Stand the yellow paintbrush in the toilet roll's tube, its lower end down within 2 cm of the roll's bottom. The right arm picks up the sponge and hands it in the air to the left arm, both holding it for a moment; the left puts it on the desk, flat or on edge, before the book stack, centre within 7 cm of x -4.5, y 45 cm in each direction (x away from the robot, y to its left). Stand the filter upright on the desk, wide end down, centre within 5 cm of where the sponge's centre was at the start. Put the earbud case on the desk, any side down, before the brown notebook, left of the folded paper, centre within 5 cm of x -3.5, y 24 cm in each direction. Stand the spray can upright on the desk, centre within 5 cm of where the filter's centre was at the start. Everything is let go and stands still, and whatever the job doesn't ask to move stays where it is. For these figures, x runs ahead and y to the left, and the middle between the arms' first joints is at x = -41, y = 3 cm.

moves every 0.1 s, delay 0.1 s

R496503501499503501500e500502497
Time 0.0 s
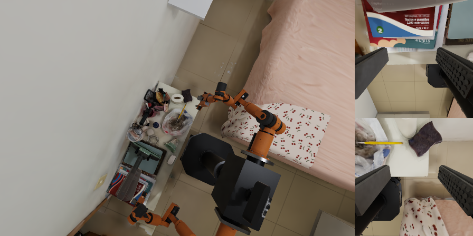C586 R544841304478597509541501591072e609823297 L443836131500600498543502590072e488808104

R485509504498512504500e502506488 L498499499
R475519507497523507500e503511475 L498499499
R470528511497530509500e506514464
R471536515498535510500e508515457
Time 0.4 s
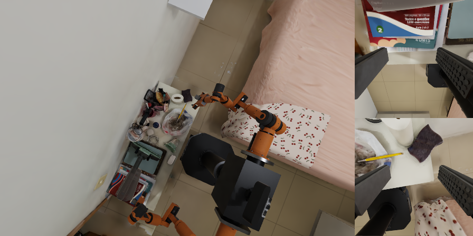C586 R537846306473596512562507578072e609825291 L443836131500600498543502590072e488808104

R478541517499536509500e510513453
R487541516500533508500e510510454
R494537514501528506500e509507458
R498530510502521504500e507504467
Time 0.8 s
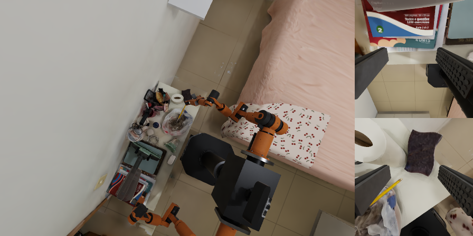C586 R529863313471592525591518538072e613830273 L443836131500600498543502590072e488808104

R499518506502512503500e505502479
R500507503501504502500e503501492
hold
hold
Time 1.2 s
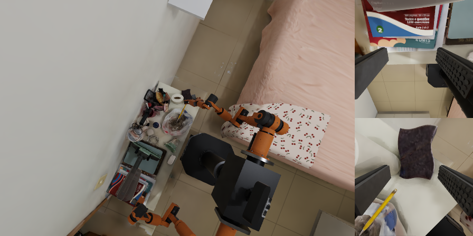C586 R529869315472591531595521524072e616831265 L443836131500600498543502590072e488808104

R499499502
R499499502
hold
R500503501
R500507500
R500510500
R501512500
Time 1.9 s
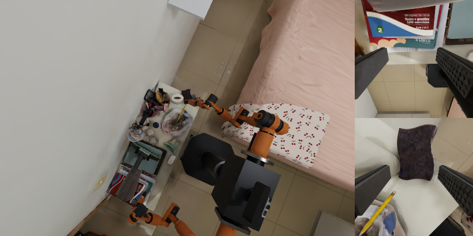C586 R529871315472591532595521524072e616832264 L443836131500600498543502590072e488808104

R501512500
R500511500
R499510500
R498509499
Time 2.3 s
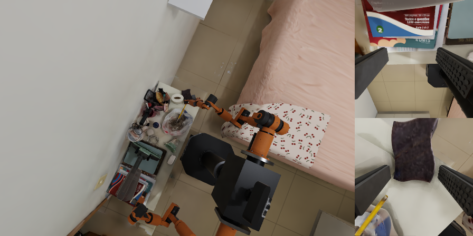C586 R529876316472591532595521523072e618832263 L443836131500600498543502590072e488808104

R497505499500501499500
R495501499500501498500
R496502500501500494500
R499504500502500490500
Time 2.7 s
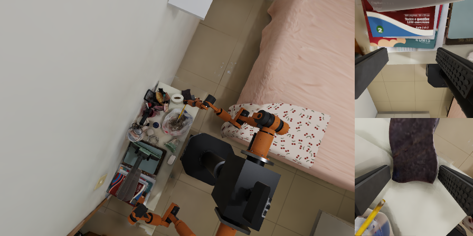C586 R528878315475591532596518522072e616832263 L443836131500600498543502590072e488808104

R500504500502500492500
R499505500502500494500
R500506500501500497500
R499506500
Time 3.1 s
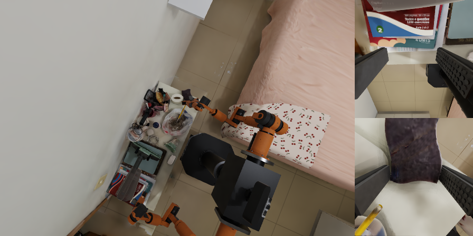C586 R528880315485593534597507523072e610831264 L443836131500600498543502590072e488808104

R500502500500500500490
R500498500500500500490
R499498501500500500482
R500499500500500500488
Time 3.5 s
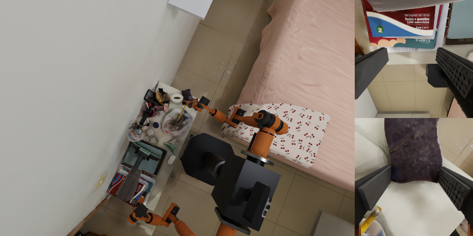C586 R528881315485593534597507523064e610831264 L443836131500600498543502590072e488808104

R500500500500500500489
R500500500500500500489
hold
R503497501
R506495502
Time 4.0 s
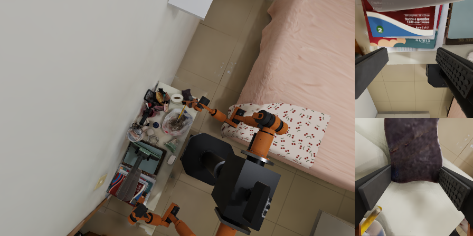C586 R528881315485593534597507523064e610831264 L443836131500600498543502590072e488808104

R512489505
R518484507
R520479505499498500490
R519476501498496500490
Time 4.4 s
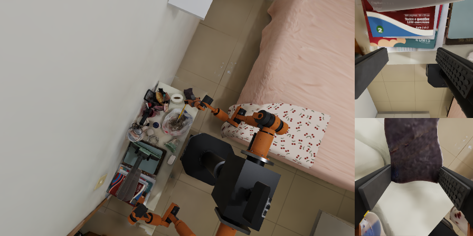C586 R533875316485593534597507524064e612831266 L443836131500600498543502590072e488808104

R514471492495493499490
R511467485493489499490
R507463481492487500490
R507463479491486499490
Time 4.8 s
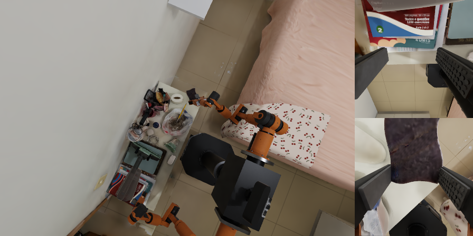C586 R539863312482596524593508536064e612830271 L443836131500600498543502590072e488808104

R505464480491486499490
R505466481492487499490
R503476486494491499490
R502485492496495500490
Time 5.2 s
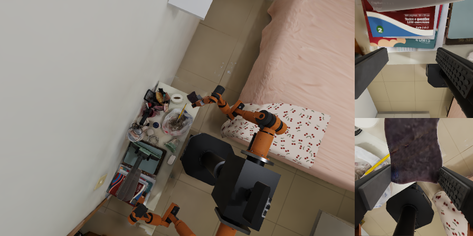C586 R542849303481598508584512552064e604828278 L443836131500600498543502590072e488808104

R501492497
R500497499
hold
Re502500504
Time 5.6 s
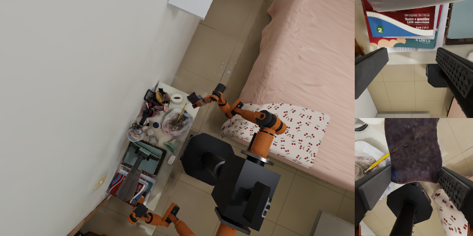C586 R542846302481598505583513555064e601826280 L443836131500600498543502590072e488808104

Re502500505
hold
hold
hold
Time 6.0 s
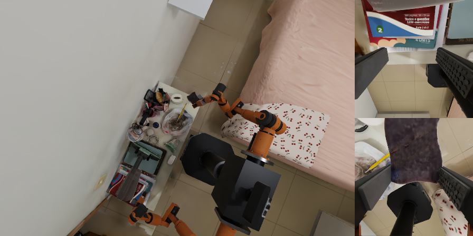C586 R542846302481598505583514554064e602827280 L443836131500600498543502590072e488808104

R496503494499497501490e502501496
R486510475497489504490e504505482
R474517450493481508490e509509463
R465520424489475513490e513510445
R459515406487472519490e517508432
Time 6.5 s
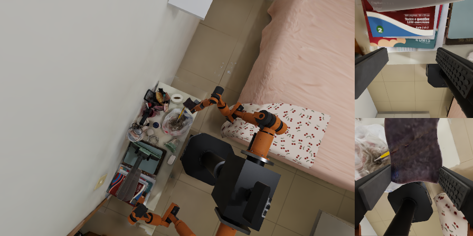C586 R533851283470595490563528572064e606828267 L443836131500600498543502590072e488808104

R458506395485474523490e521502423
R460494394484479525490e522495421
R464483402485484526490e522488423
R468475418486491525490e520483429
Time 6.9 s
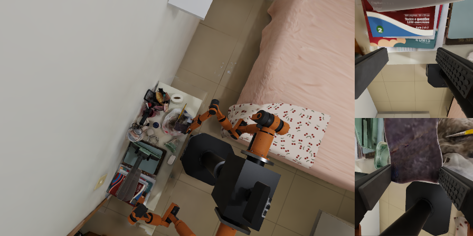C586 R518851246449577462525556579064e613828241 L443836131500600498543502590072e488808104

R474472437488497521490e517480441
R481476458491500516490e512482456
R489485477494501509490e506488474
R496494491497501503490e502495491
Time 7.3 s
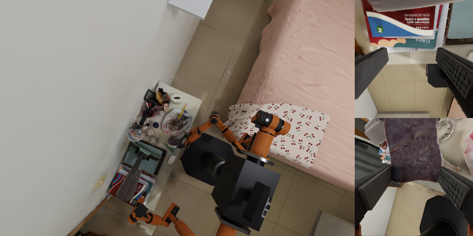C586 R508841223433554449503571571064e619822218 L443836131500600498543502590072e488808104

R499498498
hold
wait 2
L503503513503501500500e502501503
L512510548510504498500e507504510
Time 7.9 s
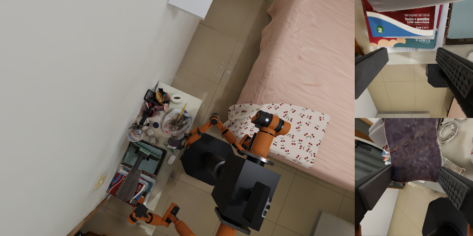C586 R508840222432552448503572569064e620821216 L443836132499600500543501590072e489809106

L529516590518507494500e513508518
L553513622525508489500e518510524
L578502636529507483500e523511527
L597486632529506478500e525510528
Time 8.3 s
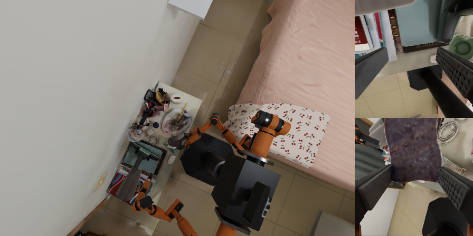C586 R508840222432552448503572569064e620821216 L458840172511595528548470583072e494811112

L601472611526505476500e524508525
L587467582520504478500e519506520
L555475547511503485500e512503513
L521489517504501494500e504500506
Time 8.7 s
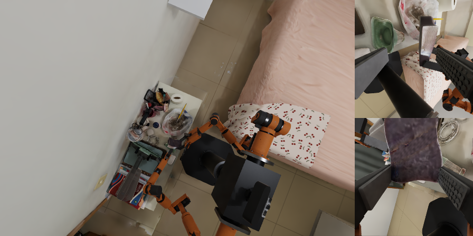C586 R508840221432552448503572569064e620821216 L495830214540573555537432563072e502814121

L504498503
hold
hold
hold
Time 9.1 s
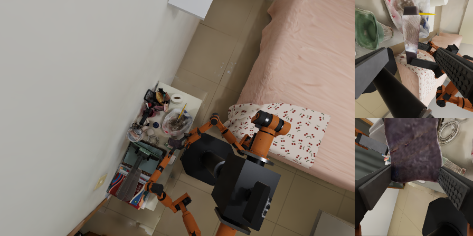C586 R508840221432552448503572569064e620821216 L499828217543570556535429561072e503815123

R500498498 L500500500500500500474
R500496496 L500500500500500500474
R500495494e509509515 L500500500500500500481e490498491
R499495493e512512521 Le488497489
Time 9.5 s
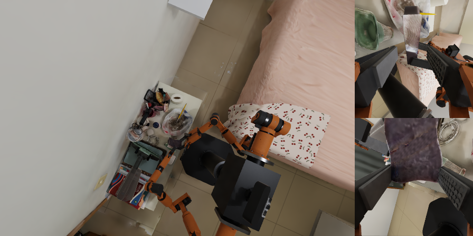C586 R507839221432552448503573569064e620821216 L499828217543570557535429562044e503815123

R500496496
R500496497
R500496495e506508516
R500497497e509511524 Le488496490
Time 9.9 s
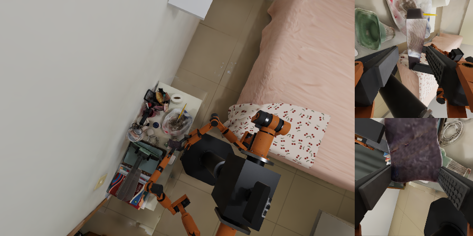C586 R507836217432552448503573568064e624824222 L498829216543570557534429562044e500814119

R500499499 Le488496489
R500498497
R500497496e504507519
R500497497e505509525
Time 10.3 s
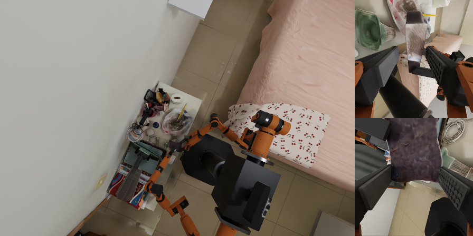C586 R507836217432552448503573569064e626826227 L498829216543571557535430562044e499814118

R500498499
R500498498 Le492497493
R500498498e501504513 Le492497493
R499498498e502505517
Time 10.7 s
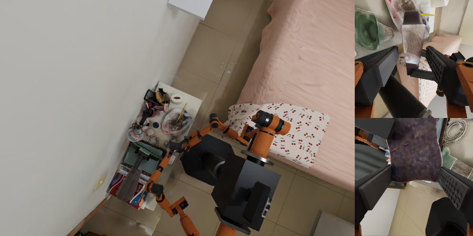C586 R507835216432552448503572569064e627828232 L498829217543570557534429562044e498813117

R500499499
R500499498
R500498498
R500498499e500503512
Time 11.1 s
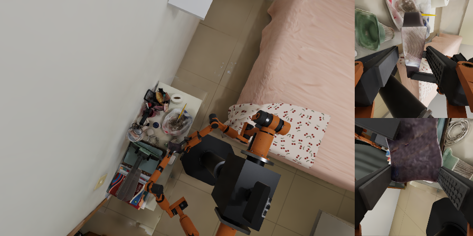C586 R507834215432552448503572569064e627829236 L498828217543570557534429562044e497813116

R500499499e500504514
R500499499
R500498498 Le495498496
R499498498 Le494497496
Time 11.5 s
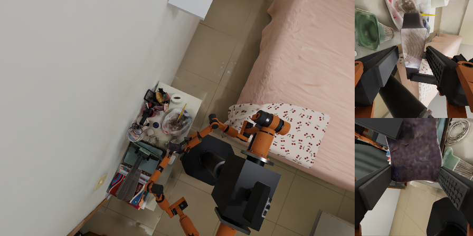C586 R507833215432552448503572569064e628830239 L498828217543570557534429562044e497813116

R500499498
R500499498e499502509
Re499503511
L500500500500500500460
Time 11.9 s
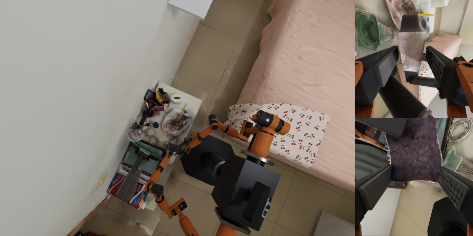C586 R507833213432552448503572569064e628830240 L498828217543570557535429562044e496812115

L500500500500500500460
L500500500500500500466
L500500500500500500485
L500500500500501500485
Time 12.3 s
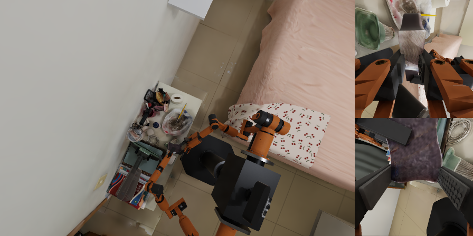C586 R507833214432552449503572569064e628830241 L498829217543570557533429563015e495812115

L500500500500501500485
hold
hold
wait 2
R500500500500500500514
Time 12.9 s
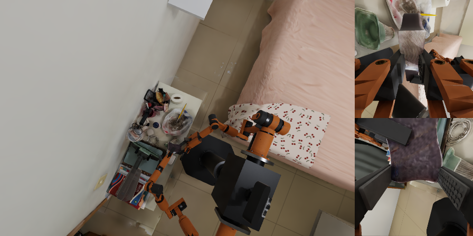C586 R507833214432552449503572569064e628830241 L498829217543571556534430562015e495812115

R500500500500500500510
R500499500500500500508
hold
hold
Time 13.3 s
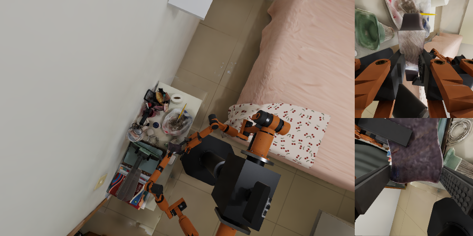C586 R507832214432552448503572569071e628830241 L498828217543570556535429561015e495812115

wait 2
R503497502
R506493504
R513485509
R518478512
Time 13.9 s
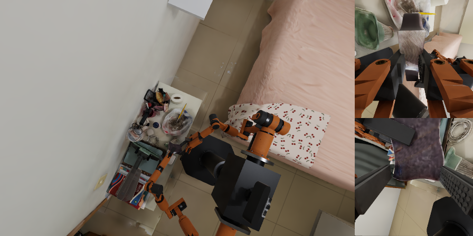C586 R509830214432552448503572569071e628831242 L499828217544570556535429561015e495812115

R515478515501498504460
R511480517503496508460
R505483520504494512462
R500485521504492515481
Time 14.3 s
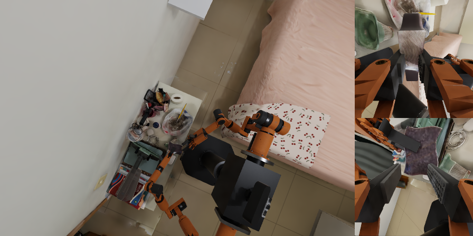C586 R515821220430547446493570571034e629831248 L499828217544570556535429561015e495812115

R499487523504492516500
R498486523504492517500
R498486522504493516500
R498486522504493516500
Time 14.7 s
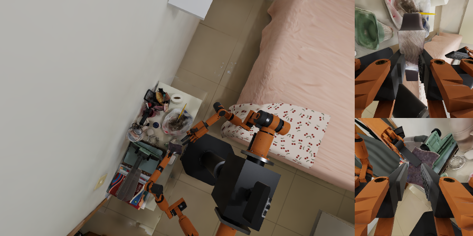C586 R514814229427533440467560573022e634832260 L499828217544570556535429561015e495812115

R498486522505492516500
R498486522504492516500
R498485522504492517500
R498485522504492517500
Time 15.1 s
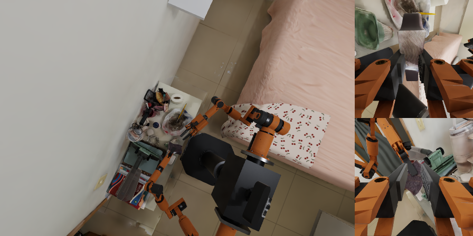C586 R513809238428519433445544571022e634831268 L499828217544570556535429561015e495812115

R498485521504492516500
R498485521504492516500
R498486521504492516500
R498486520504493515500
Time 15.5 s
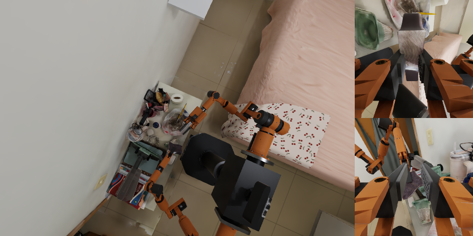C586 R512803247434506425428524566022e629831276 L499828217544570556535429561015e495812115

R498489514503495511500
R499493510502496507500
R500497504501498503500
hold
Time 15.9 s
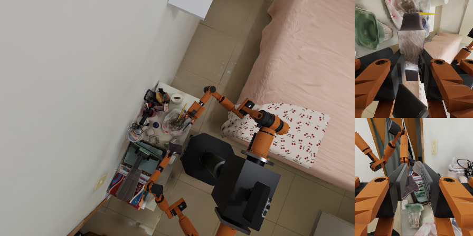C586 R512799253439500421421511561022e623830281 L499828217544570556535429561015e495812115

hold
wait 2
L499504496499501502490e499500497
L495515485497505507490e496499491
L489529470495510514490e491498483
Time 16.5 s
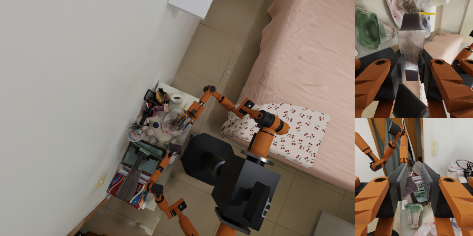C586 R512799253439500421421510561022e623830281 L498831214542573553539432562015e494812112

L482540454491516520490e486496475
L476546439488521524490e483493469
L471548426486525525490e482491463
L467546416483528525490e481489459
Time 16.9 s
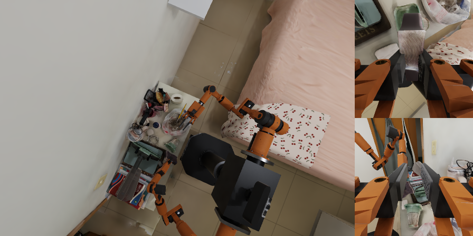C586 R512799253439500421421510561022e623830281 L489850189527592530576461552015e488809101

L464539410481530523490e481486459
L463530406479531521490e483484459
L465521407478530517490e485483460
L467513412479528513490e487482463
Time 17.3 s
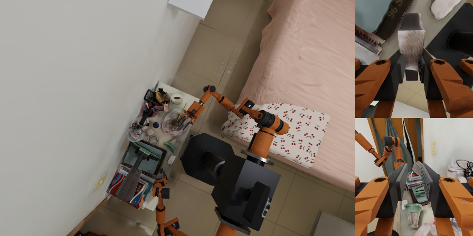C586 R512799253439500421421510561022e623830281 L475863151503600493599498516015e481803085

L471506422480525510490e490483467
L477501435482520507490e492485473
L484498452487515504490e495488480
L491498472492509502490e497493487
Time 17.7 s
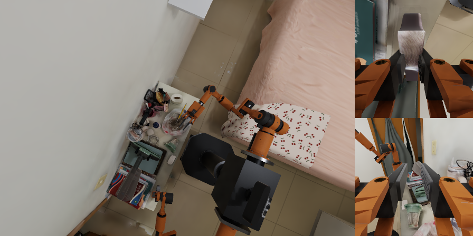C586 R512799253439500421421510561022e623830281 L466865125488595472599508486015e478798074

L497499489497503501490e499497496
L499500498
hold
hold
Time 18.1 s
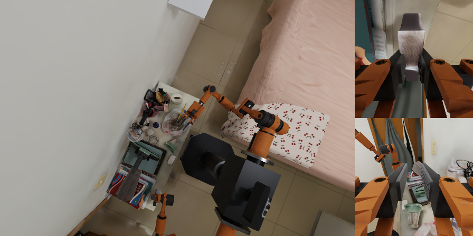C586 R512799253439500421421510561022e623830281 L464864120485594468598509481015e477796071

hold
L499501501
L498503501
L495506502e512516504
L494508503e517521506
L496510503
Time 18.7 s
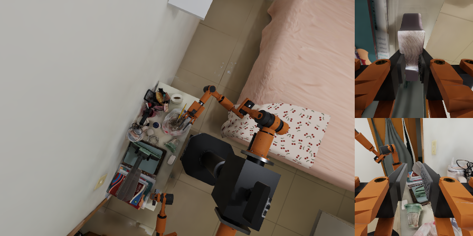C586 R512799253439500421421510561022e623830281 L463866121485594468597509480015e479799072

L494510503
L495510502e514516505
L498510501e519520505
L502510500
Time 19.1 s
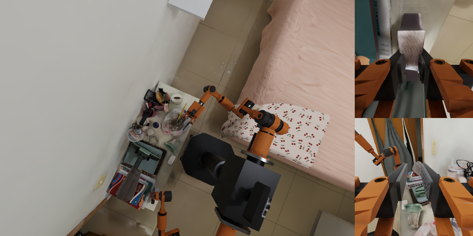C586 R512799253439500421421510561022e623830281 L460870122485594469597509480015e484804074

L501507500
L500503500500500500532e508508503
L500501500500500500532e508508503
L501501500500500500528
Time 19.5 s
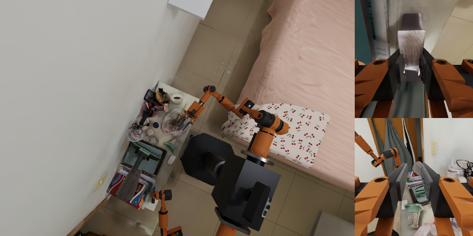C586 R512799253439500421421510561022e623830281 L460872122485594468598509480027e487808074

L500500500500500500510
hold
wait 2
L501496501
L502492502
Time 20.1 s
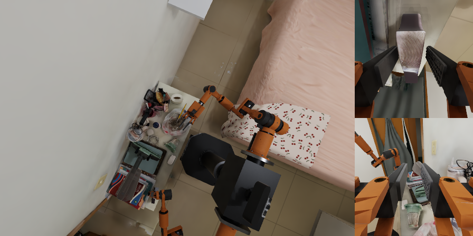C586 R512799253439500421421510561022e623830281 L461872122485594468598509480045e488809075

L503483506
L503476509e504506518
L504473510500500500526e505507521
L505474510500500500526
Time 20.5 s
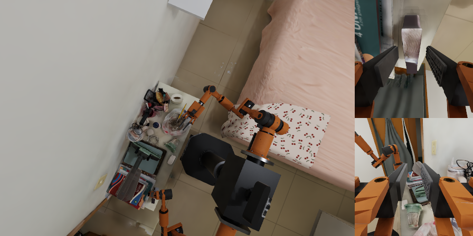C586 R512799253439500421421510561022e623830281 L462864124485593467598509480048e488809079

L503481507500500500520
L501488505500500500506
L501494503
L500498501e504504503
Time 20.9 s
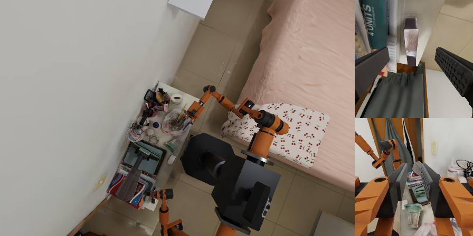C586 R512799253439500421421510561022e623830281 L463857126485593467597508479070e488810085

Le504504501
hold
hold
hold
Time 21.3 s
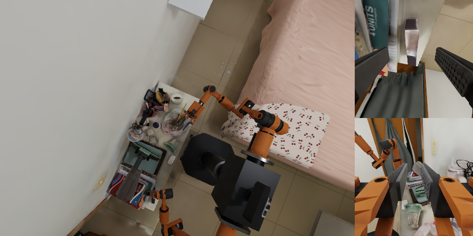C586 R512799253439500421421510561022e623829283 L463857126485593467598508480070e488810085

R499503502501500500500e501499503
R498514505506500501500e506497512
R497528511513500503500e512494524
R497543519519501504500e518490534
R499555528523501503500e523486541
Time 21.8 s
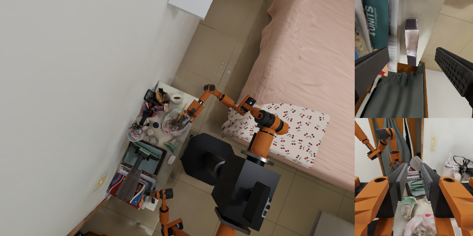C586 R511807257438508422422499562022e626828289 L463857126485593467598508480070e488810085

R504565537526500503500e526481546
R510570548529499502500e528476547
R517573557530499501500e529473545
R523570564529499500500e530471541
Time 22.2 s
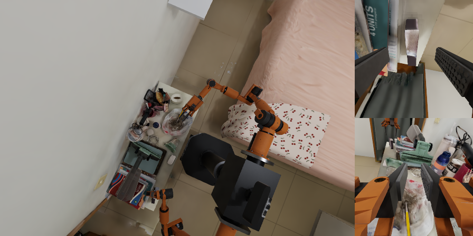C586 R514838276437538432422466553022e638818308 L463857126485593467598508480070e488810085

R529563565527498499500e528470536
R530551561523498499500e524473529
R525537549517498498500e518478521
R516522531510499498500e510487512
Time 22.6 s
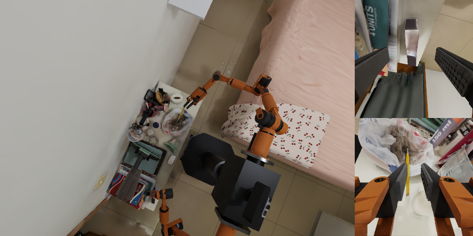C586 R524859298439557445421452538022e647809320 L463857126485593467598508480070e488810085

R506507512504500500500e505495504
R502501502
hold
hold
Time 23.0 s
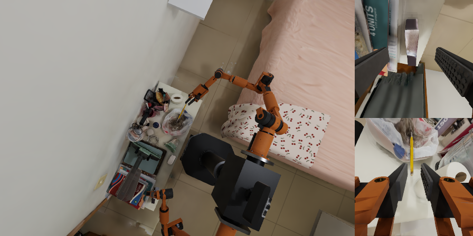C586 R526862304439561449421450535022e649806323 L463857126485593467598508480070e488810085

hold
R499502498
R498505497501499499500
R496508495
R494509494500498500500
R494509493
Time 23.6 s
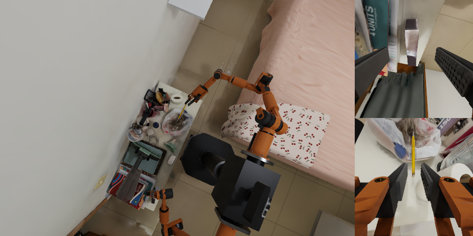C586 R525865302441562448420451533022e647807322 L463857126485593467598508480070e488810085

R492508493
R492509493
R492508493
R494507494
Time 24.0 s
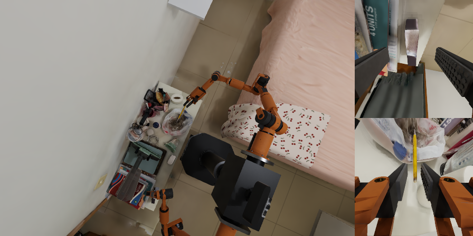C586 R522868299441561447419451533022e644809321 L463857126485593467598508480070e488810085

R495505496
R497502498500500500478
R499500499500500500478
R500500500500500500487
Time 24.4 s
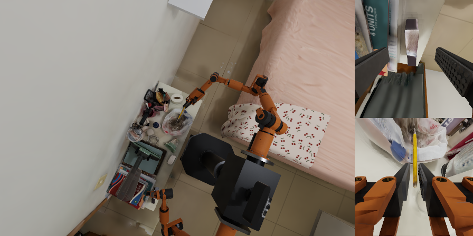C586 R521870298441561447419451533009e642811320 L463857126485593467598508480070e488810085

R500500500500500500495
R500500500500500500495
R500500500500500500495
R501496501
R501492501
R501482502
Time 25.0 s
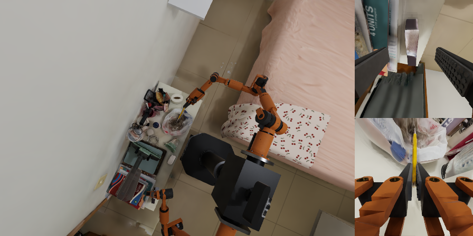C586 R521869297441561447419451533005e643810320 L463857126485593467598508480070e488810085

R502475502502500500495
R501471501507499499495
R500471500511499497495
R497471499514498497495
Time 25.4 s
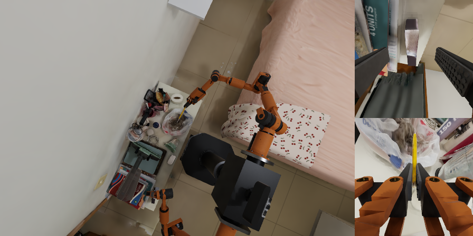C586 R521857297443567452418451529005e643805325 L463857126485593467598508480070e488810085

R495472498517497496495
R494471497518498496495
R494470497519498497495
R494471498519497496495
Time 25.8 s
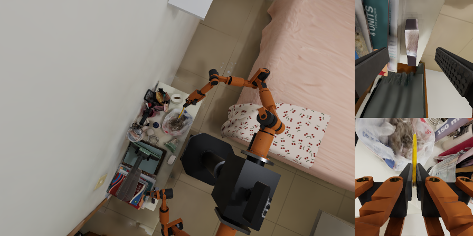C586 R519845296449580470414450514005e634801331 L463857126485593467598508480070e488810085

R493470498518497496495
R493469496518498496495
R493470496518498496495
R493470496518497496495
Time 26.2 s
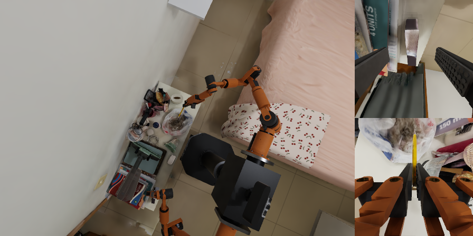C586 R518835295455588488411454501005e617797334 L463857126485593467598508480070e488810085

R493469496518497496495
R493470495517498497495
R493472495516498497495e442495479
R495480496511498498495e458503476
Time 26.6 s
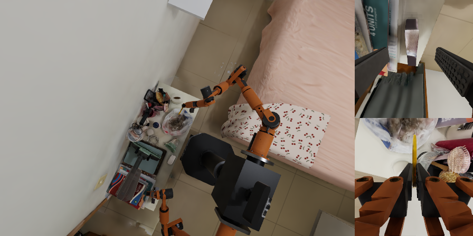C586 R516823294461591513408463485005e592792331 L463857126485593467598508480070e488810085

R497488496506499498495
R498495499503500499495
R498498499e496502496
hold
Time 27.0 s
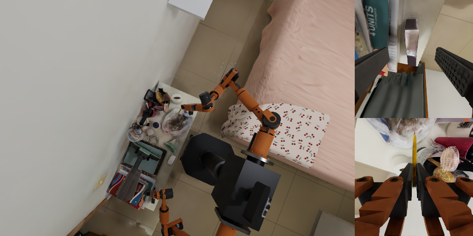C586 R515819292462591518408465482005e582792326 L463857126485593467598508480070e488810085

hold
hold
hold
R499500501e499501499
R495499505503500500495e496502496
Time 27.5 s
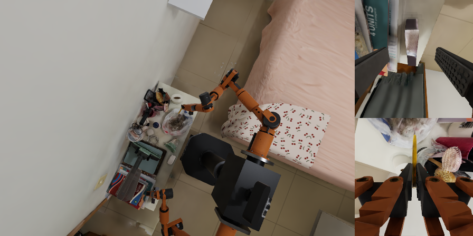C586 R515819293462591518408465482005e582793325 L463857126485593467598508480070e488810085

R489498511506499500495e491503492
R486497515508499499495e488504488
R485497518510500498495e485505484
R485497520512500497495e483506481
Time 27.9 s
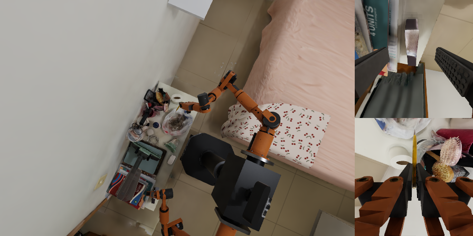C586 R510818298462589526408468477005e579794322 L463857126485593467598508480070e488810085

R487497521512501495495e483506479
R490497519512501494495e482506478
R494497517512501493495e483506477
R498498515511501492495e484506477
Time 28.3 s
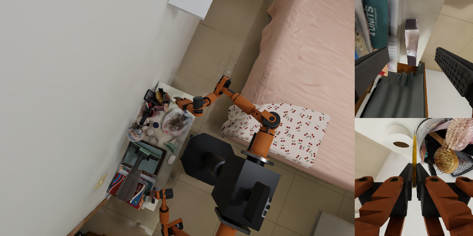C586 R505817306469585543406480472005e572796313 L463857126485593467598508480070e488810085

R501498512509501491495e486505478
R503498509507502491495e487504480
R504498506506502492495e489503483
R504499503505501494495e493502487
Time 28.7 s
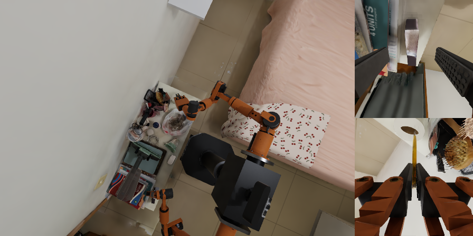C586 R506816312480582554404495472005e567798305 L463857126485593467598508480070e488810085

R502500501502500497495e497502493
Re499501497
hold
hold
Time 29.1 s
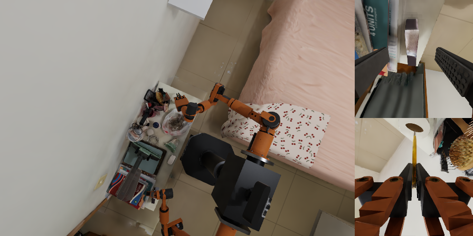C586 R506816312484581557404500472005e565799302 L463857126485593467598508480070e488810085

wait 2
R500502502
R499504503498501499495
R497507504497501498495
R497510505496500498495
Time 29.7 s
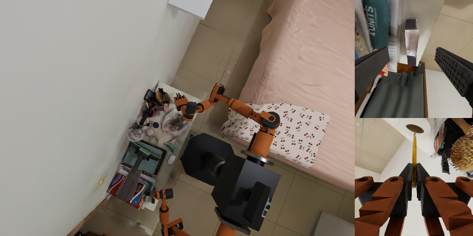C586 R506817313485582555404501473005e566799301 L463857126485593467598508480070e488810085

R498512504e505509492
R499513502e506512489
R500514499
R501513499
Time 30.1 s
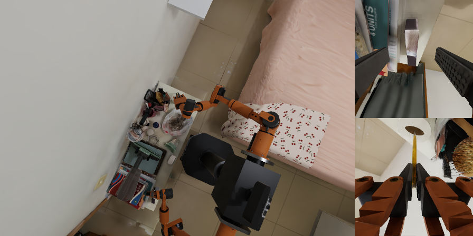C586 R505822314486584553404501473005e567802299 L463857126485593467598508480070e488810085

R501513500
R500513500
R500513500
R500513500
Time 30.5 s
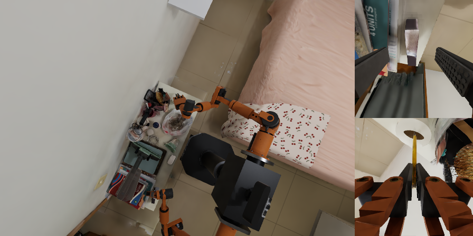C586 R505827314486584552404501473005e570805298 L463857126485593467598508480070e488810085

R501514500e507510492
R501514500e507510491
R500514499
R500513500
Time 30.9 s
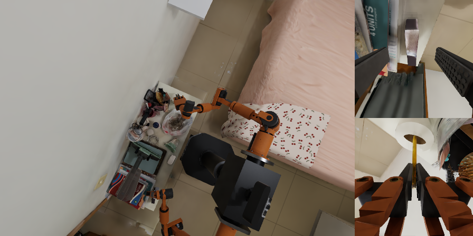C586 R505833314486584553404501473005e573809296 L463857126485593467598508480070e488810085

R500513500
R500513500
R501514500
R501513500
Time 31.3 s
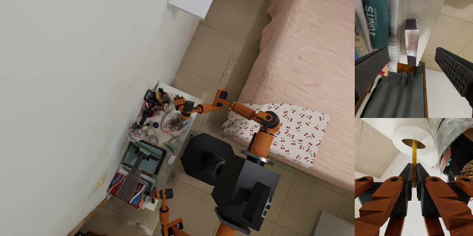C586 R505838314486584552404501473005e576811295 L463857126485593467598508480070e488810085

R500513500
R500513500
R501511500
R500508500
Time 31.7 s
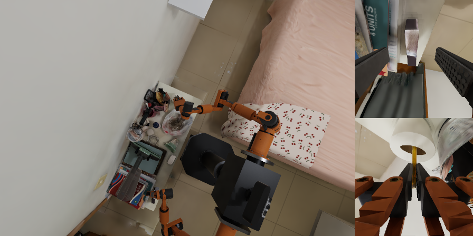C586 R505843313486584552404501473005e578813294 L463857126485593467598508480070e488810085

R500504500500500500525
R500501500500500500525
R500500500500500500522
R500500500500500500506
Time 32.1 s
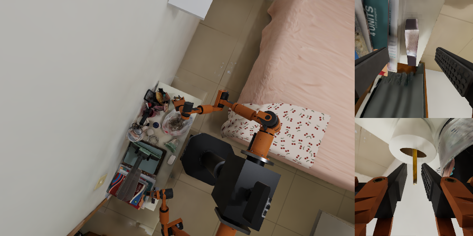C586 R505845314486584552404501473026e579814294 L463857126485593467598508480070e488810085

hold
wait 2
R501495498
R501490495
R503480489
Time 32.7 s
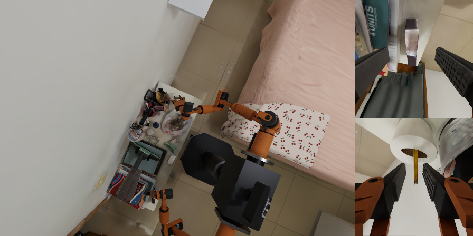C586 R506843313487584552404501474028e578813293 L463857126485593467598508480070e488810085

R504471485
R504471483499498504540
R505474483498496508540
R507482484497495510531
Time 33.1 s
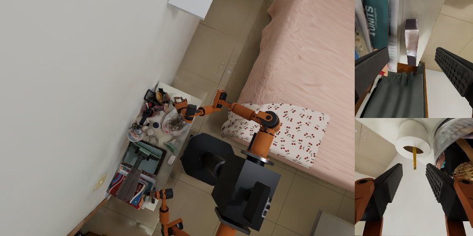C586 R507833307482584552404497471048e575811293 L463857126485593467598508480070e488810085

R507487485497494512512
R506493490497495509500
R504496494498497506500
R502499497
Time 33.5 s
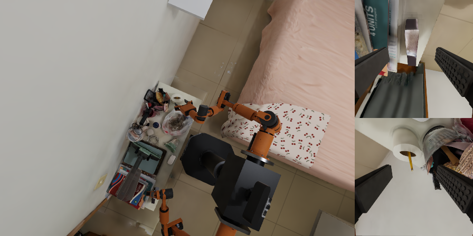C586 R510828301467582546408483464068e581815293 L463857126485593467598508480070e488810085

hold
hold
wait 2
R498503495498499500500e500502496
R493514480494497501500e505508487
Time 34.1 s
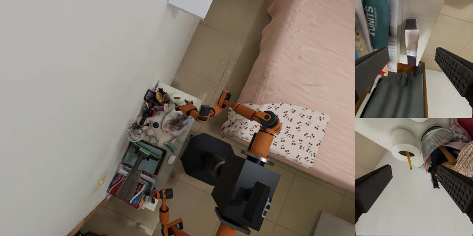C586 R510828301465582545409481464068e584817291 L463857126485593467598508480070e488810085

R489527461488495503500e514516475
R485537440480493504500e521522461
R485542424474493506500e529525449
R487542412469495508500e537525440
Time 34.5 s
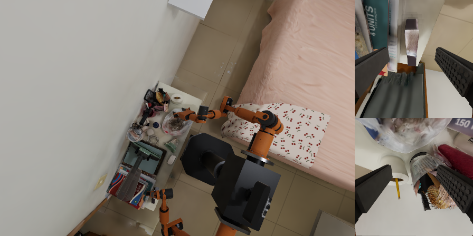C586 R505839282458587523413468462068e590823280 L463857126485593467598508480070e488810085

R491538407465499508500e543521433
R494531410462505509500e547514428
R497523420462511509500e550506426
R501519435463516507500e549498428
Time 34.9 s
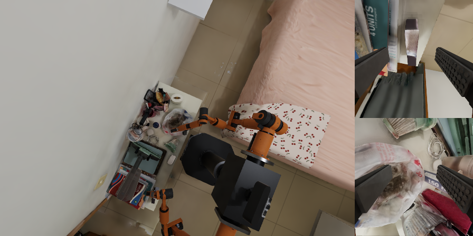C586 R501853245446581480419443488068e608830253 L463857126485593467598508480070e488810085

R504517454465520505500e546490432
R507517472468523503500e541484438
R512519487473524500500e535481447
R514520496479522498500e528481457
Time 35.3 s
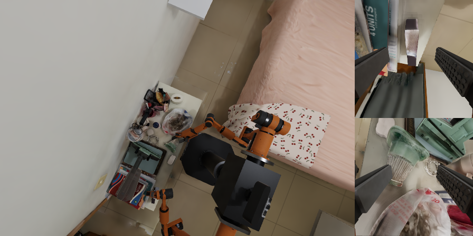C586 R503861228430561463429446546068e627825226 L463857126485593467598508480070e488810085

R514518501486517498500e520484468
R510512502492510499500e512489481
R504505501497504499500e505496493
hold
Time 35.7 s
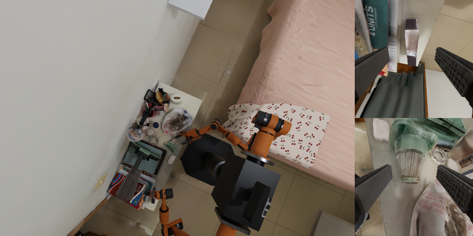C586 R507866228426558467437456564068e634820215 L463857126485593467598508480070e488810085

hold
hold
hold
R499501499
R498503498500501500500
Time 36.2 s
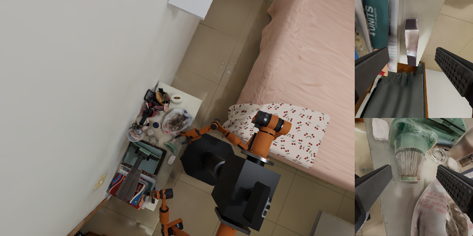C586 R507867229426558467437456564068e635820216 L463857126485593467598508480070e488810085

R496506496500503500500e512505510
R495508495500504500500e515506513
R495511496
R494510496500502500500
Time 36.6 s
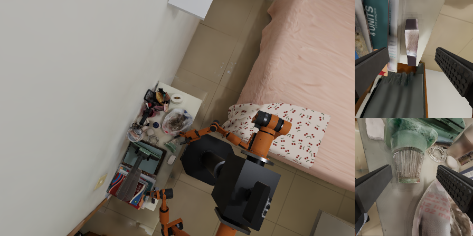C586 R505870228424558471441456567068e637822219 L463857126485593467598508480070e488810085

R493509496e505508516
R492508496e505511524
R493509499
R493509497
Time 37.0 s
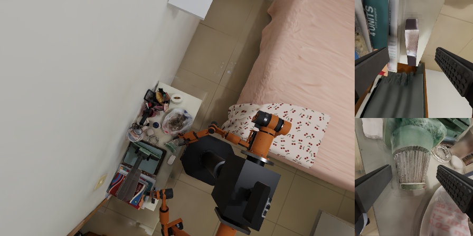C586 R502873226424558472441456568068e638824223 L463857126485593467598508480070e488810085

R494507497e500506514
R496504498e502507517
R499502501501499500460
R500501500500499500460
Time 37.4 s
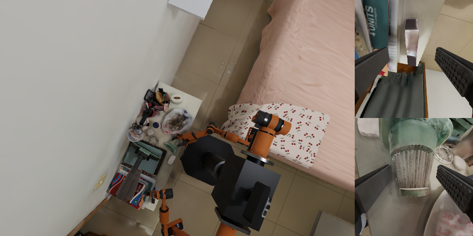C586 R499875225424558472441456568060e638826227 L463857126485593467598508480070e488810085

R500501500500500500460
R500500500500500500460
R500500500500500500460
R500495500
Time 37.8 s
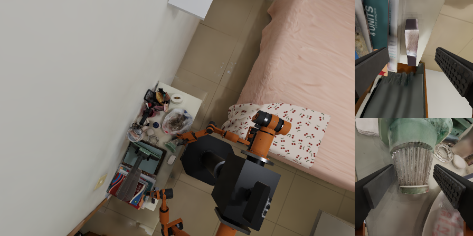C586 R499875225424558472441456568060e637826228 L463857126485593467598508480070e488810085

R500490500
R502480503
R503471505501498499490e499504510
R511468516504494497490e495509526
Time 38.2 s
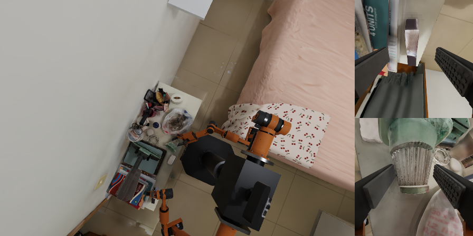C586 R500869225424558471440456567060e637826229 L463857126485593467598508480070e488810085

R518469528508491495490
R524469535509490493490
R526469541510489493490
R526469543510488493490
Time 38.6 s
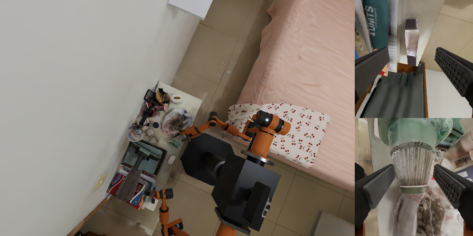C586 R509856236434568468428455554060e631830242 L463857126485593467598508480070e488810085

R526469542510488493490
R526469543510488493490
R526468543510488492490
R526468543510488492490
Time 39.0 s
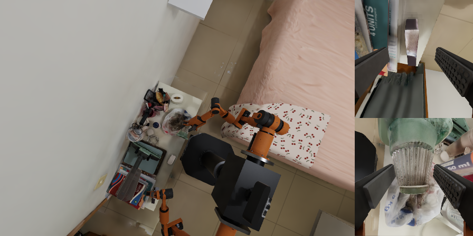C586 R520844254448579467415458533060e617831265 L463857126485593467598508480070e488810085

R526468543510488493490
R525469541509489493490
R524470539509489494490
R517478529507492496490
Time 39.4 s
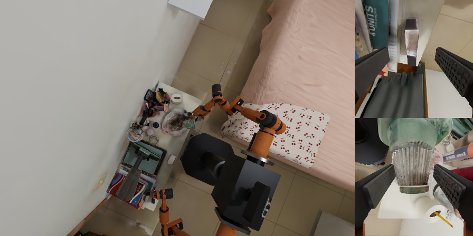C586 R531831271463588471407465512060e601824287 L463857126485593467598508480070e488810085

R511486519504495497490
R505493509502498498490
R500498502e500497508
Re504499506
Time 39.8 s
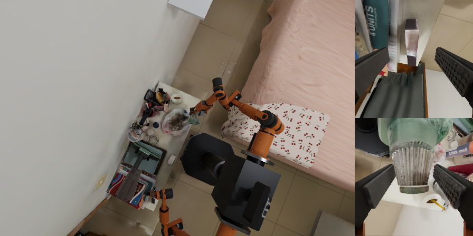C586 R535825278467591474406468505060e595819296 L463857126485593467598508480070e488810085

hold
hold
hold
R500502501e502500501
R498508505504501499490e504501502
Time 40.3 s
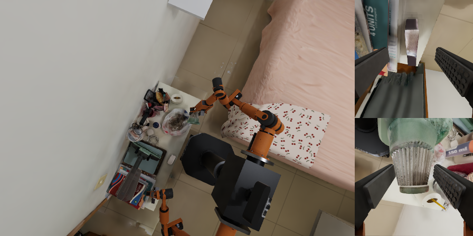C586 R535825278467591474406467505060e596819298 L463857126485593467598508480070e488810085

R497517512510502498490e507501504
R497525519515502497490e511502506
R498530525519502496490e514502508
R498532531523501496490e517501510
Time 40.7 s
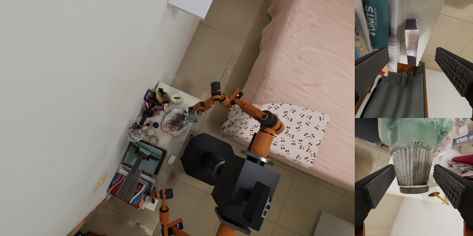C586 R534833284470595490405470502060e599820299 L463857126485593467598508480070e488810085

R500532537526500497490e520501511
R502530541529498498490e523501512
R504525543531495498490e524500513
R504517542531493498490e524499513
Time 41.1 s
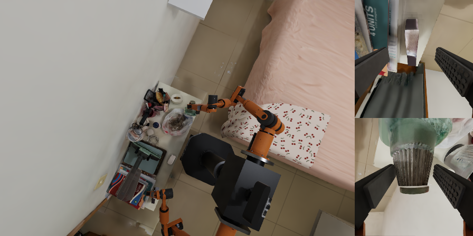C586 R533846300473592527404475489060e607820304 L463857126485593467598508480070e488810085

R503511538530491499490e523498513
R502505533530489499490e524497513
R502500526528488499490e523496512
R501496518524487500490e521496512
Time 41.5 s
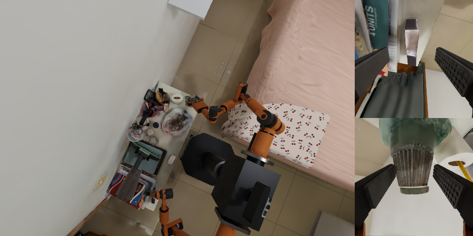C586 R534850316466569564407487464060e618819310 L463857126485593467598508480070e488810085

R500495511520487500490e519495511
R500495506517489499490e515496508
R500495502512492499490e510497505
R500497500507495500490e506498504
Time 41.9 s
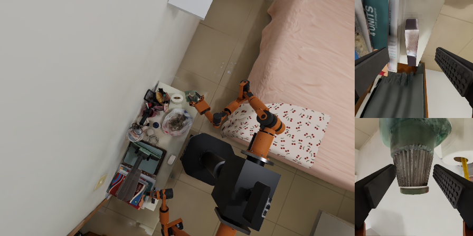C586 R534848319455552572414499448060e624818313 L463857126485593467598508480070e488810085

R500499500503498500490e503499502
hold
hold
hold
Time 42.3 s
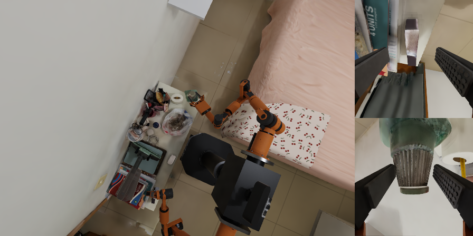C586 R534848319454550573415500447060e625817314 L463857126485593467598508480070e488810085

hold
R500503500
R499506499
R499509499
R499512499500500501490e510506490
R499513499e512507488
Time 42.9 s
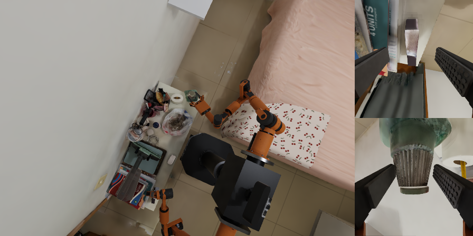C586 R534850319454550573416500446060e626818313 L463857126485593467598508480070e488810085

R499514498
R498513498500500501490
R499513498
R499513498
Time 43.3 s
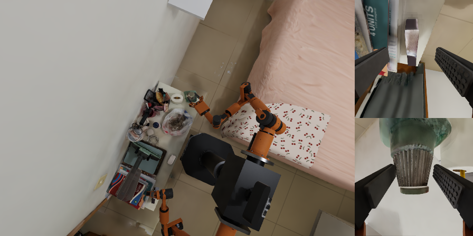C586 R533856319453549573415499447060e629820310 L463857126485593467598508480070e488810085

R498513499e509506489
R499513499500500501490e510506487
R500514498
R499513498
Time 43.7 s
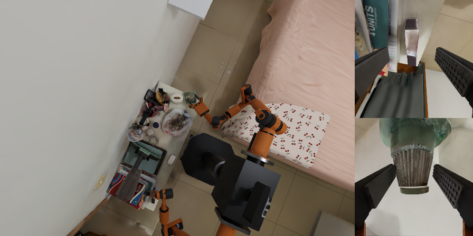C586 R533862318453549573416499446059e632822306 L463857126485593467598508480070e488810085

R498512498500500501490
R499510499
R499508499e506504492
R499504500500500500514e506503493
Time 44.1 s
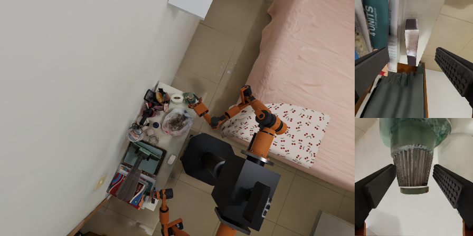C586 R532866318452549573416498446059e632823305 L463857126485593467598508480070e488810085

R501502499500500500514
R501500500500500500513
R500500500500500500507
hold
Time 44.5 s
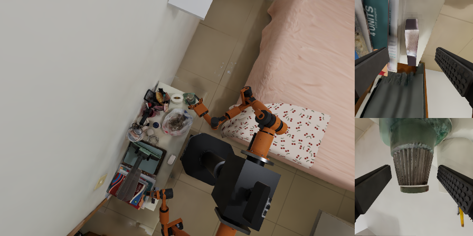C586 R532867318452549573416498446070e634823303 L463857126485593467598508480070e488810085

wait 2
R502495496
R504490493
R508481488
R511474483
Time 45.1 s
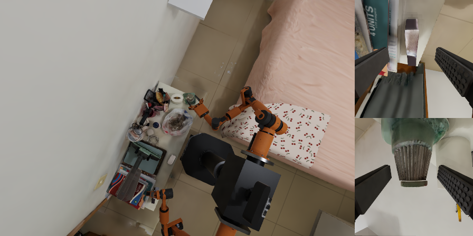C586 R533864316452549573416498446071e634824303 L463857126485593467598508480070e488810085

R509479485
R506486490
R503493496e505503493
R501498499e505502495
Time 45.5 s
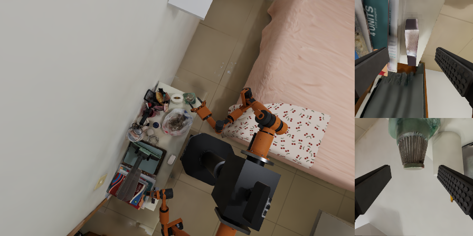C586 R537856311452548573416498446071e634824301 L463857126485593467598508480070e488810085

hold
hold
hold
L501501507502498501500e502502503
L503505528508495503500e507507511
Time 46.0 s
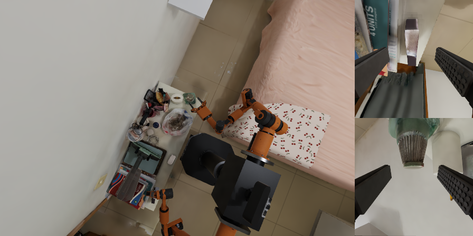C586 R537856310452549573416498446071e635825299 L463857127485593468598509480070e489811086

L507508555516490505500e514512522
L510507578522485506500e520515532
L513501594527482506500e526517539
L515492603530480505500e531516543
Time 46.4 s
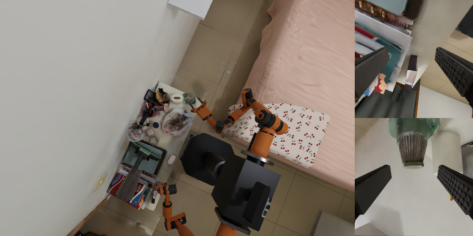C586 R537856310452549573416498446071e635825299 L465859153481598490598520502070e495815096

L516482605532478503500e533513545
L516472601532478501500e534510544
L514465590530480500500e532506541
L511464575526483498500e528503536
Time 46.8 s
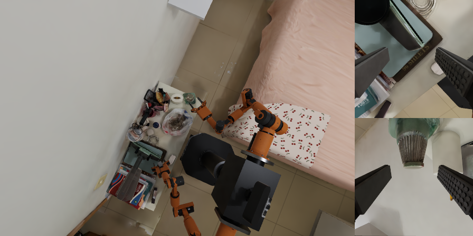C586 R537856310452549573416498446071e635825299 L470850195473593527590514542070e507820114

L508469554519487498500e522500528
L505480532511493498500e513500517
L502492512504498499500e505500506
L500499502
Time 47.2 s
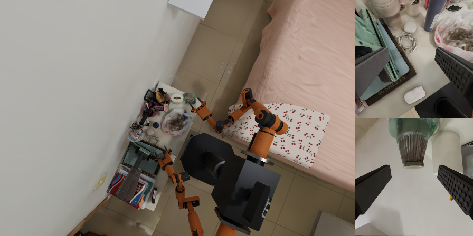C586 R537856310452549573416498446071e635825299 L474839216470585544582500557070e515821125

hold
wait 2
L499502505e499500499
L495509517501500501500e493497500
L489519530502501502500e486494499
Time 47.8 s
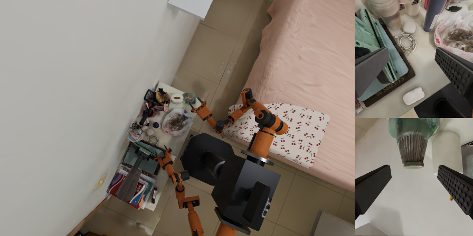C586 R537856310452549573416498446071e635825299 L473841218470584544582499558070e514820125

L483529538502501503500e479490500
L479537540e475487501
L475542535501500502500e474485502
L472542527502499501500e475485500
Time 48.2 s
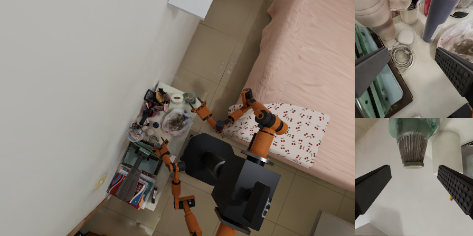C586 R537856310452549573416498446071e635825299 L464856235467582547582500558070e505815125

L471540518e478486499
L474531510501499500500e483489500
L483518504e490493499
L493506501e496497499
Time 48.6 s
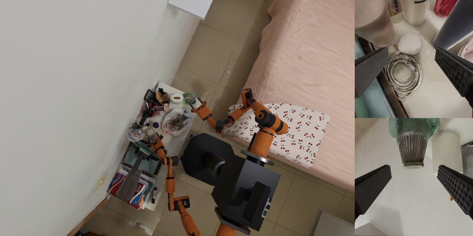C586 R537856310452549573416498446071e635825299 L455869240466581547581499559070e498811125

hold
hold
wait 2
L499502502
L498504503
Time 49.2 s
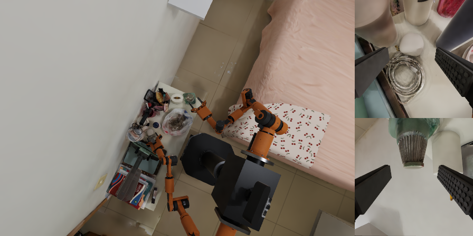C586 R537856310452549573416498446071e635825299 L454870240466581547581499559070e498811126

L496507504e514506507
L495509506e516506509
L497511507
L496511506
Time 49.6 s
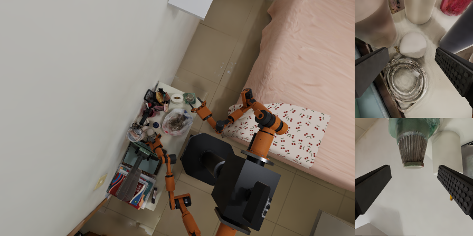C586 R537856310452549573416498446071e635825299 L452874242466582547581499559070e501812128

L496510506
L495509507
L495510507
L496510506e505499508
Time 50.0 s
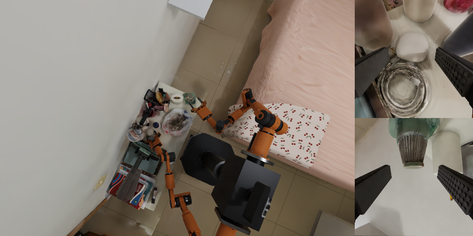C586 R537856310452549573416498446071e635825299 L450878244467582547581499559070e502810131

L497507505e505500506
L498505504
L499503502501499500460
L500501501501499500460
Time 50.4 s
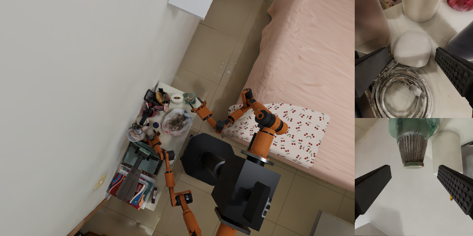C586 R537856310452549573416498446071e635825299 L449881246466581547581499559066e503810134

L500500500500500500460
L500500499500500500460
L500500500500500500460
L500500500500500500460
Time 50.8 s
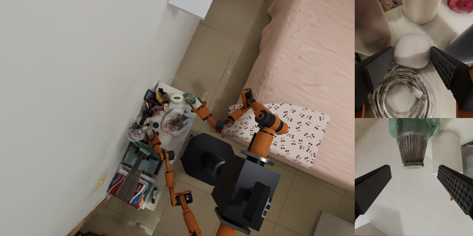C586 R537856310452549573416498446071e635825299 L448881246466581548580499559056e503810134

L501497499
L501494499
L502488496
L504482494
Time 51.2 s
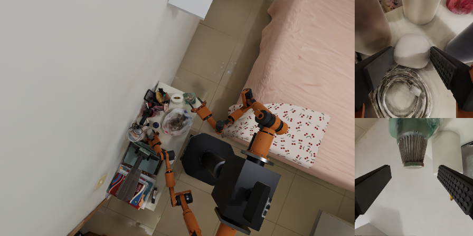C586 R537856310452549573416498446071e635825299 L449878246466581548580499560056e503810132

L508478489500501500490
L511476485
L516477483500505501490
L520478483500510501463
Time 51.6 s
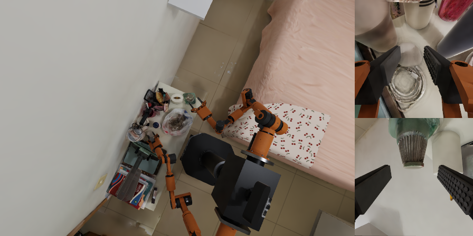C586 R537856310452549573416498446071e635825299 L453869242466581549581499558028e502812127

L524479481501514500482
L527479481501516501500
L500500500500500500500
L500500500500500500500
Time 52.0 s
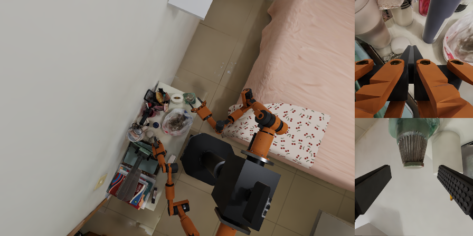C586 R537856310452549573416498446071e635825299 L461861236474580554590499544000e498814117

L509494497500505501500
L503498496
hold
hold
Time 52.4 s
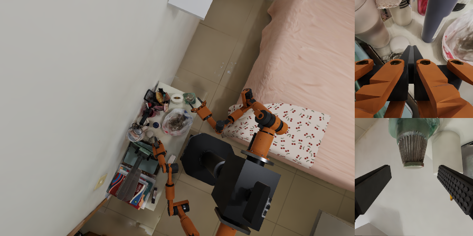C586 R537856310452549573416498446071e635825299 L462860235475580555591500542000e498814117

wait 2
L499502501500498500540
L496503502499496499540
L494505503498494499540
L493507503498492500540e519505518
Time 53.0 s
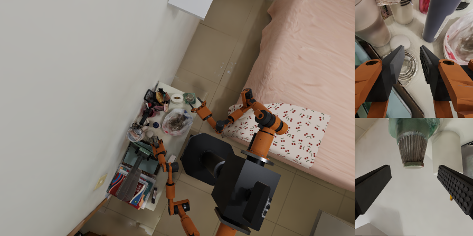C586 R537856310452549573416498446071e635825299 L462862236474581553589500545032e499814119

L495505503499494500531e519506515
L497505503499495499521
L495505503498494500508
L494504503498494500500
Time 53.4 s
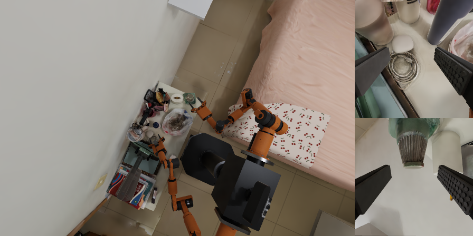C586 R537856310452549573416498446071e635825299 L458865236468582547584501555069e504815125

L497502502499497500500
L497503502499497500500
L496504502499496500500
L496503502499496500500
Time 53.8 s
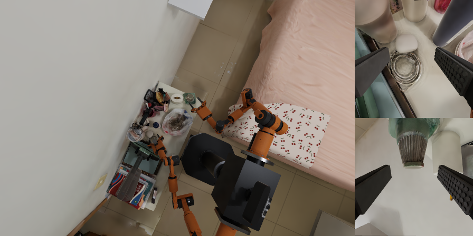C586 R537856310452549573416498446071e635825299 L457866237466583544581502559069e505814128

L496503502499496500500
L497502502499497499500
L497502502499497499500
L497502501500497500500
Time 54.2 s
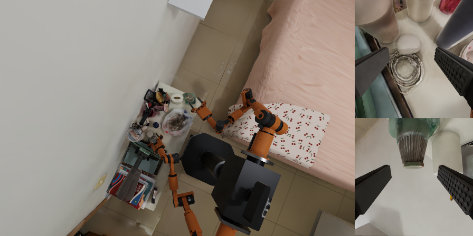C586 R537856310452549573416498446071e635825299 L456867238464584541578502563069e506813131

L498502501500497500500e496496502
L498502501e494495503
L497501501499499500500
L498501501499498500500
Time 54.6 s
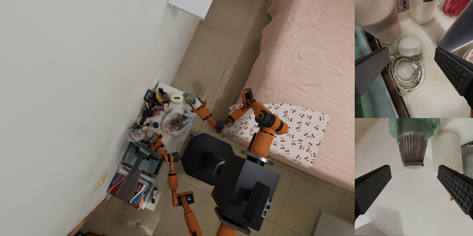C586 R537856310452549573416498446071e635825299 L454868238463584539575502566069e505812132

L498501501
L499502501499498500500
L498502500
hold
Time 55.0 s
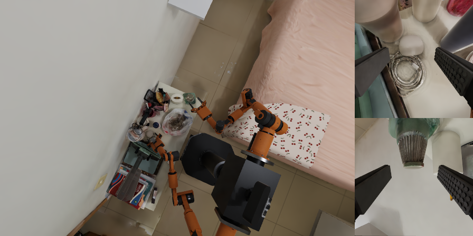C586 R537856310452549573416498446071e635825299 L454869238462585537573503568069e506811134

L498501501500498500500
L498501501
L499501501499498500500e496496502
L498501501e495496502
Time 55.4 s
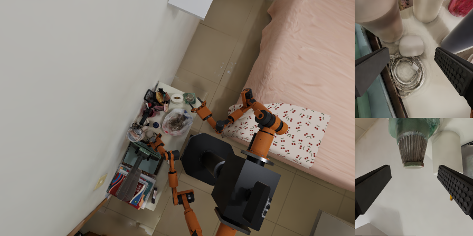C586 R537856310452549573416498446071e635825299 L453869239461585536572503570069e506811135

L498501501500499500500
hold
hold
hold
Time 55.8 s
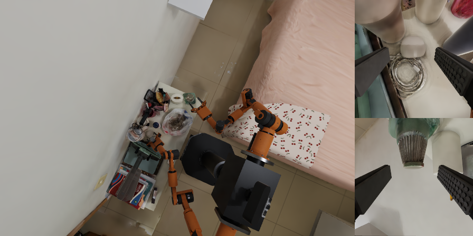C586 R537856310452549573416498446071e635825299 L452870239461585535571504571069e505810136

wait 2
L499502502
L498504502
L497507503500499500500
L495509505
L495510505500499500500
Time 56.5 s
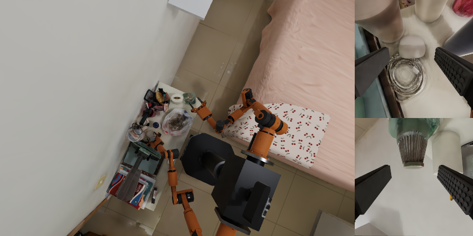C586 R537856310452549573416498446071e635825299 L452872240461585535570504571069e505809137

L495510505
L495510505
L495510505
L495510504
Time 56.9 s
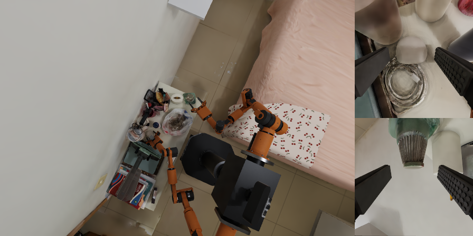C586 R537856310452549573416498446071e635825299 L449877242461585534570504571069e505807140

L495510504e495494504
L496508504e494494503
L497505503
L498502501500500500460
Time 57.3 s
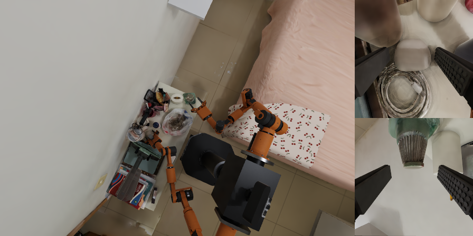C586 R537856310452549573416498446071e635825299 L447880243460585534569504572069e503806141

L499501500500500500460
L500500500500500500460
L500500500500500500460
L500500500500500500460
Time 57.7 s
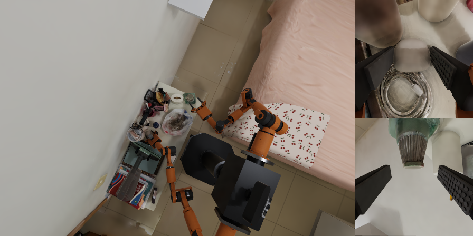C586 R537856310452549573416498446071e635825299 L447881244460585534569504572055e503805141

L500500500500500500460
L500497500
L501495500
L502490498
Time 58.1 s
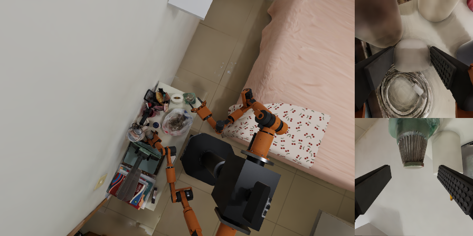C586 R537856310452549573416498446071e635825299 L447880243460585534569504572055e503805141

L503484497
L507478494
L510476490
L516475488500504499490
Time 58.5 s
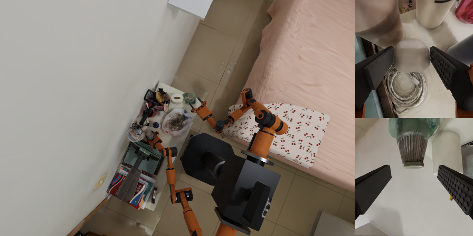C586 R537856310452549573416498446071e635825299 L450871242460585534569503572055e502807138

L520475486501507499490
L524477484501512499490
L528479482500516499490
L529479482501517499490
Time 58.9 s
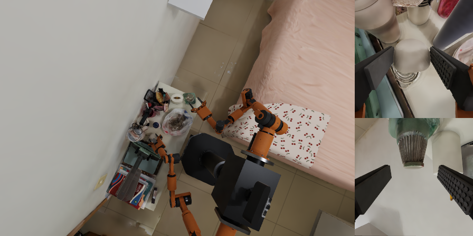C586 R537856310452549573416498446071e635825299 L460860236468585542580501559055e501811129

L530479482501518499490e500511476
L530480481501518498490e503510480
L530480482501517498490
L531479482501518498490
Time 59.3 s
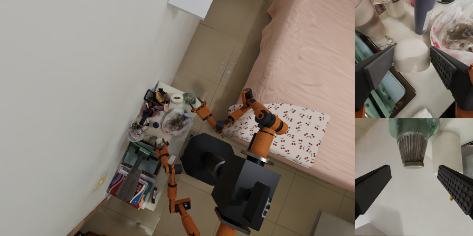C586 R537856310452549573416498446071e635825299 L472853230481585549592499538055e500814120

L530478482501518498490
L528479483501517499490e501503492
L526480484500516499490e504504496
L520486489500511499490
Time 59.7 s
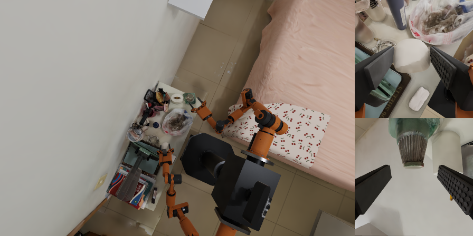C586 R537856310452549573416498446071e635825299 L484844222495585553599497513055e496814114

L512491493501507500490
L505496496500503500490
L501499499e504502502
L500500500e505503502
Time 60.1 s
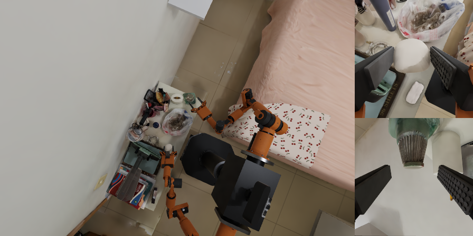C586 R537856310452549573416498446071e635825299 L489840220501585553600497504055e496814113

hold
hold
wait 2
L501504498501502499490e500501495
L501515490501505499490e498504481
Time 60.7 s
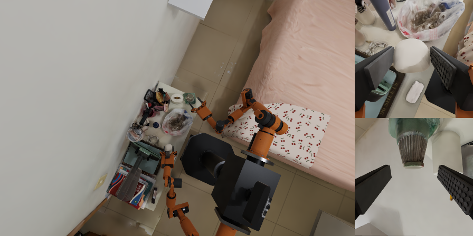C586 R537856310452549573416498446071e635825299 L489840220502584554600496502055e497815110

L501529479501508499490e496505464
L501540469501511498490e496505448
L501546459502512497490e496502437
L500545451504511497490e497497427
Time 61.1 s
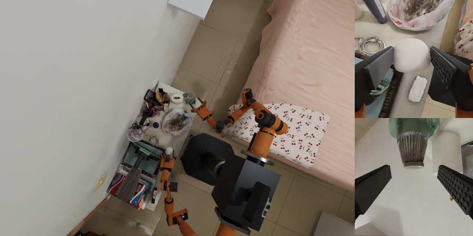C586 R537856310452549573416498446071e635825299 L490852211511582556599495488055e496816096

L497542445505510498490e499491423
L493537443506508500490e500484425
L489529444506505501490e500479430
L486522447505503501490e501475439
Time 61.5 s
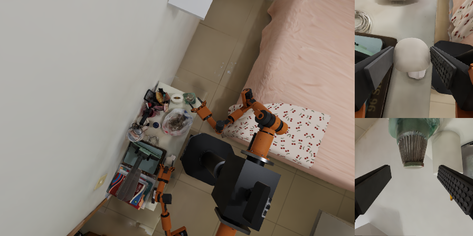C586 R537856310452549573416498446071e635825299 L488869186520576561596497472055e496811064

L485516454504501502490e501475450
L487510465503500503490e501479463
L492506478e501487478
L497502491e500495492
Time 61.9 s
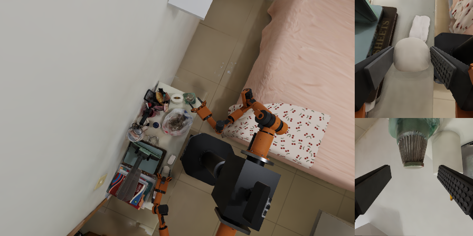C586 R537856310452549573416498446071e635825299 L483874172519575564596501471055e496803048

hold
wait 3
L500502500
L500504500
L500507500
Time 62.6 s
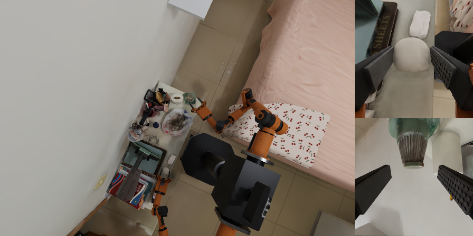C586 R537856310452549573416498446071e635825299 L482875171518575564596501471055e496802046

L500510500
L500510500
L500510500
L500508500
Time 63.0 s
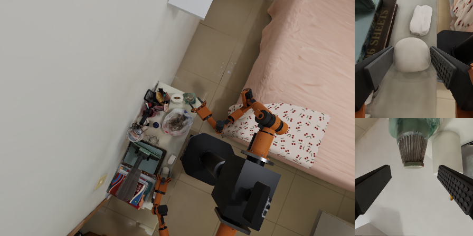C586 R537856310452549573416498446071e635825299 L482878170518575564596501471055e497803047

L501505500
L501502501500500500515
L500501500500500500515
L500500500501500500514e497497499
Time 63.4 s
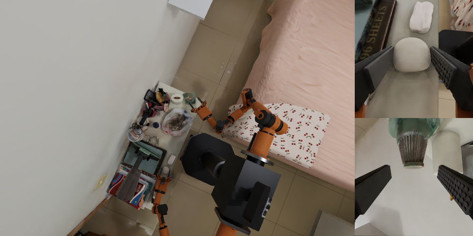C586 R537856310452549573416498446071e635825299 L482880171518575564596501471058e497804047

L500500500500500500507
hold
hold
hold
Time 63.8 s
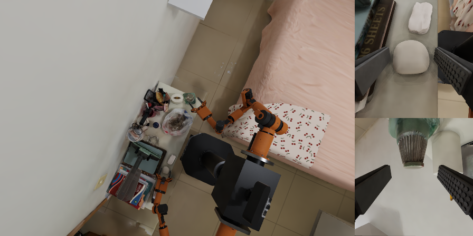C586 R537856310452549573416498446071e635825299 L483880171519574564596501471067e497803047

L499496499
L499492497
L498482492
L497474489
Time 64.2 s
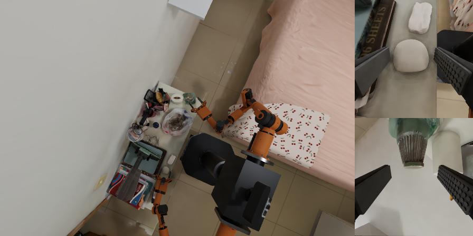C586 R537856310452549573416498446071e635825299 L483878170519574564596501471067e496802046

L496472488
L496473488
L497480492
L498487495e492485492
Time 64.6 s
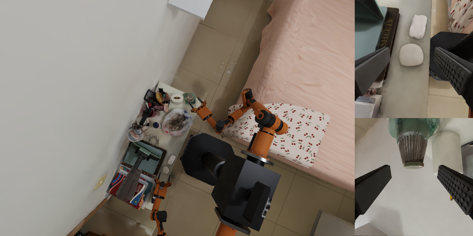C586 R537856310452549573416498446071e635825299 L481867165519575564596501471067e493795040

L499494497e494489495
L499499498
hold
hold
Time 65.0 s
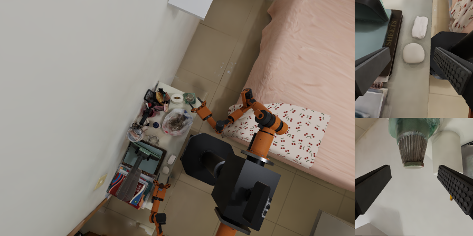C586 R537856310452549573416498446071e634825299 L480865164518575564596502471067e492792039

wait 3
R498500498498500501500e500501499
R491501492494502505500e497503493
R481503484489504510500e493507485
R472504475484505513500e489509477
R466504468479507516500e487511470
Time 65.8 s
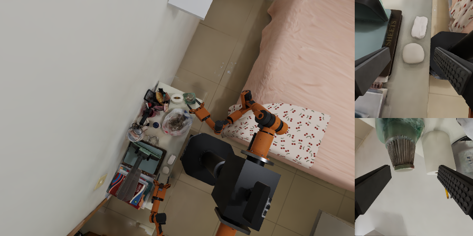C586 R531856306450552569415483451071e633827295 L480865164518575564596502471067e492792039

R460502462474509520500e485512464
R456500458470511522500e484511458
R454497456467513523500e482510453
R453494455463516523500e481507449
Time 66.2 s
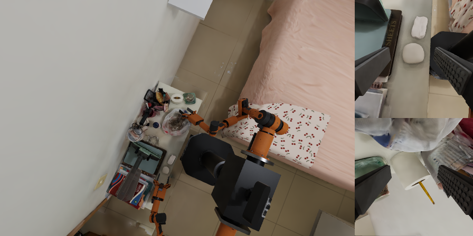C586 R514857289442561554421443479071e627831279 L480865164518575564596502471067e492792039

R454491456461518523500e481504446
R455488458459519523500e482501444
R458487463458520522500e483497444
R461486468458522520500e483493445
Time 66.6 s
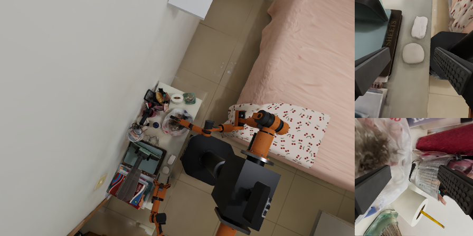C586 R493852270431565531452426548071e619832254 L480865164518575564596502471067e492792039

R466486473459522518500e484490448
R471487478461522516500e487488451
R476490483463521514500e488487456
R480493487467519512500e491486461
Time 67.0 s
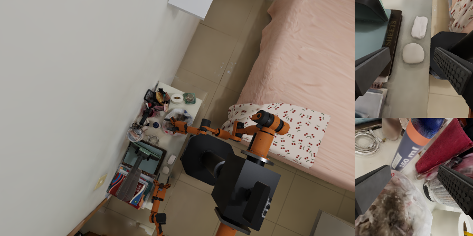C586 R481847261424562518486456589071e614829236 L480865164518575564596502471067e492792039

R485495491471517510500e492487467
R489497494476514508500e494488473
R493499496483511505500e496491481
R497499498491506503500e497495489
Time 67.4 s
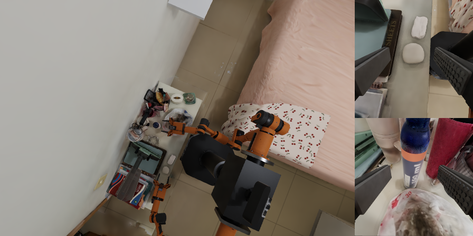C586 R475844258420558513511494599071e611824224 L480865164518575564596502471067e492792039

R499499499497502501500e499498495
hold
hold
hold
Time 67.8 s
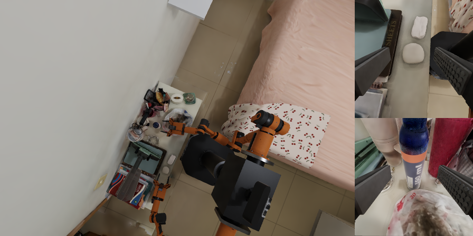C586 R475844258419558513515500599071e610823222 L480865164518575564596502471067e492792039

hold
R497501500
R494501501
R490501502e495509523
R487500502e493511530
R487501504
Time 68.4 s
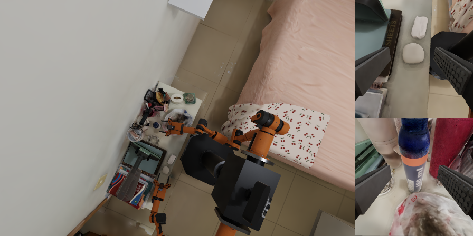C586 R472845258419558513516501599071e608824225 L480865164518575564596502471067e492792039

R486501503
R486501503e490505524
R486500503e490507530
R490500504
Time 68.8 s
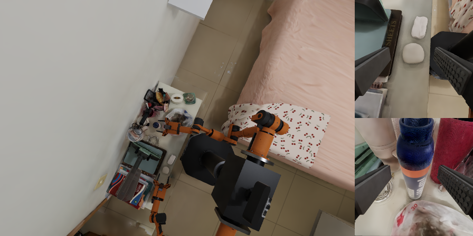C586 R466845259419558513516501599071e604826233 L480865164518575564596502471067e492792039

R492500502
R496500501500500500460e497502512
R499500501500500500460e500503511
R500500502501500500460
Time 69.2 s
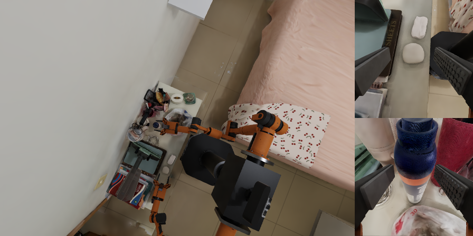C586 R463846260420558513516501599046e602827239 L480865164518575564596502471067e492792039

R500500500500500500460
R500500500500500500460
R500500500500500500460
R500496500
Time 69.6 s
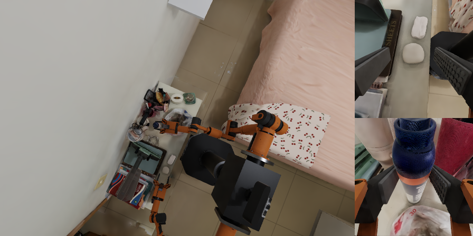C586 R463846260420558513516501599046e602827240 L480865164518575564596502471067e492792039

R500491500
R500482497500500502490e498502510
R501475493500500504490e499503512
R502474485500500507490
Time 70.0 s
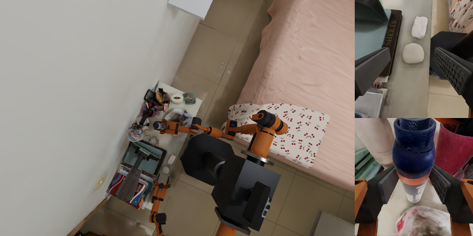C586 R464841259419557513516501599046e602827240 L480865164518575564596502471067e492792039

R503476478499501510490
R504484481499501509490
R503489485499501507490e514505505
R501496493500501503490e506504510
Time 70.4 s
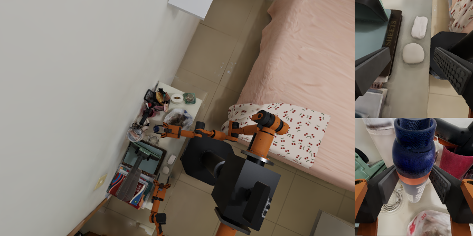C586 R465832251413547513517505598046e607828238 L480865164518575564596502471067e492792039

hold
hold
hold
hold
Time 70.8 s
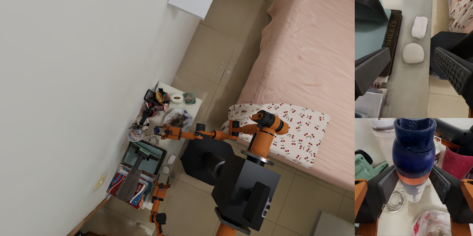C586 R465832250412545513517504598046e610829238 L480865164518575564596502471067e492792039

R507505491500499499490e508500493
R524515470500498497490e525498473
R543524450501498493490e542491450
R556524439500499491490e552481435
R558516443500500491490e553473434
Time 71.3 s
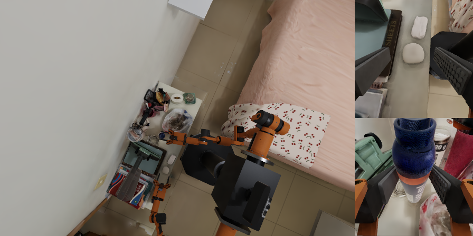C586 R478838237415551513516502599046e620826227 L480865164518575564596502471067e492792039

R549508456500500492490e544470444
R531503473499500495490e527477464
R512501489e511490486
R503501498
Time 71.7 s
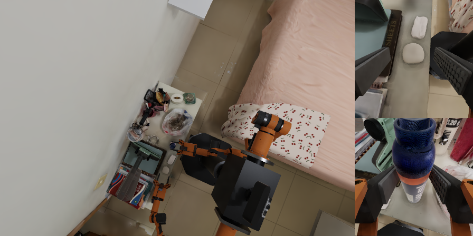C586 R495842221420559512516500599046e635817208 L480865164518575564596502471067e492792039

hold
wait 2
R500502501
R500505500
R500508500e498514521
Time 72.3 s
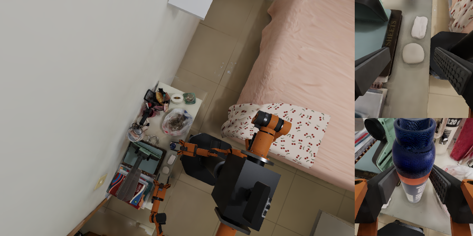C586 R495842221420558512516501599046e636817208 L480865164518575564596502471067e492792039

R500511500e498518529
R499510502
R499507500
R500503500500500500525e498507513
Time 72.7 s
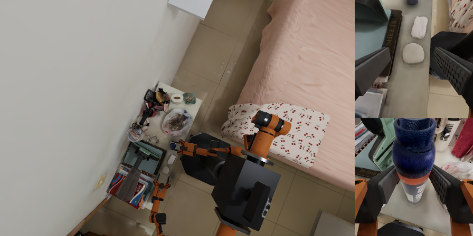C586 R495846221420559513516500599046e635822216 L480865164518575564596502471067e492792039

R500501500500500500525e498507512
R500500501501500500524
R500500500500500500509
hold
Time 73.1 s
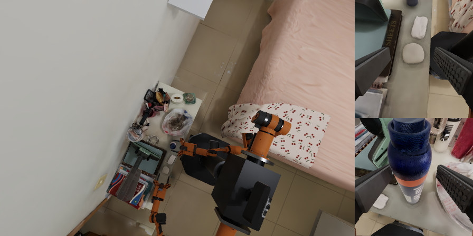C586 R495846222420558513516500599069e635823218 L480865164518575564596502471067e492792039

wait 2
R504498499
R507495499
R513489498e506505511
R519484496e509505513
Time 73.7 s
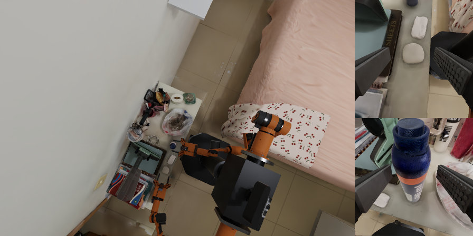C586 R498844220420558512516501599069e637823218 L480865164518575564596502471067e492792039

R521482497
R522483496
R516488497
R510493498e502504509
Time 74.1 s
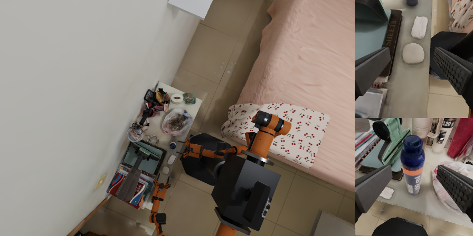C586 R505837220419558513516501599069e641823220 L480865164518575564596502471067e492792039

R505497499e498506511
hold
hold
hold
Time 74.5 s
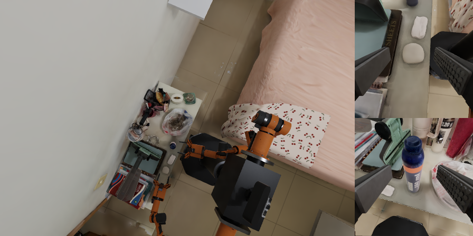C586 R507836219420558513516501599069e641824222 L480865164518575564596502471067e492792039

hold
hold
hold
hold
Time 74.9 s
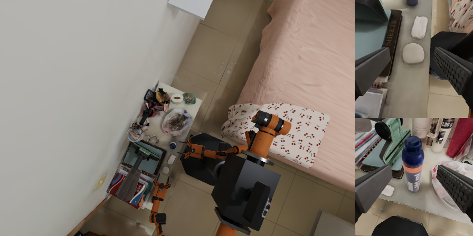C586 R507836219420558513516501599069e641824222 L480865164518575564596502471067e492792039

hold
hold
hold
hold
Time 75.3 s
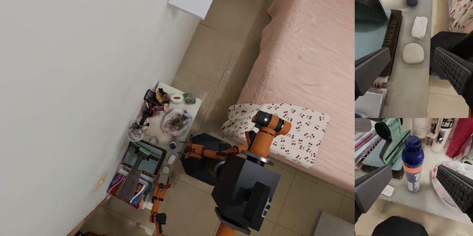C586 R507836219420558513516501599069e641824222 L480865164518575564596502471067e492792039

hold
hold
hold
hold
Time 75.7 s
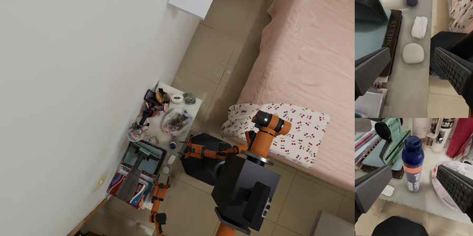C586 R507836219420558513516501599069e641824222 L480865164518575564596502471067e492792039

done
